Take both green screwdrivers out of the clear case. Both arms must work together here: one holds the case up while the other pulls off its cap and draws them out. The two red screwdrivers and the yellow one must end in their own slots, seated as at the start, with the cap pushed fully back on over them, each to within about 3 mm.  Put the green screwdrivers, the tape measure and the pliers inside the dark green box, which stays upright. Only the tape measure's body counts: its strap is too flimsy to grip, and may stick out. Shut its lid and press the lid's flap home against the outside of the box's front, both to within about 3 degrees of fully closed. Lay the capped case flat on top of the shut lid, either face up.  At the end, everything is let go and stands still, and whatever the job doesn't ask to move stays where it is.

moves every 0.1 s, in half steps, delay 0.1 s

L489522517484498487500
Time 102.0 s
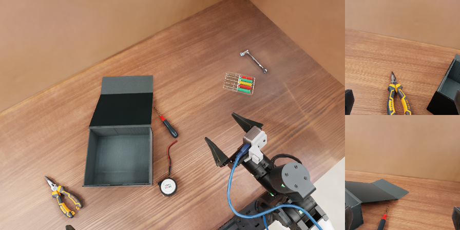C567 R527634300433497574574496567095 L429644233441514580578483560095

L479544536468498476500
L469564554452496464494
L461554560449492464494
L454546568449490464493
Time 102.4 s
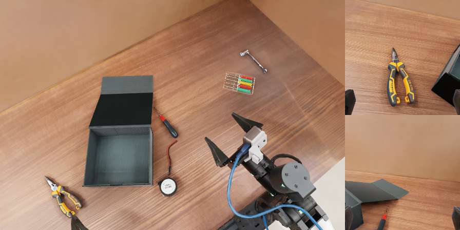C567 R527634300433497574574496567095 L427656239447542573576485564091

L450546570449490464500
L450546573449490464494
L452550574449490464500
L452538574459490471495
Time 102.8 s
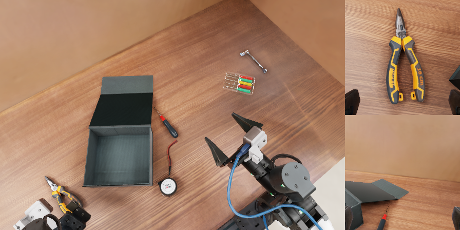C567 R527634300433497574574496567095 L421670248461578548570492571083

L455534569466492475500
L469514547483494486500
L479498532495496497500
L488486518
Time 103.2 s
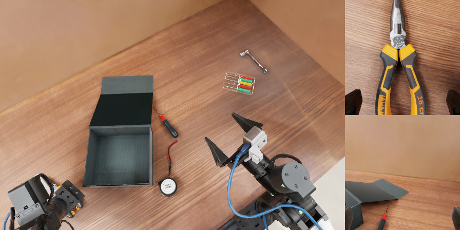C567 R527634300433497574574496567095 L416677256472592529567497574080

L490488515
L492492512
L492492512
L493492510
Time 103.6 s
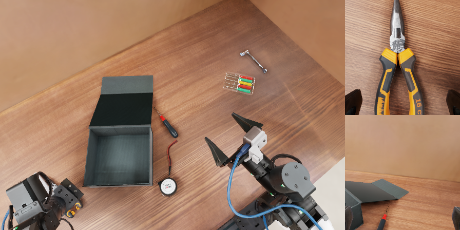C567 R527634300433497574574496567095 L416676257472591529566497575080

L496496507
hold
hold
hold
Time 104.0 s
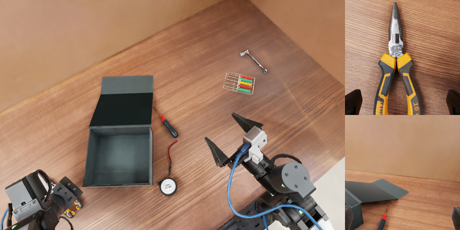C567 R527634300433497574574496567095 L415675258471591529566497575080

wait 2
R481522481482504491500 L488510500498498503500
R465544463466508483500 L478522500494494506500
R457554448451518476500 L475534502494494506500
R470552459445538471500 L474534507496494507500
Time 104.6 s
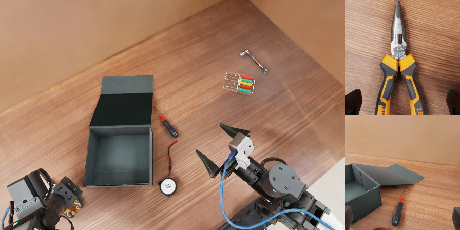C567 R519643292427514566567498574095 L414678258470592526565499576080

R474556466441550469494 L477532509498496506500
R470550469442556476494 L479530510498496506500
R456544462440554485495 L485518505
R440544449437550490500 L489508502
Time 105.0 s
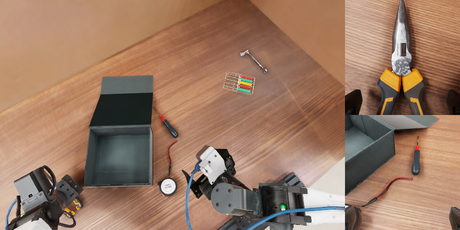C567 R513658281447558562575498566089 L411684259468592524564503577080

R430552435432542491500 L492498502
R424562422427536488500 L492498502
R428560420431528489500 L493500503
R436558422437522487500 L493500503
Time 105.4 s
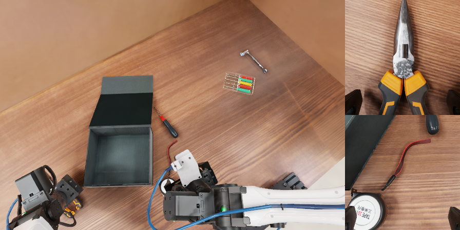C567 R504669272471583547587503549088 L411685259467591523564504577080

R459534445456514495500 L494500501
R477514466474508500500
R488500482488504504500
R491498492494502501500
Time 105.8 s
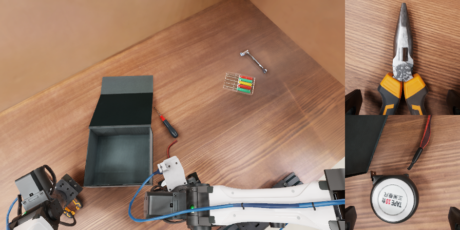C567 R498675264478593530591508541088 L410684260466591524564503577080

R492496497
R491496499
R493498500
hold
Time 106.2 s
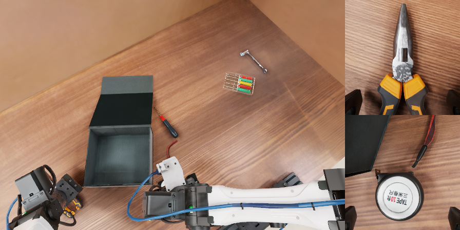C567 R497674263478593528591510540088 L410685260466591524564503577080

hold
hold
hold
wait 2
R494514498504502501500 L501500498500500500460
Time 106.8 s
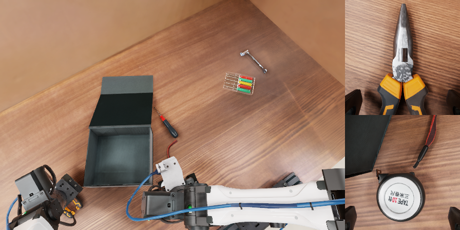C567 R497674263478593528591510540088 L410685260466591524564503577080

R488528497507502500500 L500500500500500500460
R487536506511504498500 L501500498500500500466
R491538513515506495500 L501500498501500498481
R495536518518506495500 L501500498501500498482
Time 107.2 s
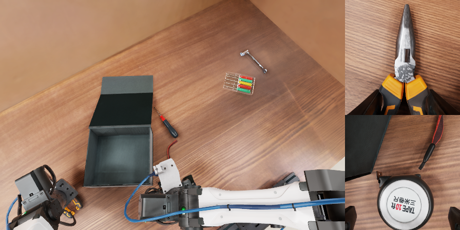C567 R495679263480593530592507539088 L410684260466591524564504577043

R496532521518506495500 L501500498501500498482
R496518517514504500500
R497506512511502502500
R497498508508500503500 L500466500504502501490
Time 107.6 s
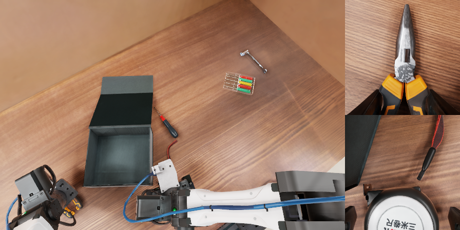C567 R495684265484592535593502537088 L410684260466591524564504577043

R501498506506500502500 L500432500508502505490
R499498504506500502500 L507378507517504511490
R499500504506500502500 L509328523528506519490
L526328541524530518490
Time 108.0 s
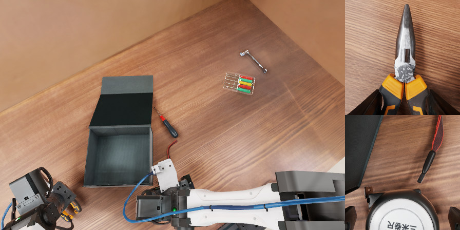C567 R495684266483592536593502537088 L411677257466591525563503577043

L545352551515552517490
R506502502 L574396558501576513490
R504504501 L594420561493590510490
R504504501 L604424568492598512490
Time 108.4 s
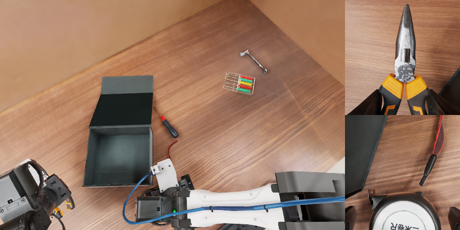C567 R494683266482591538593503537088 L418657263468588536579503561043

R506504499 L607420570497602512490
R506504499 L608424568495602511490
R506502499 L609432567493602510490
L609440567492602509490
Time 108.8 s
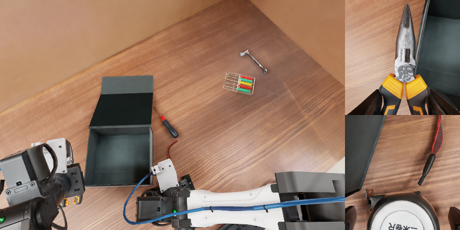C567 R494684266483591538593502537088 L433646272484589543598509518043

L613442564492604509490
L608450561495604508490
L606456557495604508490
L594502547492590505490
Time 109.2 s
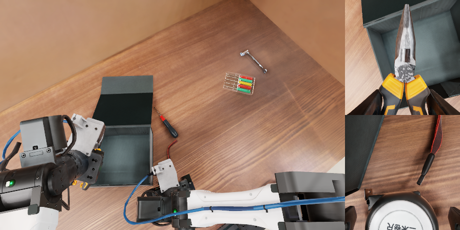C567 R495684266483591538593502537088 L449639282502592538594511469043

L586542544491576503490
L561600523488552500490
L539634509487532498490
L526658493485520497490
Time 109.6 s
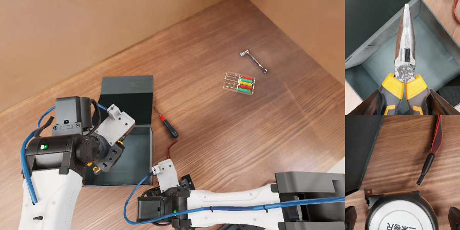C567 R495684266483591538593502537088 L459648289512594532579511439043

L522674481479514496490
L519650479480512494490
L520622477482510495490
L520566484491510496490
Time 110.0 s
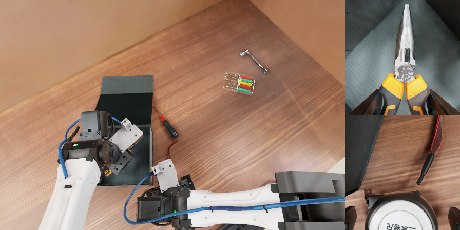C567 R495684266483591538593502537088 L459674289513596523576505436043

L520530487496510495490
L518510490498508496490
L518506490498508496490
L519506489498508496490
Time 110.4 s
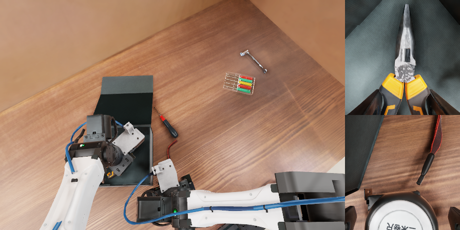C567 R495684266483591538593502537088 L459679289513597522576504435043

L519506489498508496490
L515506491498506496490
L512500496
L508500498
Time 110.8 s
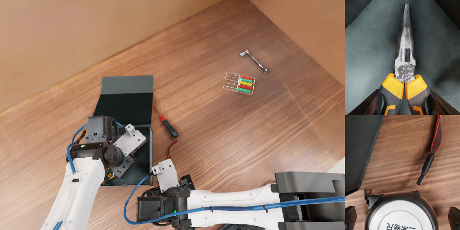C567 R495684266483591538593502537088 L461680287515597520575502433043

L504500498
hold
hold
hold
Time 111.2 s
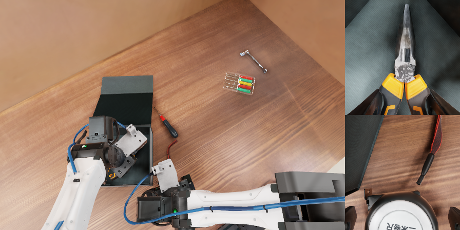C567 R495684266483591538593502537088 L461680287516597520574502433043

hold
L500498500500500500514
L500498500500500500511
L500498500500500500508
hold
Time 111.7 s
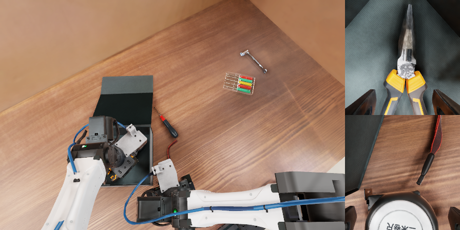C567 R495684266483591538593502537088 L461680287516597520574502433054

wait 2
L498464499507498500500
L498430499516498501500
R500500500500500500460 L483398489521482497500
R500502500500500500460 L469380482522468493500
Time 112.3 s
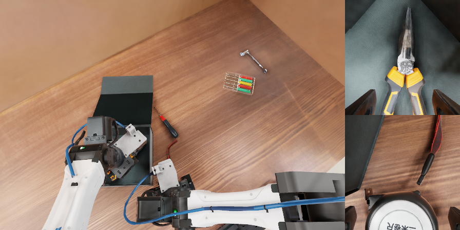C567 R495684266483591538593502537078 L461675287516596524574504433054

R500500500500500500474 L461404472506444483507
R500502500500500500485 L453436469495424475507
R500502500500500500485 L449460469487412468509
R500500500500500500485 L445462471487406465506
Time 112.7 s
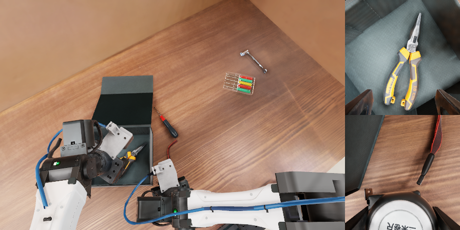C567 R495684266483591538593502537057 L457661282516594530588501453061

R500466500501498503490 L440454471490404465509
R500430500501498506490 L439448472491402466506
R490376501501496513490 L439446472491402466508
R469338499502494523490 L440446475491402466506
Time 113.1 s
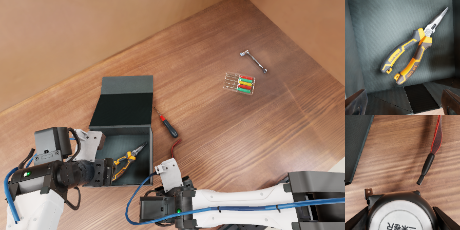C567 R499679266486592538593499537057 L449658275518594527598482498071

R456314502502492530490 L439446477493402467508
R458312502500492529490 L437446476493402467506
R430362531503494521490 L437446476492404468508
R398412558504498517490 L435446475492404468506
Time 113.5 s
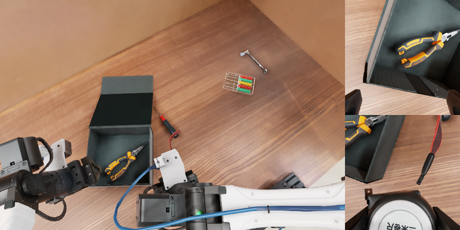C567 R496652266476590537592509539057 L440653269520594528583468545082

R382488583504500505490 L437446476492404468508
R376546591503500495490 L436446473492404468506
R375572593503500492490 L443450477493412474506
R372572593502500494490 L448454481494422477500
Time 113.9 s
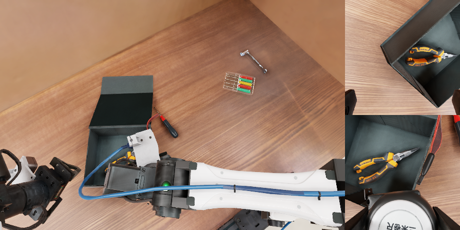C567 R478651278474588539593512536057 L431648263522593530548463580091

R371568595502502497490 L466464490497448486500
R371568595503502499490 L475472498502468494500
R395570580503502499490 L484478502503482499500
R421572563501502498490 L487480501503488499500
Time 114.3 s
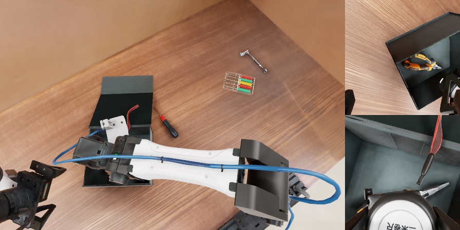C567 R459665291479590539594508533057 L427645261522592532524463590093

R447568544501502496490 L486480500503490502500
R458564535499502494490 L484480502503492502500
R470562528499504494490 L488482500503494502500
R478560524499504494490 L493488500
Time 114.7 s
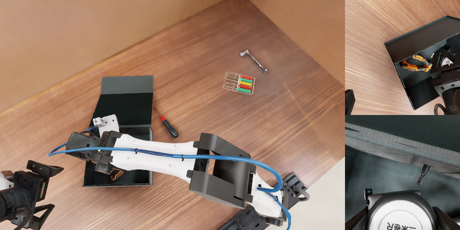C567 R452677296484591538595503532057 L426644262522592533521462590093

R483540522 L496494499
R486520522
R483504522501504506490
R486504522
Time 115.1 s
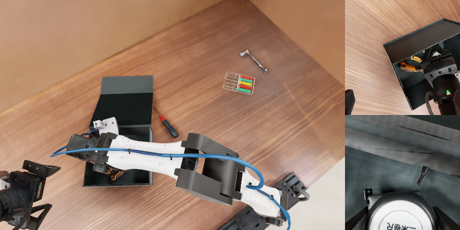C567 R452683296487592538595500531057 L425643262520592534520462590093

R486506522
R486506522
R489506517
R495504508
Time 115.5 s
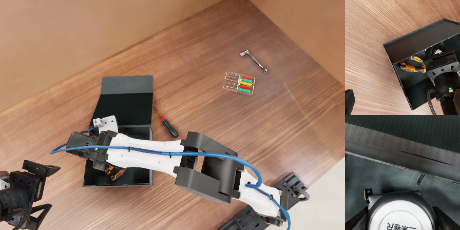C567 R450683298486591538595502530057 L425643262520592534520462590093

R496504502
R499504502
hold
hold
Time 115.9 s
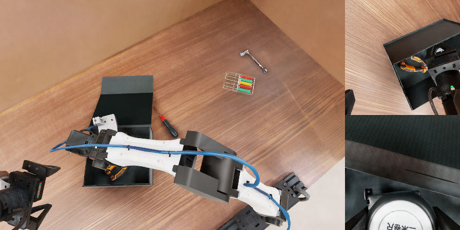C567 R450683299486591538595502530057 L425643262520592534520462590093

hold
R501504498
R501504498
hold
R501504498
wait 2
R501504498501500498514
R500504500501500498511
R501502498501498498508
R500494500
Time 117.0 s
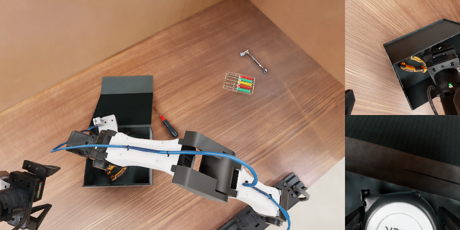C567 R450685299486591538595502530068 L425643262520592534520462590093

R500490500
R500490500
R499452502503498507500
R499416502503496509500
R504358505508494517500
R506306509510492525500
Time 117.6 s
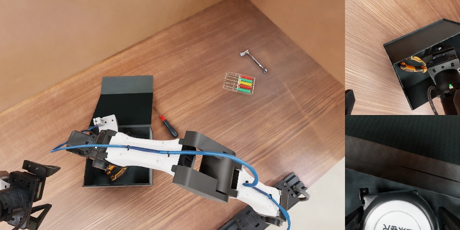C567 R451682299487591538595501530068 L425643262520592534520462590093

R549318534512480525500
R597362556513470520500
R647440572511462505506
R664498571508456491506
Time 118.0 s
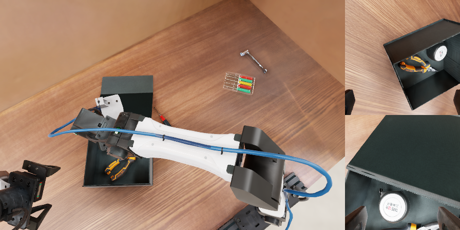C567 R459656306470585543592514537069 L425643262520592534520462590093

R664524559506450487506
R659526553507446490500
R653516552509442494505
R646512550509440497500
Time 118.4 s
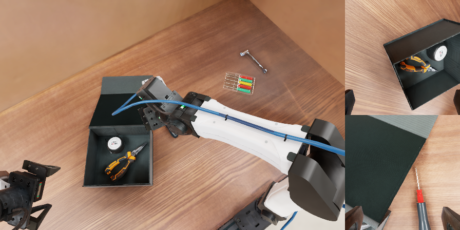C567 R488659322467584543586509549076 L425643262520592534520462590093

R641514547509438497505
R636516544510436499500
R632514543512434500505
R629512544512434503500
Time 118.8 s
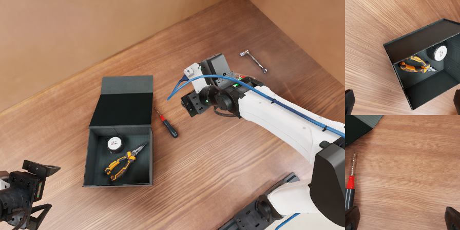C567 R517663336462584539577505564082 L425643262520592534520462590093

R626514544512432503505
R622518551513432506500
R617510562518432509505
R618504568522434510500
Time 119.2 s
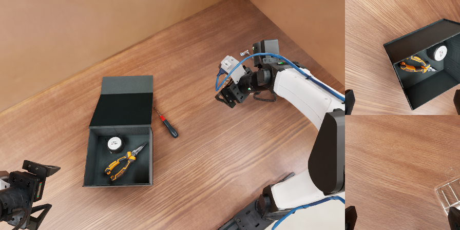C567 R544667346456585530562505578088 L425643262520592534520462590093

R611506568525434509506
R606512569528436509500
R566526553523446515500
R528538535520458520500
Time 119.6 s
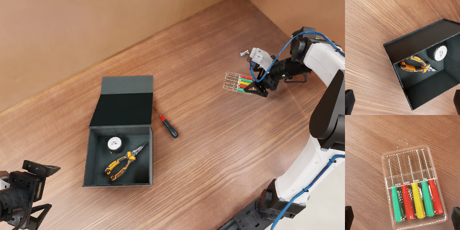C567 R567671358448583522542502591094 L425643262520592534520462590093

R496526514513472520500
R483506504508482517500
R480488501507488514500
R482484502507492512500
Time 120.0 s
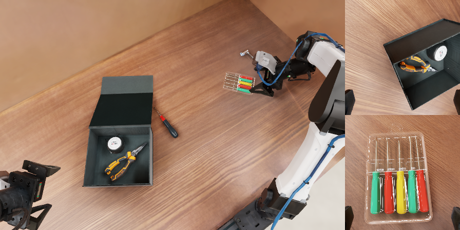C567 R571677361442579519530499595094 L425643262520592534520462590093

R482490498502496511500
R483490496501496510500
R488492497499498509500
R491496499501498506500
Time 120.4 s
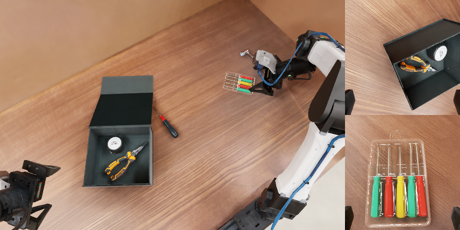C567 R569676361439577519528499596094 L425643262520592534520462590093

R494498501
hold
hold
R501504498
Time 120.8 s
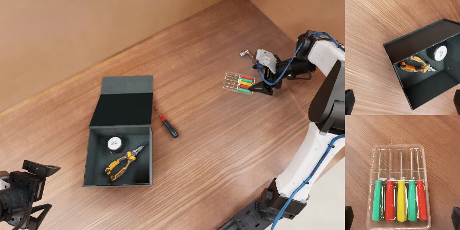C567 R568675361437576519527498596094 L425643262520592534520462590093

R501504498
R501504498
R501504498
R501504498
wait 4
R495516497498496503500
R492530495498492506500
R488540497499492509500
R487536501500494512500
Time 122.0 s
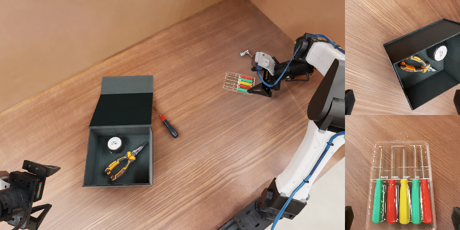C567 R568679360436575516526501597094 L425643262520592534520462590093

R486530503501496513500
R487530506504496512500
R491516506503496509500
R492504505503498507500
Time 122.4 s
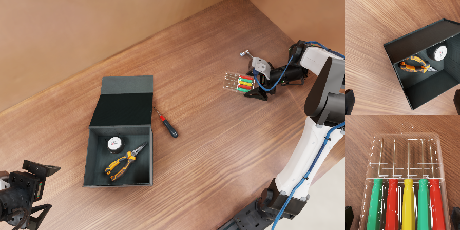C567 R566685360432572514524503597094 L425643262520592534520462590093

R496502502
hold
hold
R499502502502500501465 L539498513
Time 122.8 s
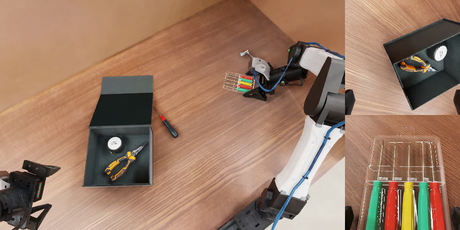C567 R566685360431571514523503597094 L425643262520592534520462590093

R499502502502500501465 L576496526
R500502500500500500483 L627494540
R500502500500500500483 L658490543
R500502500500500500483 L667486544499490502500
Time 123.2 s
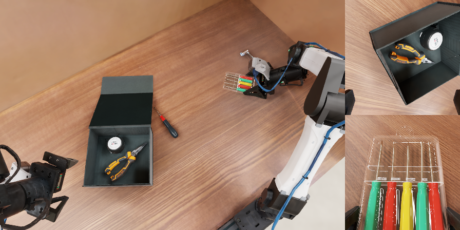C567 R566685360431571514523503597077 L439642268523591534524461589093

L664488542497486501500
R495470497503502499490 L657494541494482501500
R491436492506506499490 L654494543494480501500
R464408460510506499490 L628492545496480502500
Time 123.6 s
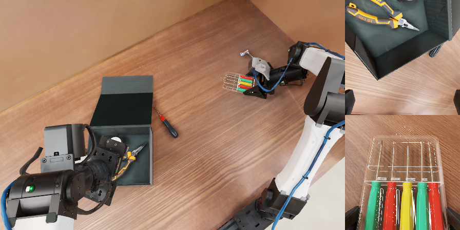C567 R566685360430570514523503597077 L469640276524591532528462588094

R439378436518506498490 L604494546499480502500
R411376416523504498490 L552500529499482502500
R397392405522502500490 L517500518501484503500
R393418390513504502490 L500498512502488504500
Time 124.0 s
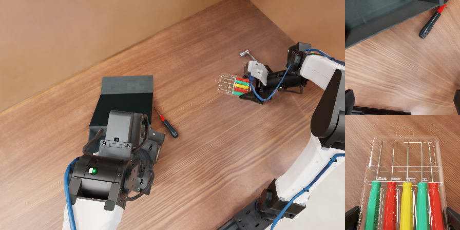C567 R556672349432570522523493597077 L486639281523592531524463590094

R396430385509504504490 L498498511502492504500
R398432386509506504490 L497500508502494504500
R401434388511508502490 L498502506502496504500
R403440389509510501490 L499502504
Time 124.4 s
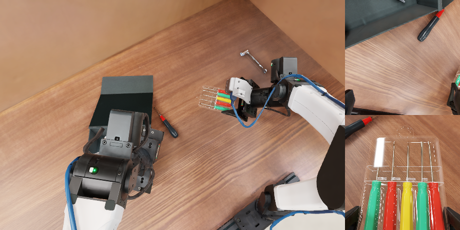C567 R537662330430567526520484597077 L485639281521592532521463591094

R407446389507512500490
R411450392507514500490
R415452397507518500490
R427462403507522500490
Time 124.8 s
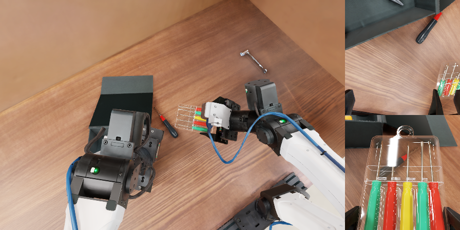C567 R518654308428564527514476596077 L485639282520592533520463591094

R442474410507526500490
R465490425506530499490
R481498442503532499490
R493502460504532501490
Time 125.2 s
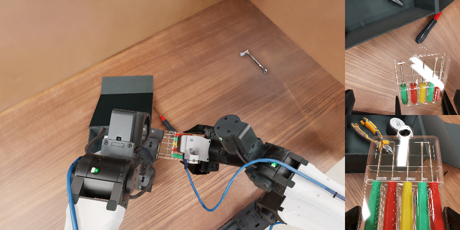C567 R505651288429565526510473596077 L485639282520592534521463590094

R497504465505530503490
R505496489507528504490
R510488511506526506490
R511482524506522509490
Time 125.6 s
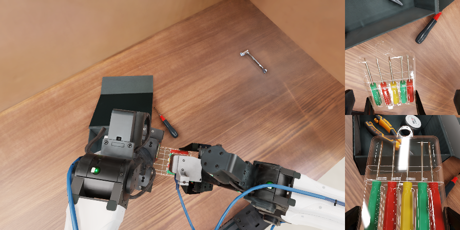C567 R502655279432567529514473595077 L485639282520592534521463590094

R508482517506516509490
R508482513507512507490
R507482512506510506490
R505484510504508505490
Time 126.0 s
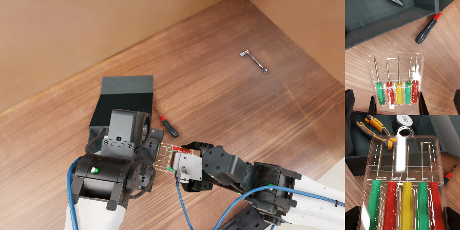C567 R503654281433566534520472594077 L485639282520592534521463590094

R503492507
R501494503
hold
hold
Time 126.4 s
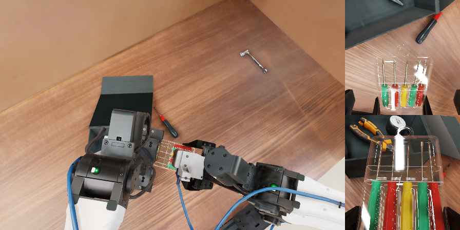C567 R504653282433564537523471593077 L485639282520592533521463591094

hold
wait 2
L506516509498504499500
L514532519496510495500
L517548518492512495500
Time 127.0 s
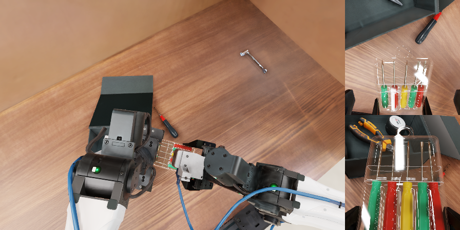C567 R504653282433564537523471593077 L486640283520592533521463590094

L519554515488510492500
L520546510491508492500
L520542510491508492500
L514526504493506493500
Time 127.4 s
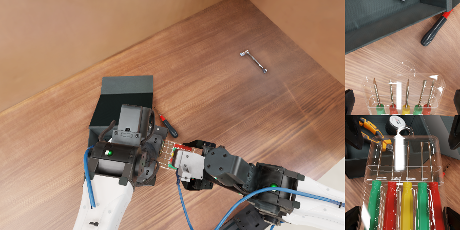C567 R504653282433564537523471593077 L488649286523593527524467591094

L511512502496504495500
L508496503
L506492502
L505492503
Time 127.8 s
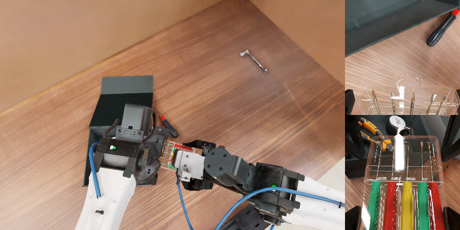C567 R504653282433564537523471593077 L489652286524594524525470592094

L505492503
L505492503
L503494502
L502494504
L502494504
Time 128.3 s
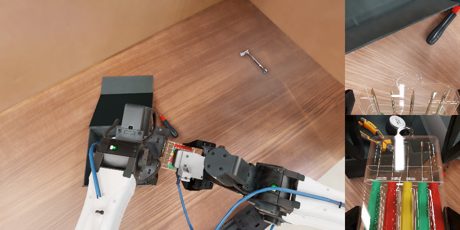C567 R504653282433564537523471593077 L489652286525594524525470592094

L501494503
L501494503
L499494504
L499494504
L501496503
hold
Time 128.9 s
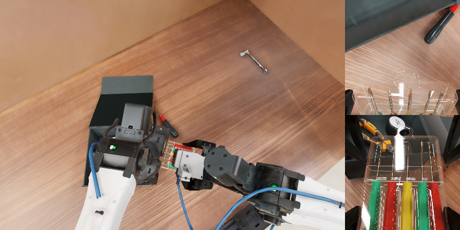C567 R504652282433564537523471593077 L489652286526593525525469592094

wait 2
L498498499
L499496497
L499496497500500500466
L499496497500500500466
L499496497500500500483
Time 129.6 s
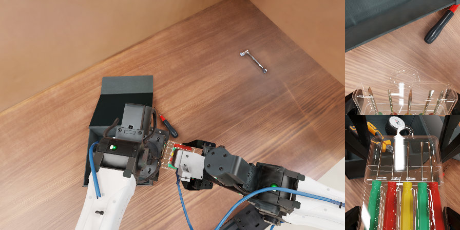C567 R504652282433564537523471593077 L489652286526593525525469592077

L498496499500500500484
L498496499500500500484
L482494502
L464494508
L441494514
R503508499 L418496520
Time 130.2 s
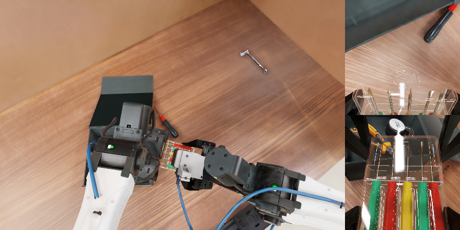C567 R503651282432563537523471593077 L489650286528593524526469591077

R504512501 L381498525
R507516500 L343500529503494509490
R507516500 L349502468498492511490
R506512499 L402506398490500508490
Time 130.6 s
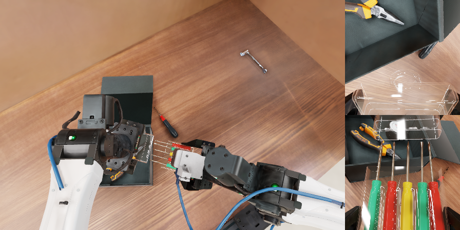C567 R503651282431563537523471593077 L471648289528592526522468592077

R506512499 L458518341482504505490
R504512501 L489514323485502505490
R504510501 L516532325484498506490
R502506501 L533556328481496507490
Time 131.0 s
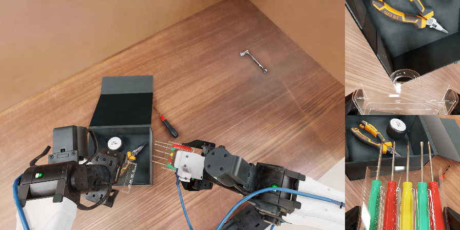C567 R503652282432564537523471593077 L465650266527595518523476594077

L538578350478494507490
L536588375480492506490
L521592413480492506490
L511590436478492505490
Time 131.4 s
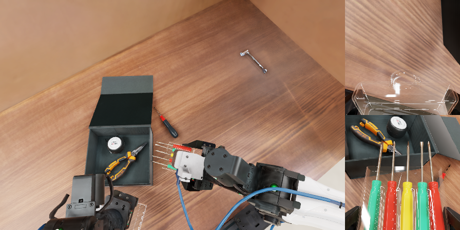C567 R504652282432564536523471593077 L472661243527596509524485596077

L500590460479496503490
L497596467476498504490
L495598471475498502490
L495594471476500504490
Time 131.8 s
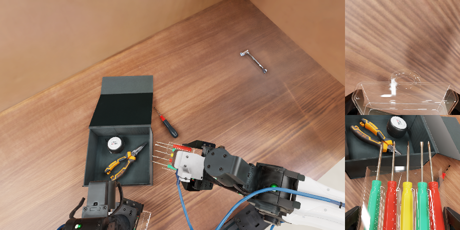C567 R504652282432564536523471593077 L474674240527596502524492597077

L494564472483500504490
L494538472488500504490
L495520475492500505490
L495518478492500505490
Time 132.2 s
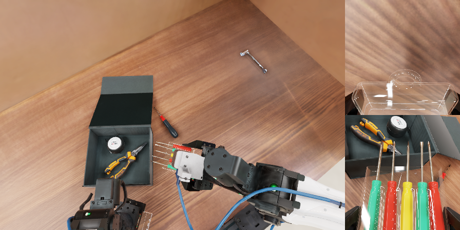C567 R504653282432564536523471593077 L474682239527596496524497597077

L495518478492500505490
L495518478493500503490
L496514481493500503490
L496508488
L498504496
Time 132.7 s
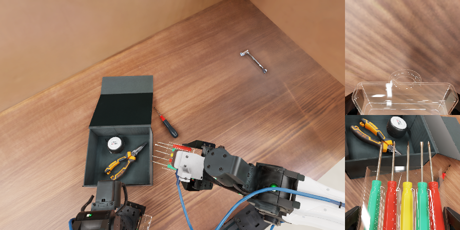C567 R503652282432564536523471593077 L473683237526596494524500597077

L498502496
hold
hold
hold
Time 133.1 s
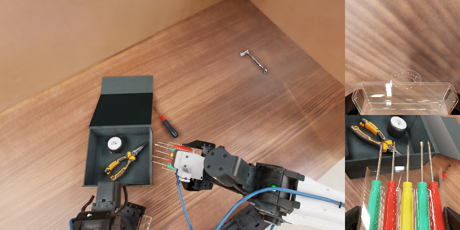C567 R503652282432564536523471593077 L473684236525597493524501597077

hold
L500500500500500500519
L502500501500500500519
L500500500500500500514
hold
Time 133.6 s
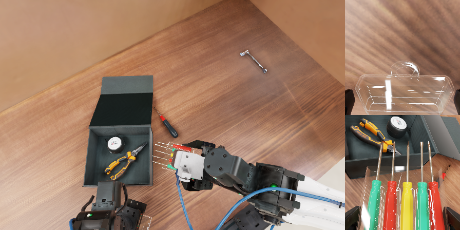C567 R503652282432564536523471593077 L473684236525597493524501597094

hold
hold
L503468507512496500500
L504436512522494503500
L512396548545494501480
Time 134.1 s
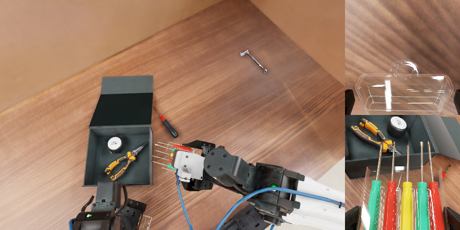C567 R503652282432564536523471593077 L473682237525597495524499597094

L522372579560494499480
L532368612566496498466
L538368632568498494475
L541374639568498494464
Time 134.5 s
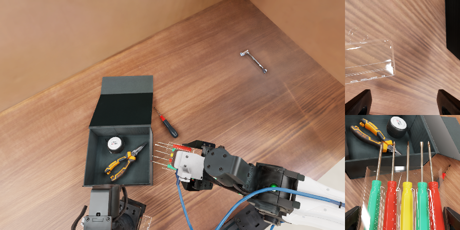C567 R503652282432564536523471593077 L476665248524594524524470592057

L541380632566498493475
L536404609553500492479
L530430589539500492489
L526468567518502490495
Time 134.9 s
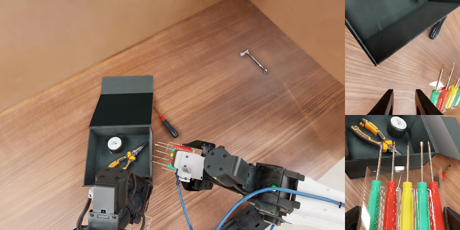C567 R503652282432564536523471593077 L483651268528580553525440576019

L527494558507504490500
L520492539503504492500
L519478526505504492500
L516466520510502492500
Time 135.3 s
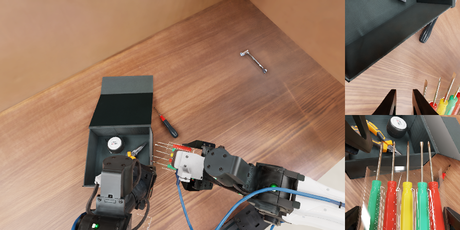C567 R503652282432564536523471593077 L484654275529579554524439576017

L514466519510502492500
L512468518509502494500
L512468515507502493500
L510472514506502494500
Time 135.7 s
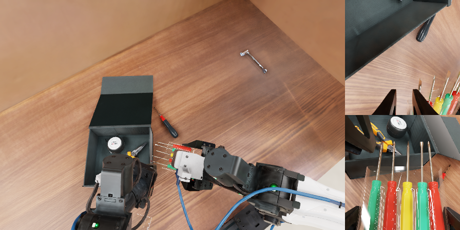C567 R503652282432564536523471593077 L485652276530578555524438575017

L507484507
L503492502
hold
hold
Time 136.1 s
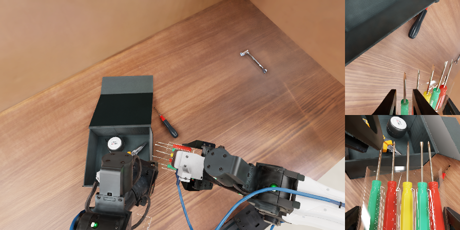C567 R503652282432564537523471593077 L486650277532576556523436573017

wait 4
L502506504
L505512508
L507518512
L508524513496500502500
L505522508
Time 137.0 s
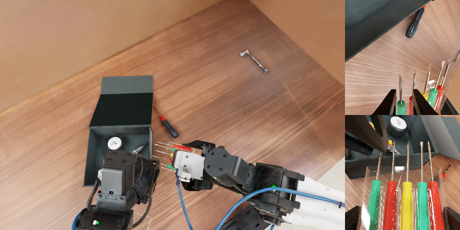C567 R503652282432564537523471593077 L487650278533576557523435573017

L501514506
L497506505
L497504505
L497504505
L498504503
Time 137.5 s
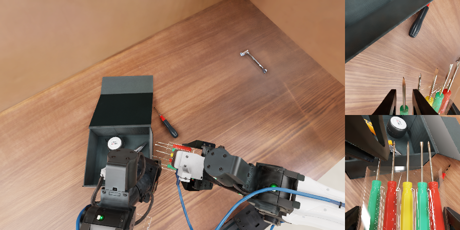C567 R503652282432564537523471593077 L488652279533576555524437574017

L498504503
hold
hold
hold
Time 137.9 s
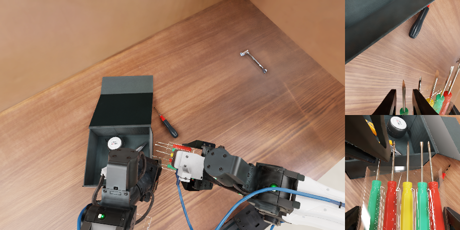C567 R503652282432564537523471593077 L488653279533577555524437574017

hold
hold
L500500500500500500484
L501500498500500500484
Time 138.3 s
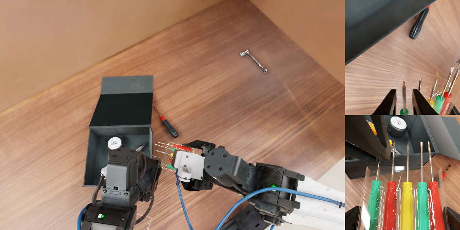C567 R503652282432564537523471593077 L488653279532577555524437574010

hold
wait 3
L483500504
L467498507
L442496515
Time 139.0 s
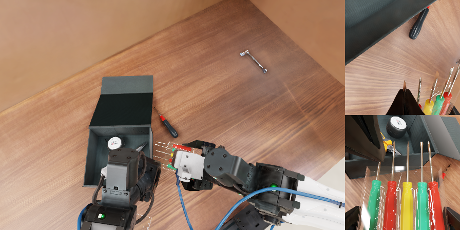C567 R503652282432564537523471593077 L488653279532577556524437574002

L420496520
L403496525
L402498522500508500499
L415506521499520504499
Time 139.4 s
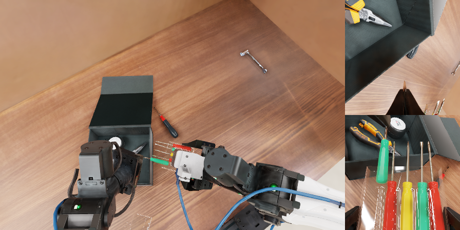C567 R503652282432564537523471593077 L474652284529577557521437575002

L433512518499532509499
L464520515499556521499
L483524511496572531499
L496534509498584539499
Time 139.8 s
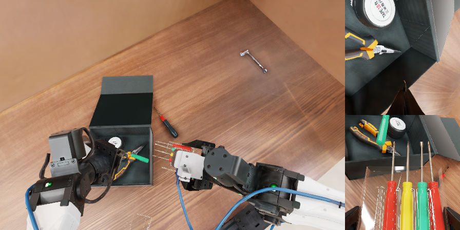C567 R503652282432564537523471593077 L462655287531582548535443575002

L498542511502588542499
L497554505499576535499
L497562501494564527499
L499570497489544517499
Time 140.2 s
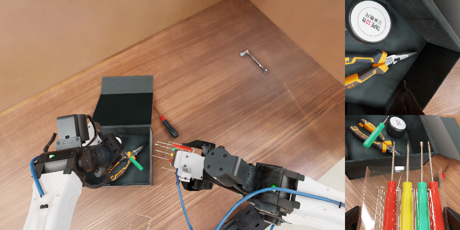C567 R503652282432564537523471593077 L462662289532589533569454557002

L498576496487530508499
L500576493485520505499
L500574493486514500499
L501546496491510499499
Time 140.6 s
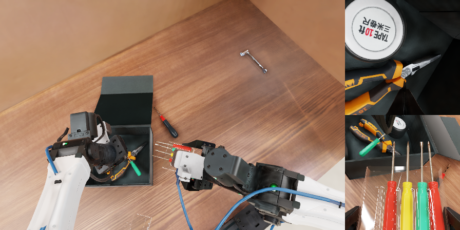C567 R503652282432564537523471593077 L461674289532592522578462549002

L499522497496508499499
hold
hold
L501504496
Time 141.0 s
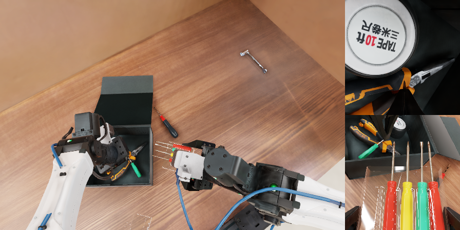C567 R503652282432564537523471593077 L461678289532593519580463548002

L501504496
L501504496
L501504496
L501504496
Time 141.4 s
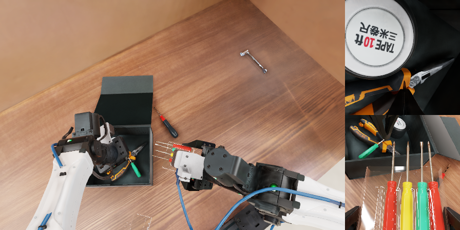C567 R503652282432564537523471593077 L461678289532593519580463547002

hold
hold
hold
L501500498500498500514
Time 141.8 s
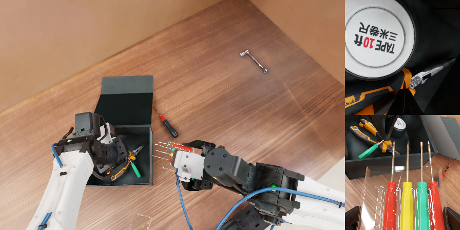C567 R503652282432564537523471593077 L461678289532593518581463546002

L501500498500498500508
hold
L501500496
hold
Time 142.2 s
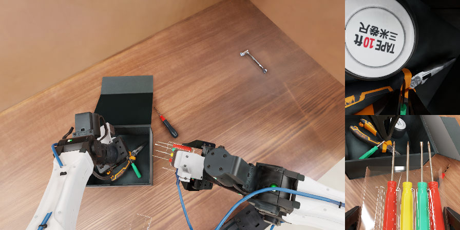C567 R503652282432564537523471593077 L461678289532593518581463546009

L502500497
L501500496
L503464495506496499500
L505428496513494502500
L528378494523476494500
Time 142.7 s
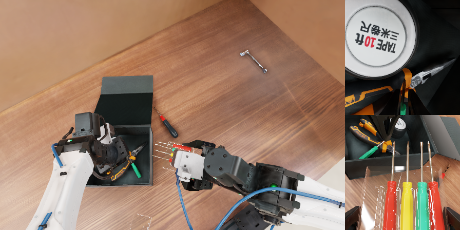C567 R503652282432564537523471593077 L461678288532593518580463548009

L548336496533460486500
L579328489535440472500
L599340483533426460500
L603376477523420450500
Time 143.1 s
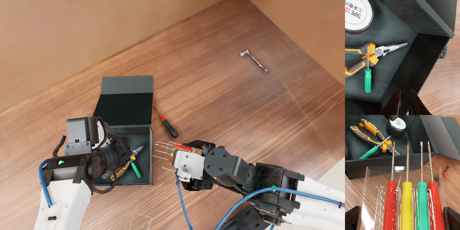C567 R503652282432564537523471593077 L469654287531586541568450554009

L596402477516416446500
L569454490501432458500
L548492500489448469500
L525530514485468483500
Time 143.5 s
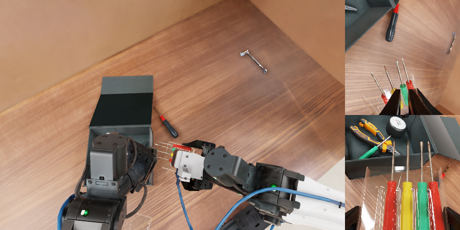C567 R503652282432564537523471593077 L487639285534573560535432564009

L512550522484484492500
L505546518488492497500
L501522513496496499500
L501496510
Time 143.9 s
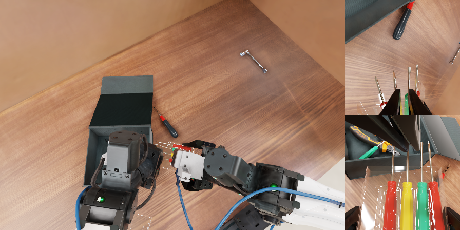C567 R503652282432564537523471593077 L489646286532577555525437573009

L502492508
L502492508
L502492508
L499494504
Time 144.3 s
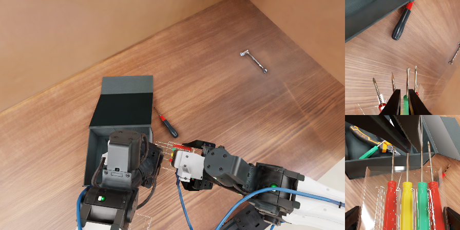C567 R503652282432564537523471593077 L489646287532576556524436573009

L499496504
L498496503
hold
hold
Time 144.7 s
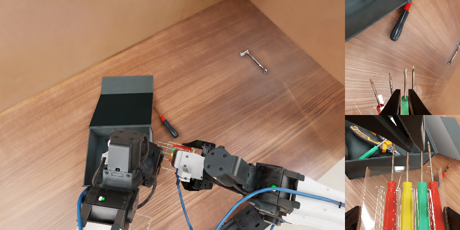C567 R503652282432564537523471593077 L489646287532576557524436573009

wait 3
L502504508
L505512515501498503500
L508520517499500502500
L510528518
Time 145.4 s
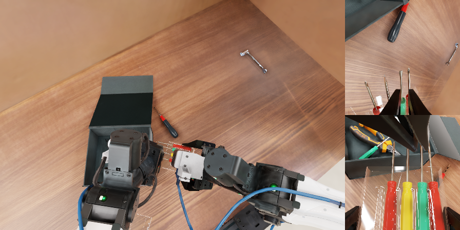C567 R503652282432564537523471593077 L490646288531575558524435572009

L506520513
L503510507
L501502506
L501502506
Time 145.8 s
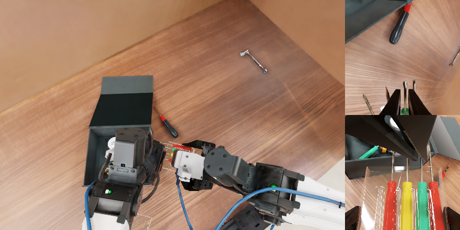C567 R503652282432564537523471593077 L490649290531576557525436572009

L501502506
L501502506
L502502504
L502498504
L502496504
L501496503
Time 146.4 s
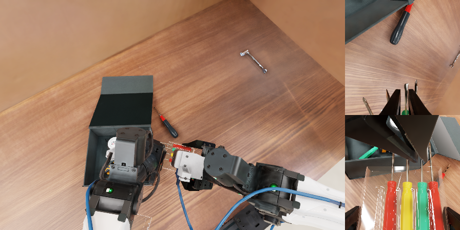C567 R503652282432564537523471593077 L491649290531576557525436573009

hold
hold
L500498500501500498491
L500498500498500499491
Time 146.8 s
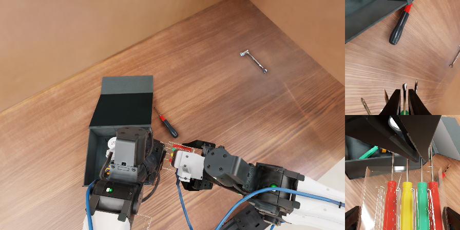C567 R503652282432564537523471593077 L491649290531576557525436573006

hold
hold
hold
L483498504
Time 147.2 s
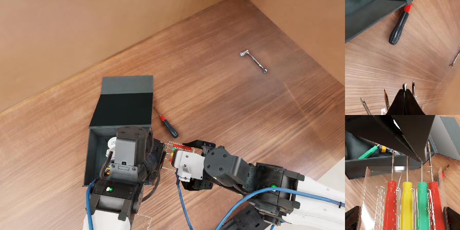C567 R504652282433564537523471593077 L491649290531576557525436573002

L466498509
L439496513
L416494519
L399496520
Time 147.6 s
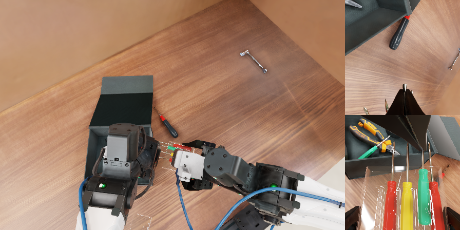C567 R504652282433564537523470593077 L485648292530577557523437574002

L399500520502508501499
L410488518509510501499
L427476512513512502499
L467494500498534518499
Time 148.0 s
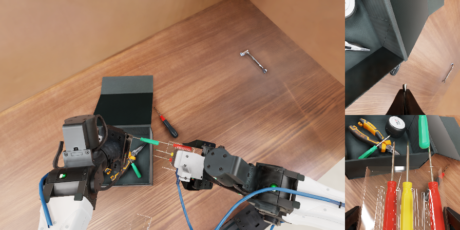C567 R504652282433564537523470593077 L467646297528575559521435573002

L492516495483554534499
L503544495474568547499
L501560498476574556499
L499570497476576558499
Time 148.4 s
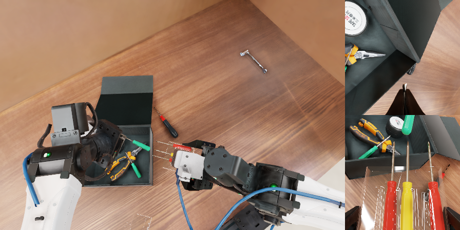C567 R503652282433564537523471593077 L464648296528586543545449573002

L495574497475578560499
L489576495478562548499
L487576494479548536499
L486580488479530522499
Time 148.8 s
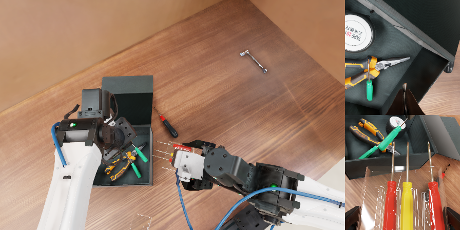C567 R503652282433564537523471593077 L466659296518596522578472557002

L488584490480520513499
L493586488478514507499
L497582491481510504499
L498554492488508504499
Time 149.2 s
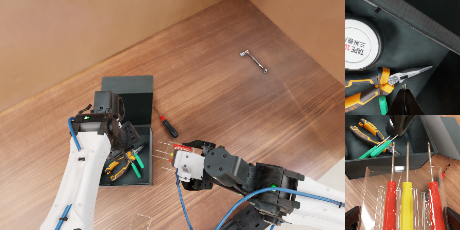C567 R503652282433564537523471593077 L465672295514599511584483552002

L498528492493506503499
L499510494498506503499
L501508496
L501508496
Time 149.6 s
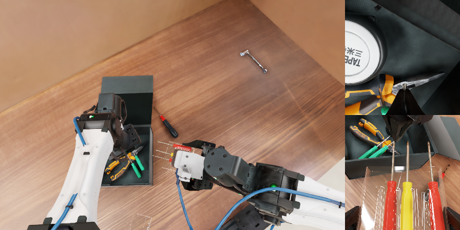C567 R503652282433564537523471593077 L464676295513599507584485551002

L501508496
L501508496
L499508494
L499508494
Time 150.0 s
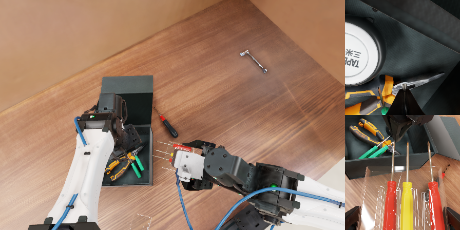C567 R503652282433564537523471593077 L464676295512599507586486550002

L501506496
L502506494
L501506496
L501506496
L501506496497498498514
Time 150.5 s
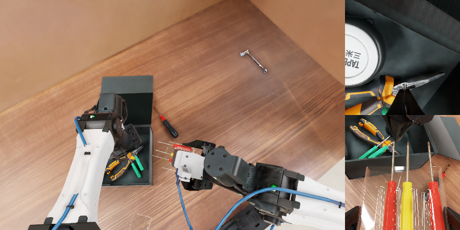C567 R503652282433564537523471593077 L464676295512599507586486549002

L501504496498498499513
L501502496498498499509
L501502496
hold
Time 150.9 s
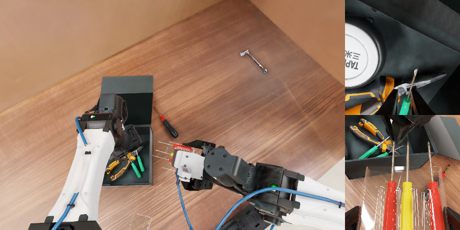C567 R503652282433564537523471593077 L464677295512599506586486549014

hold
L500466500504498501500
L500434500510498499500
L499382497519498500500
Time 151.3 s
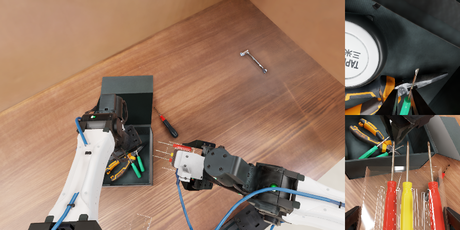C567 R503652282433564537523471593077 L464677294512599505586487550014

L501328498531496501500
L507332464531474496519
L512364427525454490519
L520434377509438482527
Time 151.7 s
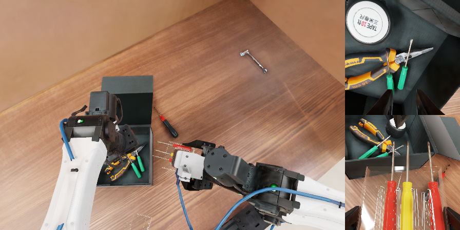C567 R503652282433564537523471593077 L465660288512598513583483553028

L525488359498432477519
L529514349491428473528
L530516352492426471520
L530516359497424472529
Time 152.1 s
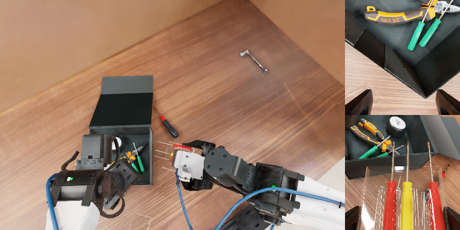C567 R503652282433564537523471593077 L468660263515598514560480577065

L528520365497422472520
L522532397489438476515
L516542427483454482506
L511552464480474487500
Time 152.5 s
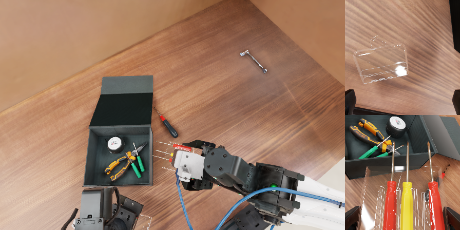C567 R503652282433564537523471593077 L472666240520597514530481594092

L508554481479488491500
L503534495487494494500
L501514498493496496500
L502496504
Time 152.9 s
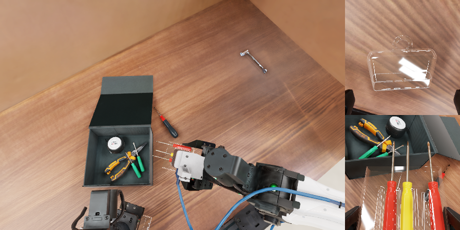C567 R503652282433564537523471593077 L473674236522597504523491597094

L501494506
L500494507505498496500
L501494506
L501494506
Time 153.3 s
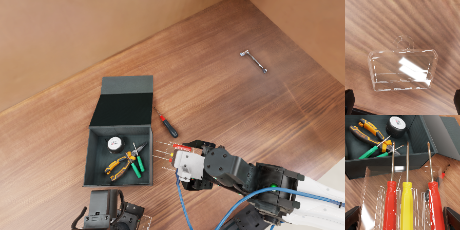C567 R503652282433564537523471593077 L473674236523597504523491597094

L502494504
L501496503
L498496503
L499496502
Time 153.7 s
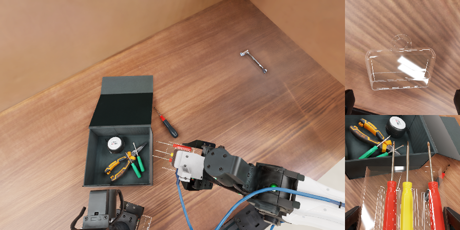C567 R503652282433564537523471593077 L473674237524597504522490597094

hold
hold
hold
hold
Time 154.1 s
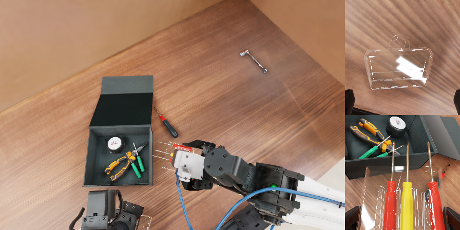C567 R503652282433564537523471593077 L473674237524597506522489597094

L502524501491504499500
L502546501484508499500
L502564497477510499500
L502566497478510497500
L501542498487508498500
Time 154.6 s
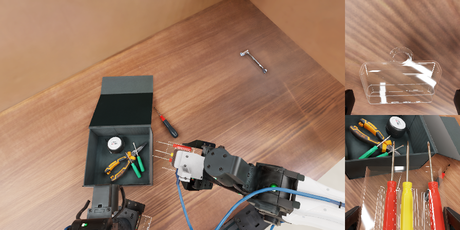C567 R503652282433564537523471593077 L473681237524597498523496597094

L501520498493506500500
L502506501
L502504501
L502504501
L502504501
L500504500
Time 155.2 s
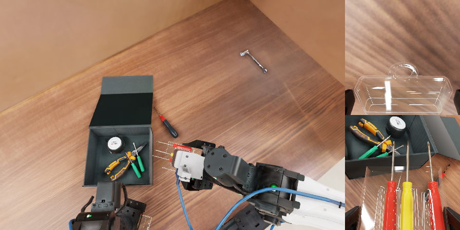C567 R503652282433564537523471593077 L473684237525597494525500597094

hold
hold
L499500504
L499500504
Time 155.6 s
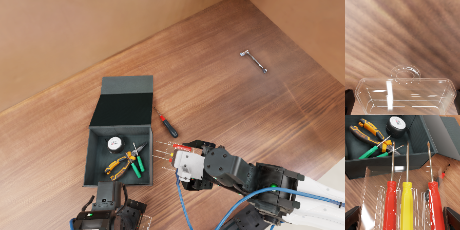C567 R503652282433564537523471593077 L473685236525597492525501597094

L499498504
L499498504
L498498506
L499498504502500501466
L499498504502500501466
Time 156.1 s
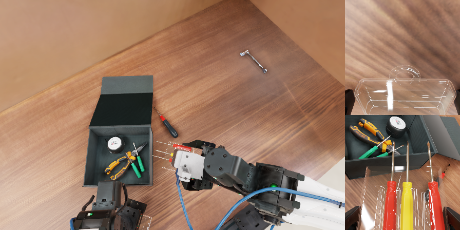C567 R503652282433564537523471593077 L473685237525597492525501597085

L499500502500500500483
L500500500500500500484
L500500500500500500484
L500468500504498501490
L500436500512498500490
L494390517523494501490
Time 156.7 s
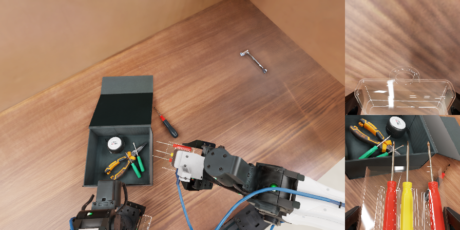C567 R503652282433564537523471593077 L473683237525597493526501597077

L489358536532492502490
L474366573533494500490
L461386601528496497490
L449416619522500495490
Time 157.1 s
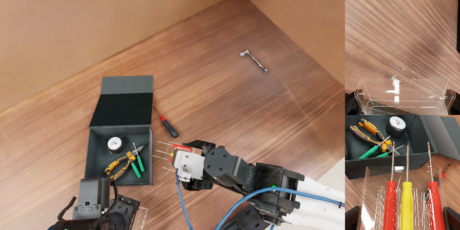C567 R503652282433564537523471593077 L470661245523597510524485596077

L450438625517504492490
L465456627515506491490
L479466627514506490490
L503482624511506490490
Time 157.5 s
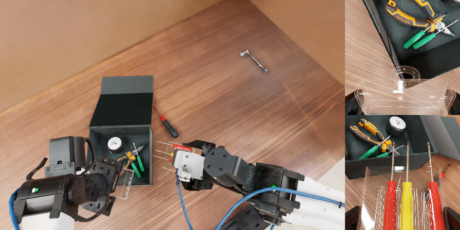C567 R503652282433564537523471593077 L462650269524595521524473593077

L517496621508504491490
L538504592503502492490
L560506565501500491490
L568502528498498492490
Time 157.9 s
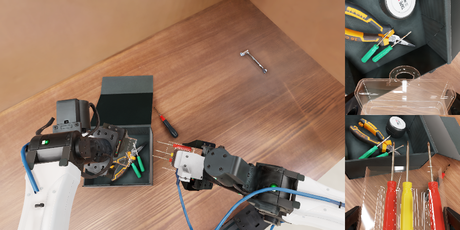C567 R503652282433564537523471593077 L464650288526593525527468591077

L565500507500494493490
L540500497499494494490
L518502490496494495490
L504504486495494497490
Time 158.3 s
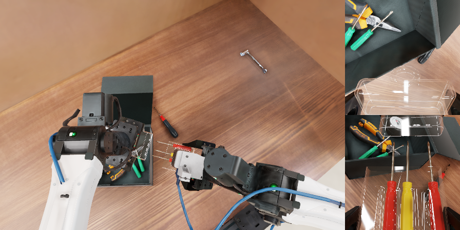C567 R503652282433564537523471593077 L474650292528592526527466590077

L500504486495494497490
L500504486495496497490
L500504486495496497490
L500500488
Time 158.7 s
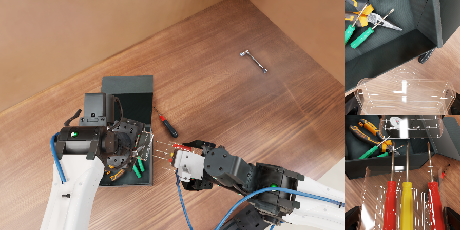C567 R503652282433564537523471593077 L474651291528593525526467591077

L501498491
L500494493
L501494496
L499492497
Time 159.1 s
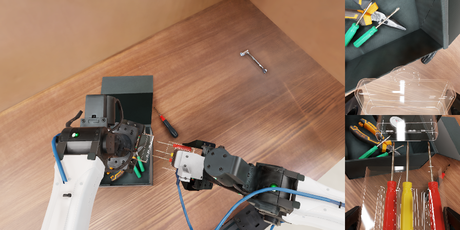C567 R503652282433564537523471593077 L474652290529593524525469592077

L499492497
L498496499
hold
hold
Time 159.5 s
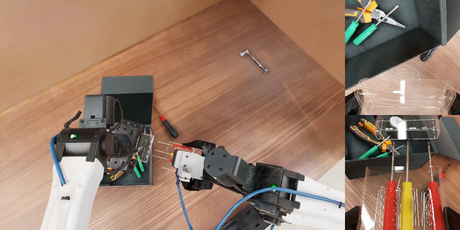C567 R503652282433564537523471593077 L475650290529592524525468591077

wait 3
L505504496498498503490
L511506490494496506490
L529506488495500504490
L547504490497504505490
L561502487499504502490
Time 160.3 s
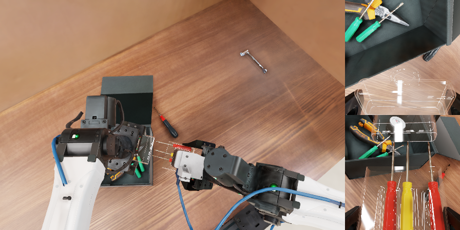C567 R503652282433564537523471593077 L476651289529593522524470593077

L562500485501500498490
L540498493
L519496500
L508498505
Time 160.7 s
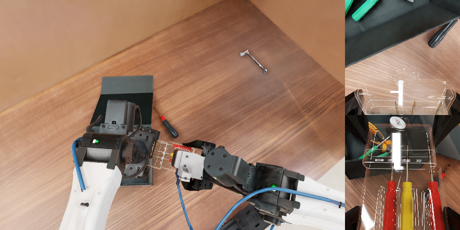C567 R503652282433564537523471593077 L484651286531593520525472593077

L506500506
L506498506
L506498506
L505500503
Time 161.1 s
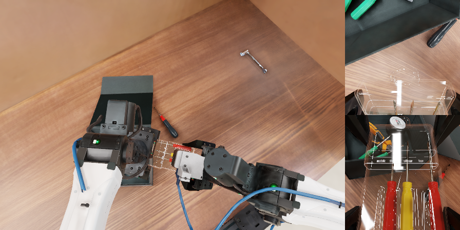C567 R503652282433564537523471593077 L485651286531593521523471593077

hold
hold
hold
hold
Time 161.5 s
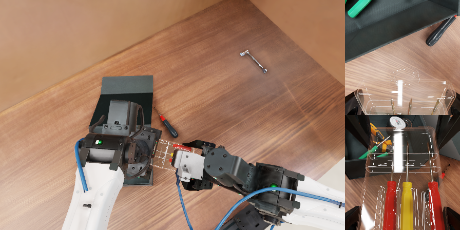C567 R503652282433564537523471593077 L485651286531593522524470593077

hold
hold
L500500500499498502490
L497500501499496502490
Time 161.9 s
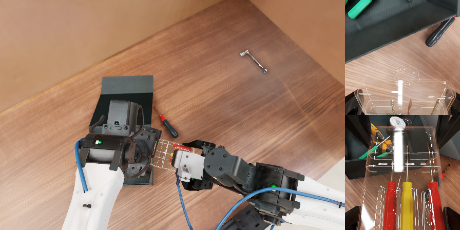C567 R503652282433564537523471593077 L485651287530593522524470592077

L508500498499498502490
L518500498500502500490
L529500495500506500490
L533498493500508500490
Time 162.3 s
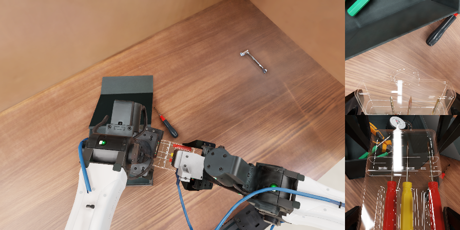C567 R504652282433564537523471593077 L487651286529593522524471593077

L534498491500510500490
L543498490499512497490
L540498490499510494490
R497496501 L537500491498510492490
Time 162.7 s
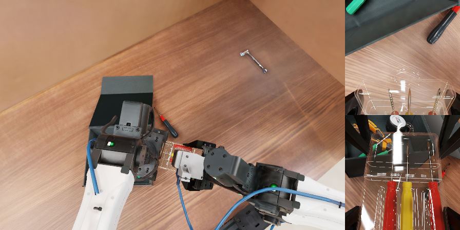C567 R504653282433565537523471593077 L489652286525594522527471592077

R497496501 L534498491498508489490
R497496501 L534498491498508489490
R498496499 L534498491498508489490
R498496499 L534498491498508489490
R498496499 L534498491496508488490
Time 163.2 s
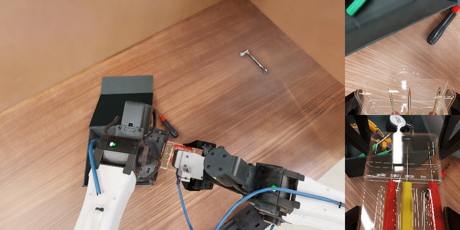C567 R504653282433565537523471593077 L489652286524594522528471592077

R498496499 L533498490496508488490
L509498497498502489490
L490498501498496489490
L490498501498498489490
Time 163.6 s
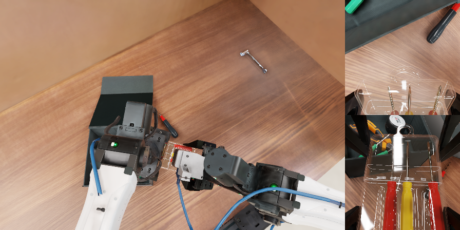C567 R504653282433565537524471593077 L489652286525594522528471592077

L493500500498498492490
L492500502
L492500502
L492500502
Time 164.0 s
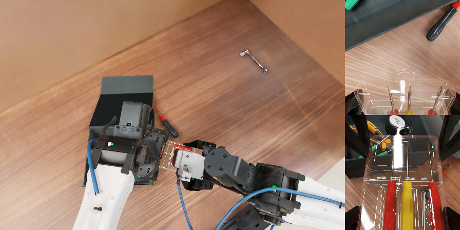C567 R504653282433564537524471593077 L490651286528594522527471592077

L492500502
L492502502
L493502500
L493502500
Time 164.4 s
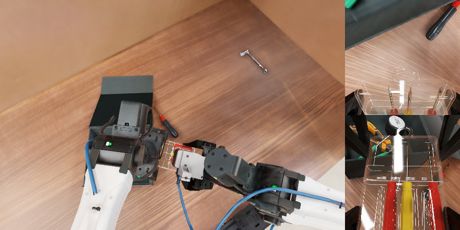C567 R504652282433564537524471593077 L489651286530593522526470592077

L493502500
L493502500
L494502501
L494502501
L494502501
L494502501
L494502501
L494502501
L494502501499500502519
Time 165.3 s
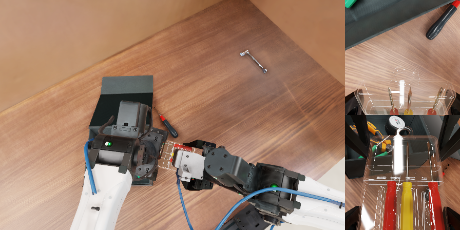C567 R504652282433564537524471593077 L489651286530593522526470592077

L494502501499500502519
L494502501499500502514
L494502501
L494502501
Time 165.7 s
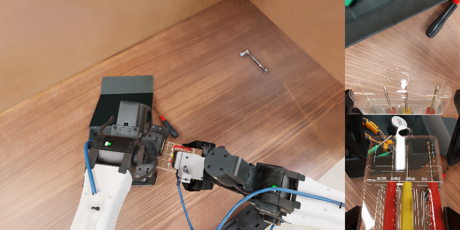C567 R504652282432564536521470593077 L490651286531593521527470592094

L493502503
L488472500507494504500
L481442497514492507500
R525498495478506505490 L441418517534494503495
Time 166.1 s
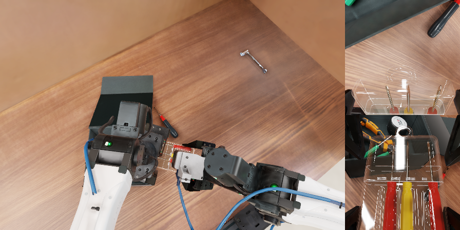C567 R504652282432564536522470593077 L490651285531593521527471592094

R549496487460508507490 L406402539552496498495
R559490479446506513490 L372444565558504492489
R549480470443502518490 L369502570549516487491
R521484468459496516490 L380548570541526484488
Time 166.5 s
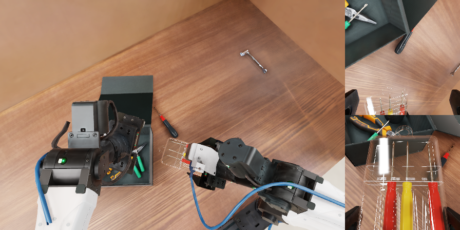C567 R513653282435570530530488595077 L473638294530583547522446581084

R498486470475490512490 L391564572539534480492
R492492476487490508490 L398572572540536479488
R495496485491494503490 L399562575543536478491
R499498490493496503490 L397542581550536478488
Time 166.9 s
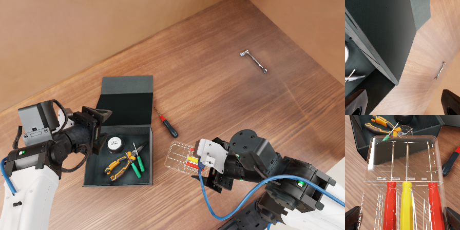C567 R515651279430569520529501596077 L450649307541569560523428566068

R500498493494498501490 L393524590557536478492
R502500494 L396524590562536478487
L398532586562534478491
L429552568551530481493
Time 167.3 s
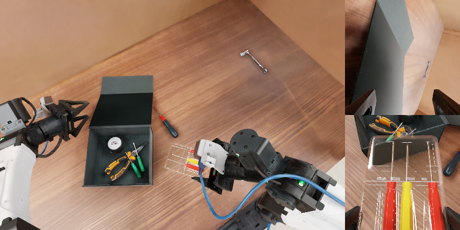C567 R515651278430569518528504596077 L429658322555547569522412543052

L456564553539524485500
L490562534525518490500
L505558525516512494500
L508530513512508496500
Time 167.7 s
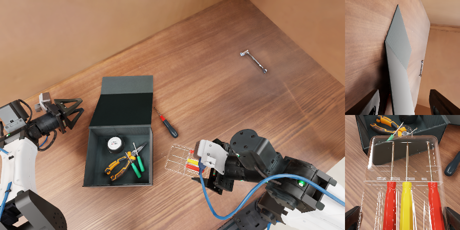C567 R515651278430569518528504596077 L420671331563532570519405527048

L505510508509506497500
L505500503505506496500
L505500503505504496500
L505502503505504496500
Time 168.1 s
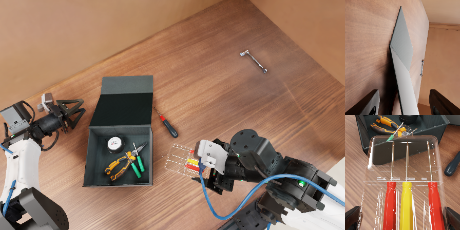C567 R515651278430569518528504596077 L420673331564530570519405524048

L506506502502504497500
L506512499499504494500
L504508501
hold
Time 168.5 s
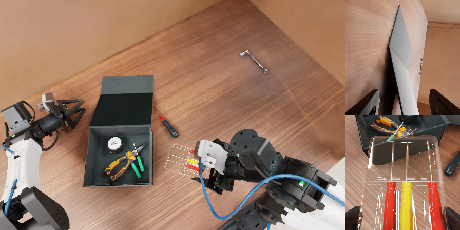C567 R515651278430569518528504596077 L420674332566529570518404522048

L502494501
L501494503
L500496500
hold
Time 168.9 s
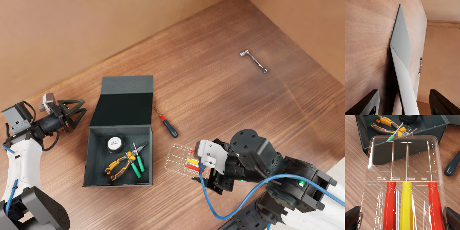C567 R515651278430569518528504596077 L420674332566528570517404522048

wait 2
L522504503500504500500
L545508508500508500500
L564510511500512500500
L576512511500514500500
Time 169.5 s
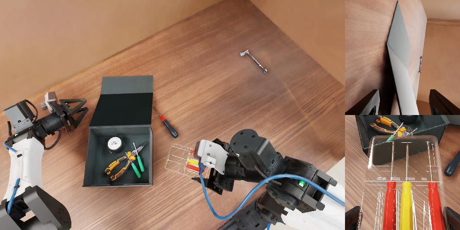C567 R515651278430569518528504596077 L424674333568528568518404521048

L573512509500512500500
L564510508500512500500
L535478513510504507491
L511446519525498514491
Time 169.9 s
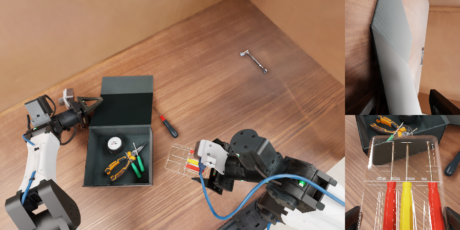C567 R515651278430569518528504596077 L436676335573527563520404518046

L497424515536494521491
L494394513543492526495
L496364507556496534500
L499354497564500541500
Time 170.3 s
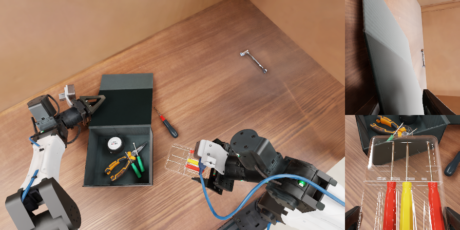C567 R515651278430569518528504596077 L437672338570522568530405500035

L504360479570504546506
L509368465576508552506
L513384447573508557512
L517394434571506560509
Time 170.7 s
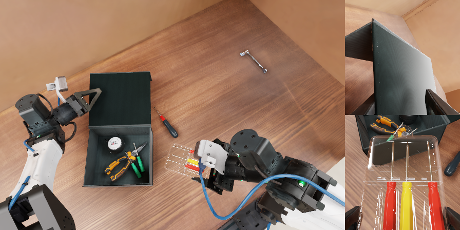C567 R515651278430569518528504596077 L438656336568513572550420467043

L518404425569504566512
L514412421568502571508
L509428413566504571507
L505442408563508572500
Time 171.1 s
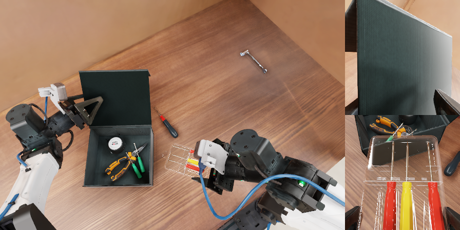C567 R515651278430569518528504596077 L442646325567510573567450445057

L503462404556506572500
L498474401552504574500
L486488408552502574500
L476496415553500573500
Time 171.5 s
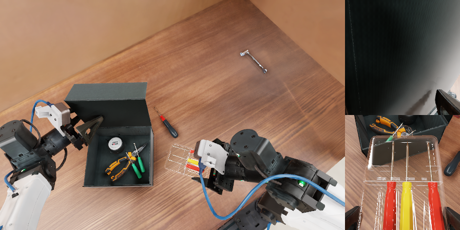C567 R515651278430569518528504596077 L443643310566515573575486435059

L463506425551500569494
L457514431548500562494
L463520435552506563481
L475524436555512562484
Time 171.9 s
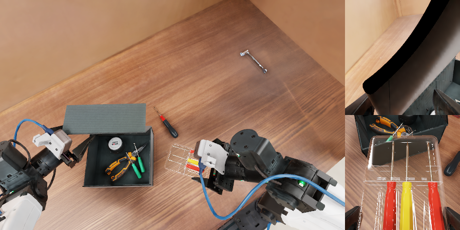C567 R515651278430569518528504596077 L437647299562518577573523436050

L491526441558518562486
L501528448559522560493
L506528458553520558494
L507532464548518555500
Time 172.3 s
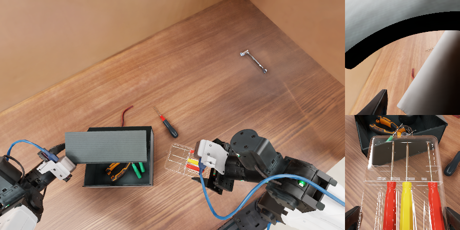C567 R515651278430569518528504596077 L435651292563515576556558441032

L505532470540514548500
L505532474537512546500
L503526481525508531500
L501520484514504519500
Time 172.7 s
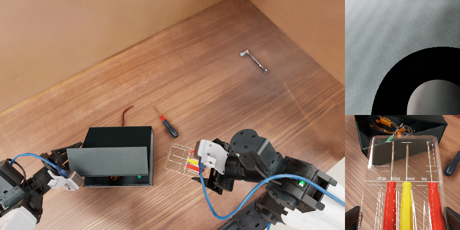C567 R515651278430569518528504596077 L436654289566516574535580452030

L500514486506500509500
L499510487
L499510487
L480510482498494499500
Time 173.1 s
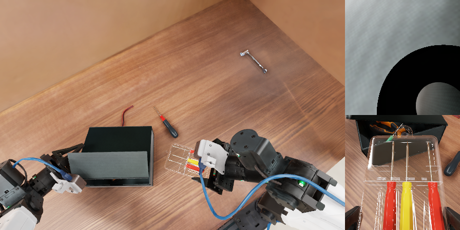C567 R515651278430569518528504596077 L436655289566516573529584455030

L464506479498488499500
L449504476501484498500
L446504477499484497500
L450502477498486496500
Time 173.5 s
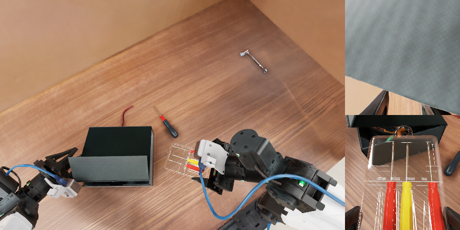C567 R515651278430569518528504596077 L430657286561516577531585458030

L454502479498486496500
L471500486498492496500
L486500493498496496500
L497500498
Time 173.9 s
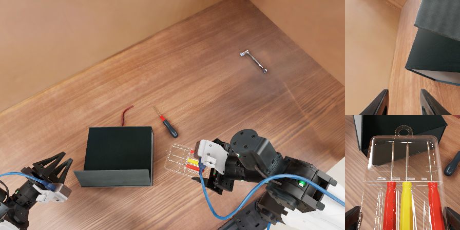C567 R515651278430569518528504596077 L423657283556516581534585460030

hold
hold
L508500503482500488491
L517502506465500480491
L526496519452500478488
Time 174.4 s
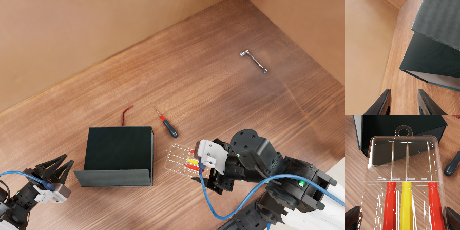C567 R515651278430569518528504596077 L425658282558518580542577452024

L531492530444500480492
L536494533436502477490
L534500532429500473493
L530506524431500474490
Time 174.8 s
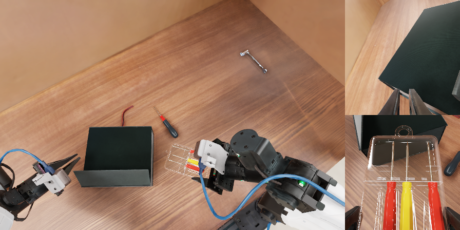C567 R515651278430569518528504596077 L431656284565532569552547429009

L529512514434500476494
L515504477453498495500
L506496444471498515500
L500486419481502526500
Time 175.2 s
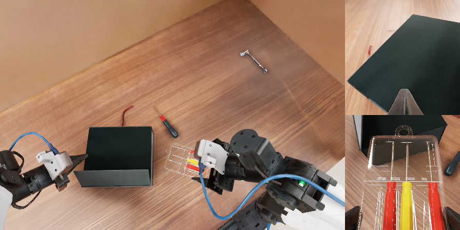C567 R515651278430569518528504596077 L437658283571543556556512418000

L497472402488502533500
L495476401482494531500
L500486402473484527500
L506504403461474523500
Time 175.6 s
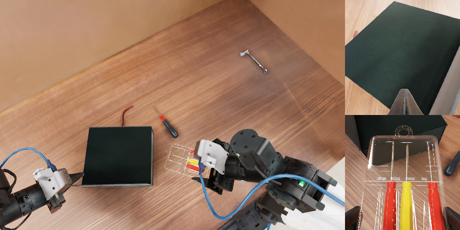C567 R515651278430569518528504596077 L437654269565555552557510418000

L508518403455466518500
L510548418457466522500
L508570433462468525500
L510588459466472523500
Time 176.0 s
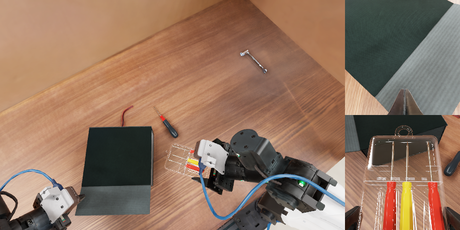C567 R515651278430569518528504596077 L440658255552570549567502426000

L513594480469474518500
L514578507477474509500
L516562520484470502500
L510542525488474500500
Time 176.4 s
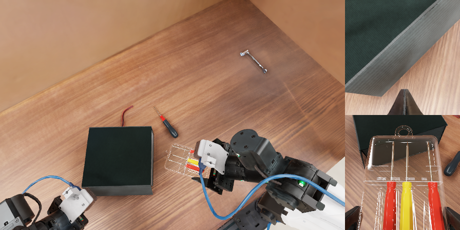C567 R515651278430569518528504596077 L441671255539579548575503434000

L511532519486480496500
L506520520489486498500
L501512524493492500500
L497506519496494502500
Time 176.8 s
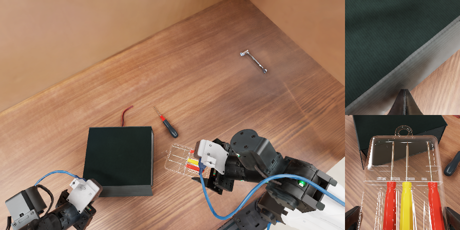C567 R515651278430569518528504596077 L443675258537580547580498440000

L494498517
L489492517501498506500
L489492517503498507500
L489492517503498507500
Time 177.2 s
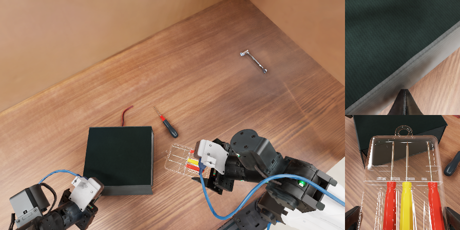C567 R515651278430569518528504596077 L444677259538580546581495441000

L490492515503498507500
L490492515503500507500
L492492512
L495494508
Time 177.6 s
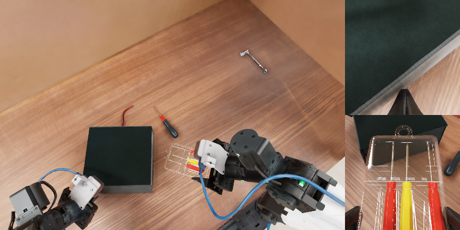C567 R515651278430569518528504596077 L443676260536581547581497441000

hold
L503504495
L503504495
L503504495
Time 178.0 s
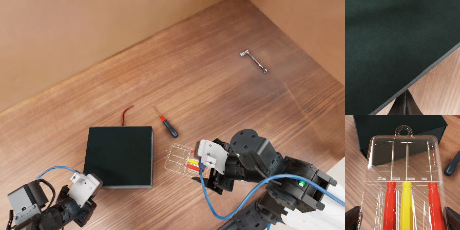C567 R515651278430569518528504596077 L442675261535581548581499441000

L503504495
L503504495
L503504495
L503504495
L503504495
L503504495
R466502504 L487488480
R434504510501498503490 L472474465
R392506516501500506490 L452454457
R371516519501502503490 L431430462512502508500
R358514520499506504490 L431422474517504511500
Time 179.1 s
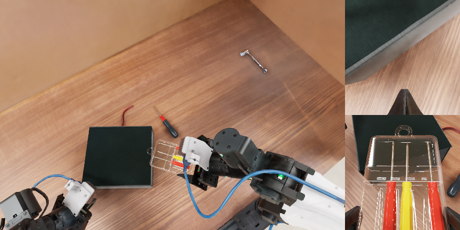C567 R501651280426566517525503597077 L440675253538583541582491443000

R357516521499508502490 L441426481520506510500
R363516520499508504490 L463448495518508509500
R368520519501506506490 L478462505516508508500
R406528513 L489470510514506507500
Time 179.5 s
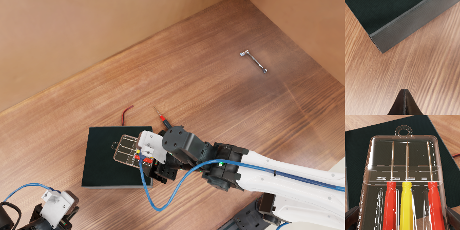C567 R477654284425564518526504596077 L432668248537583543582494443000

R434532507499502497490 L489472510513502506500
R461534501498502492490 L489472510512500503500
R467532500498500492490 L490472508512500503500
R479536496499500490490 L492476509509500504500
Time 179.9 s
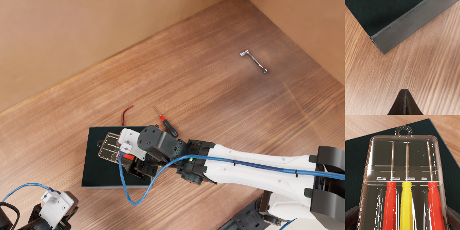C567 R466659286427566518528504596077 L431667249536582545581496441000

R486542493498498489490 L496484507506500502500
R491532492500498493490 L498492503
R494520491
R494508491
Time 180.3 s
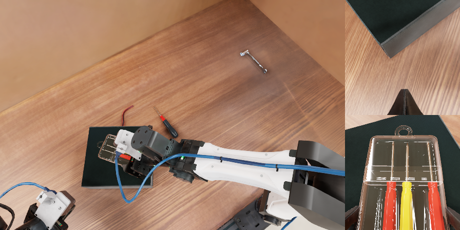C567 R465664287430569518528504596077 L431664250535581548581499441000

R494506491
R494508491
R494508491
R495506492
R499506494
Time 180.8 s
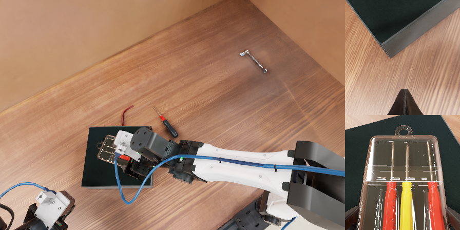C567 R464664286430569518528504596077 L431664250535580548581499441000

R498506496
R499506497
R501506496
R502506497
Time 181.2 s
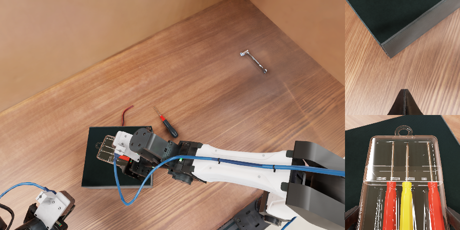C567 R464664286430569518528503596077 L431664250535580548581499441000

R502506497
R501506498
R501506498
R501504498
R504504498
R503504499
R503504499
R501504498
R501504498498500499519 L500502500500500500540
R501504498498500499519 L500502500500500500540
R503502499498500499514 L501502498500500500540
R503502502 L501502498500500500540
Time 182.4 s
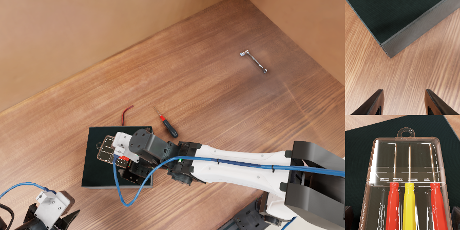C567 R464664285429569518527503596094 L431664250535580548581499441044

R505504503 L501502498500500500540
R505502503 L501502498500500500527
R503502502 L501502498500500500511
hold
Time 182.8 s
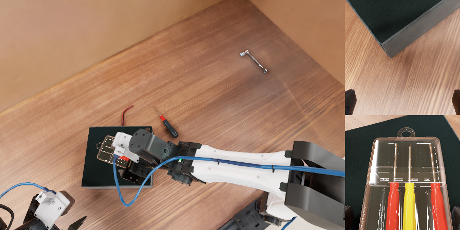C567 R464664285429569518527503596094 L431664250535580548581499441092

hold
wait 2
R512478496500500500500
R520452494502502504500
R537420491503502507500
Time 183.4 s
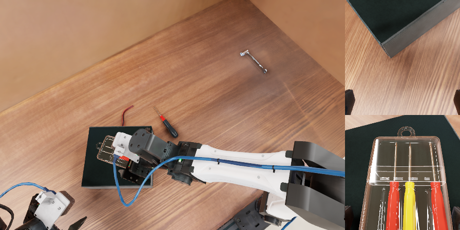C567 R465664285431570517527503596094 L430664250535580548581499441094

R544392491505502510500
R545382493506500516500
R539388495508500517500
R519420500507500514500
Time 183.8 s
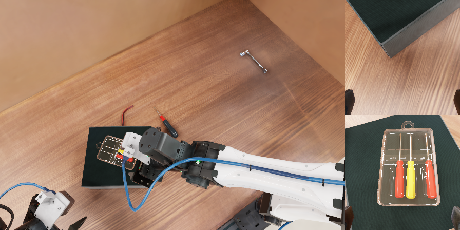C567 R474654282433572516528504596094 L431664250535580548581499441094

R504442505507500514500
R492456509507500514500
R492458509507500512500
R495458508507500512500
R492458509507500512500
R493460507507500512500
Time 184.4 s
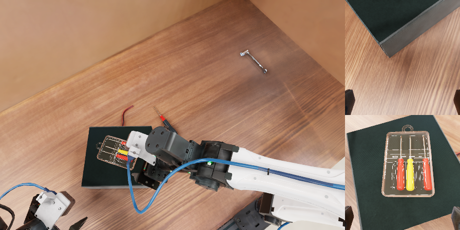C567 R476650281432571517528504596094 L431664249536581547581499441094

R494470506506500509500
R497486505504500505500
R497494505
R498496503
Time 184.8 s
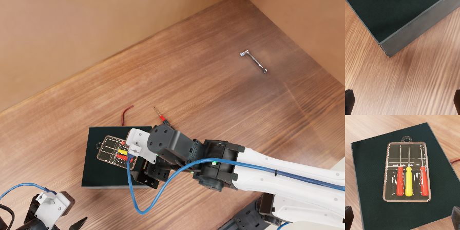C567 R476646282429568518528504596094 L431664249536581547581499441094

hold
hold
hold
hold
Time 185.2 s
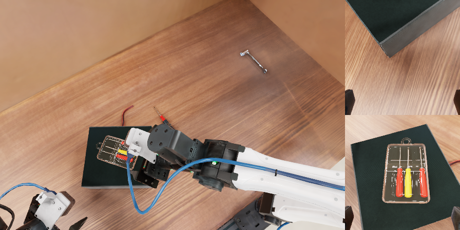C567 R475646282428567518528503596094 L431664249536581547581499441094

hold
hold
hold
hold
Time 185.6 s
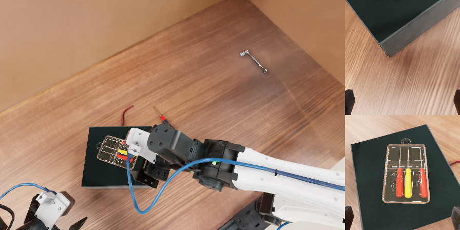C567 R475646282428567518528503596094 L431664249536581547581499441094

hold
hold
hold
hold
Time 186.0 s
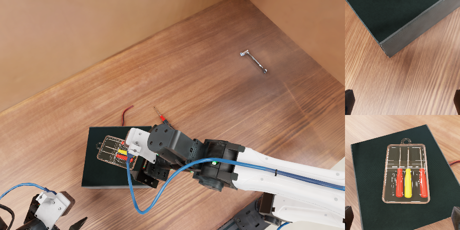C567 R475646282428567518528503596094 L431664249536581547581499441094

done
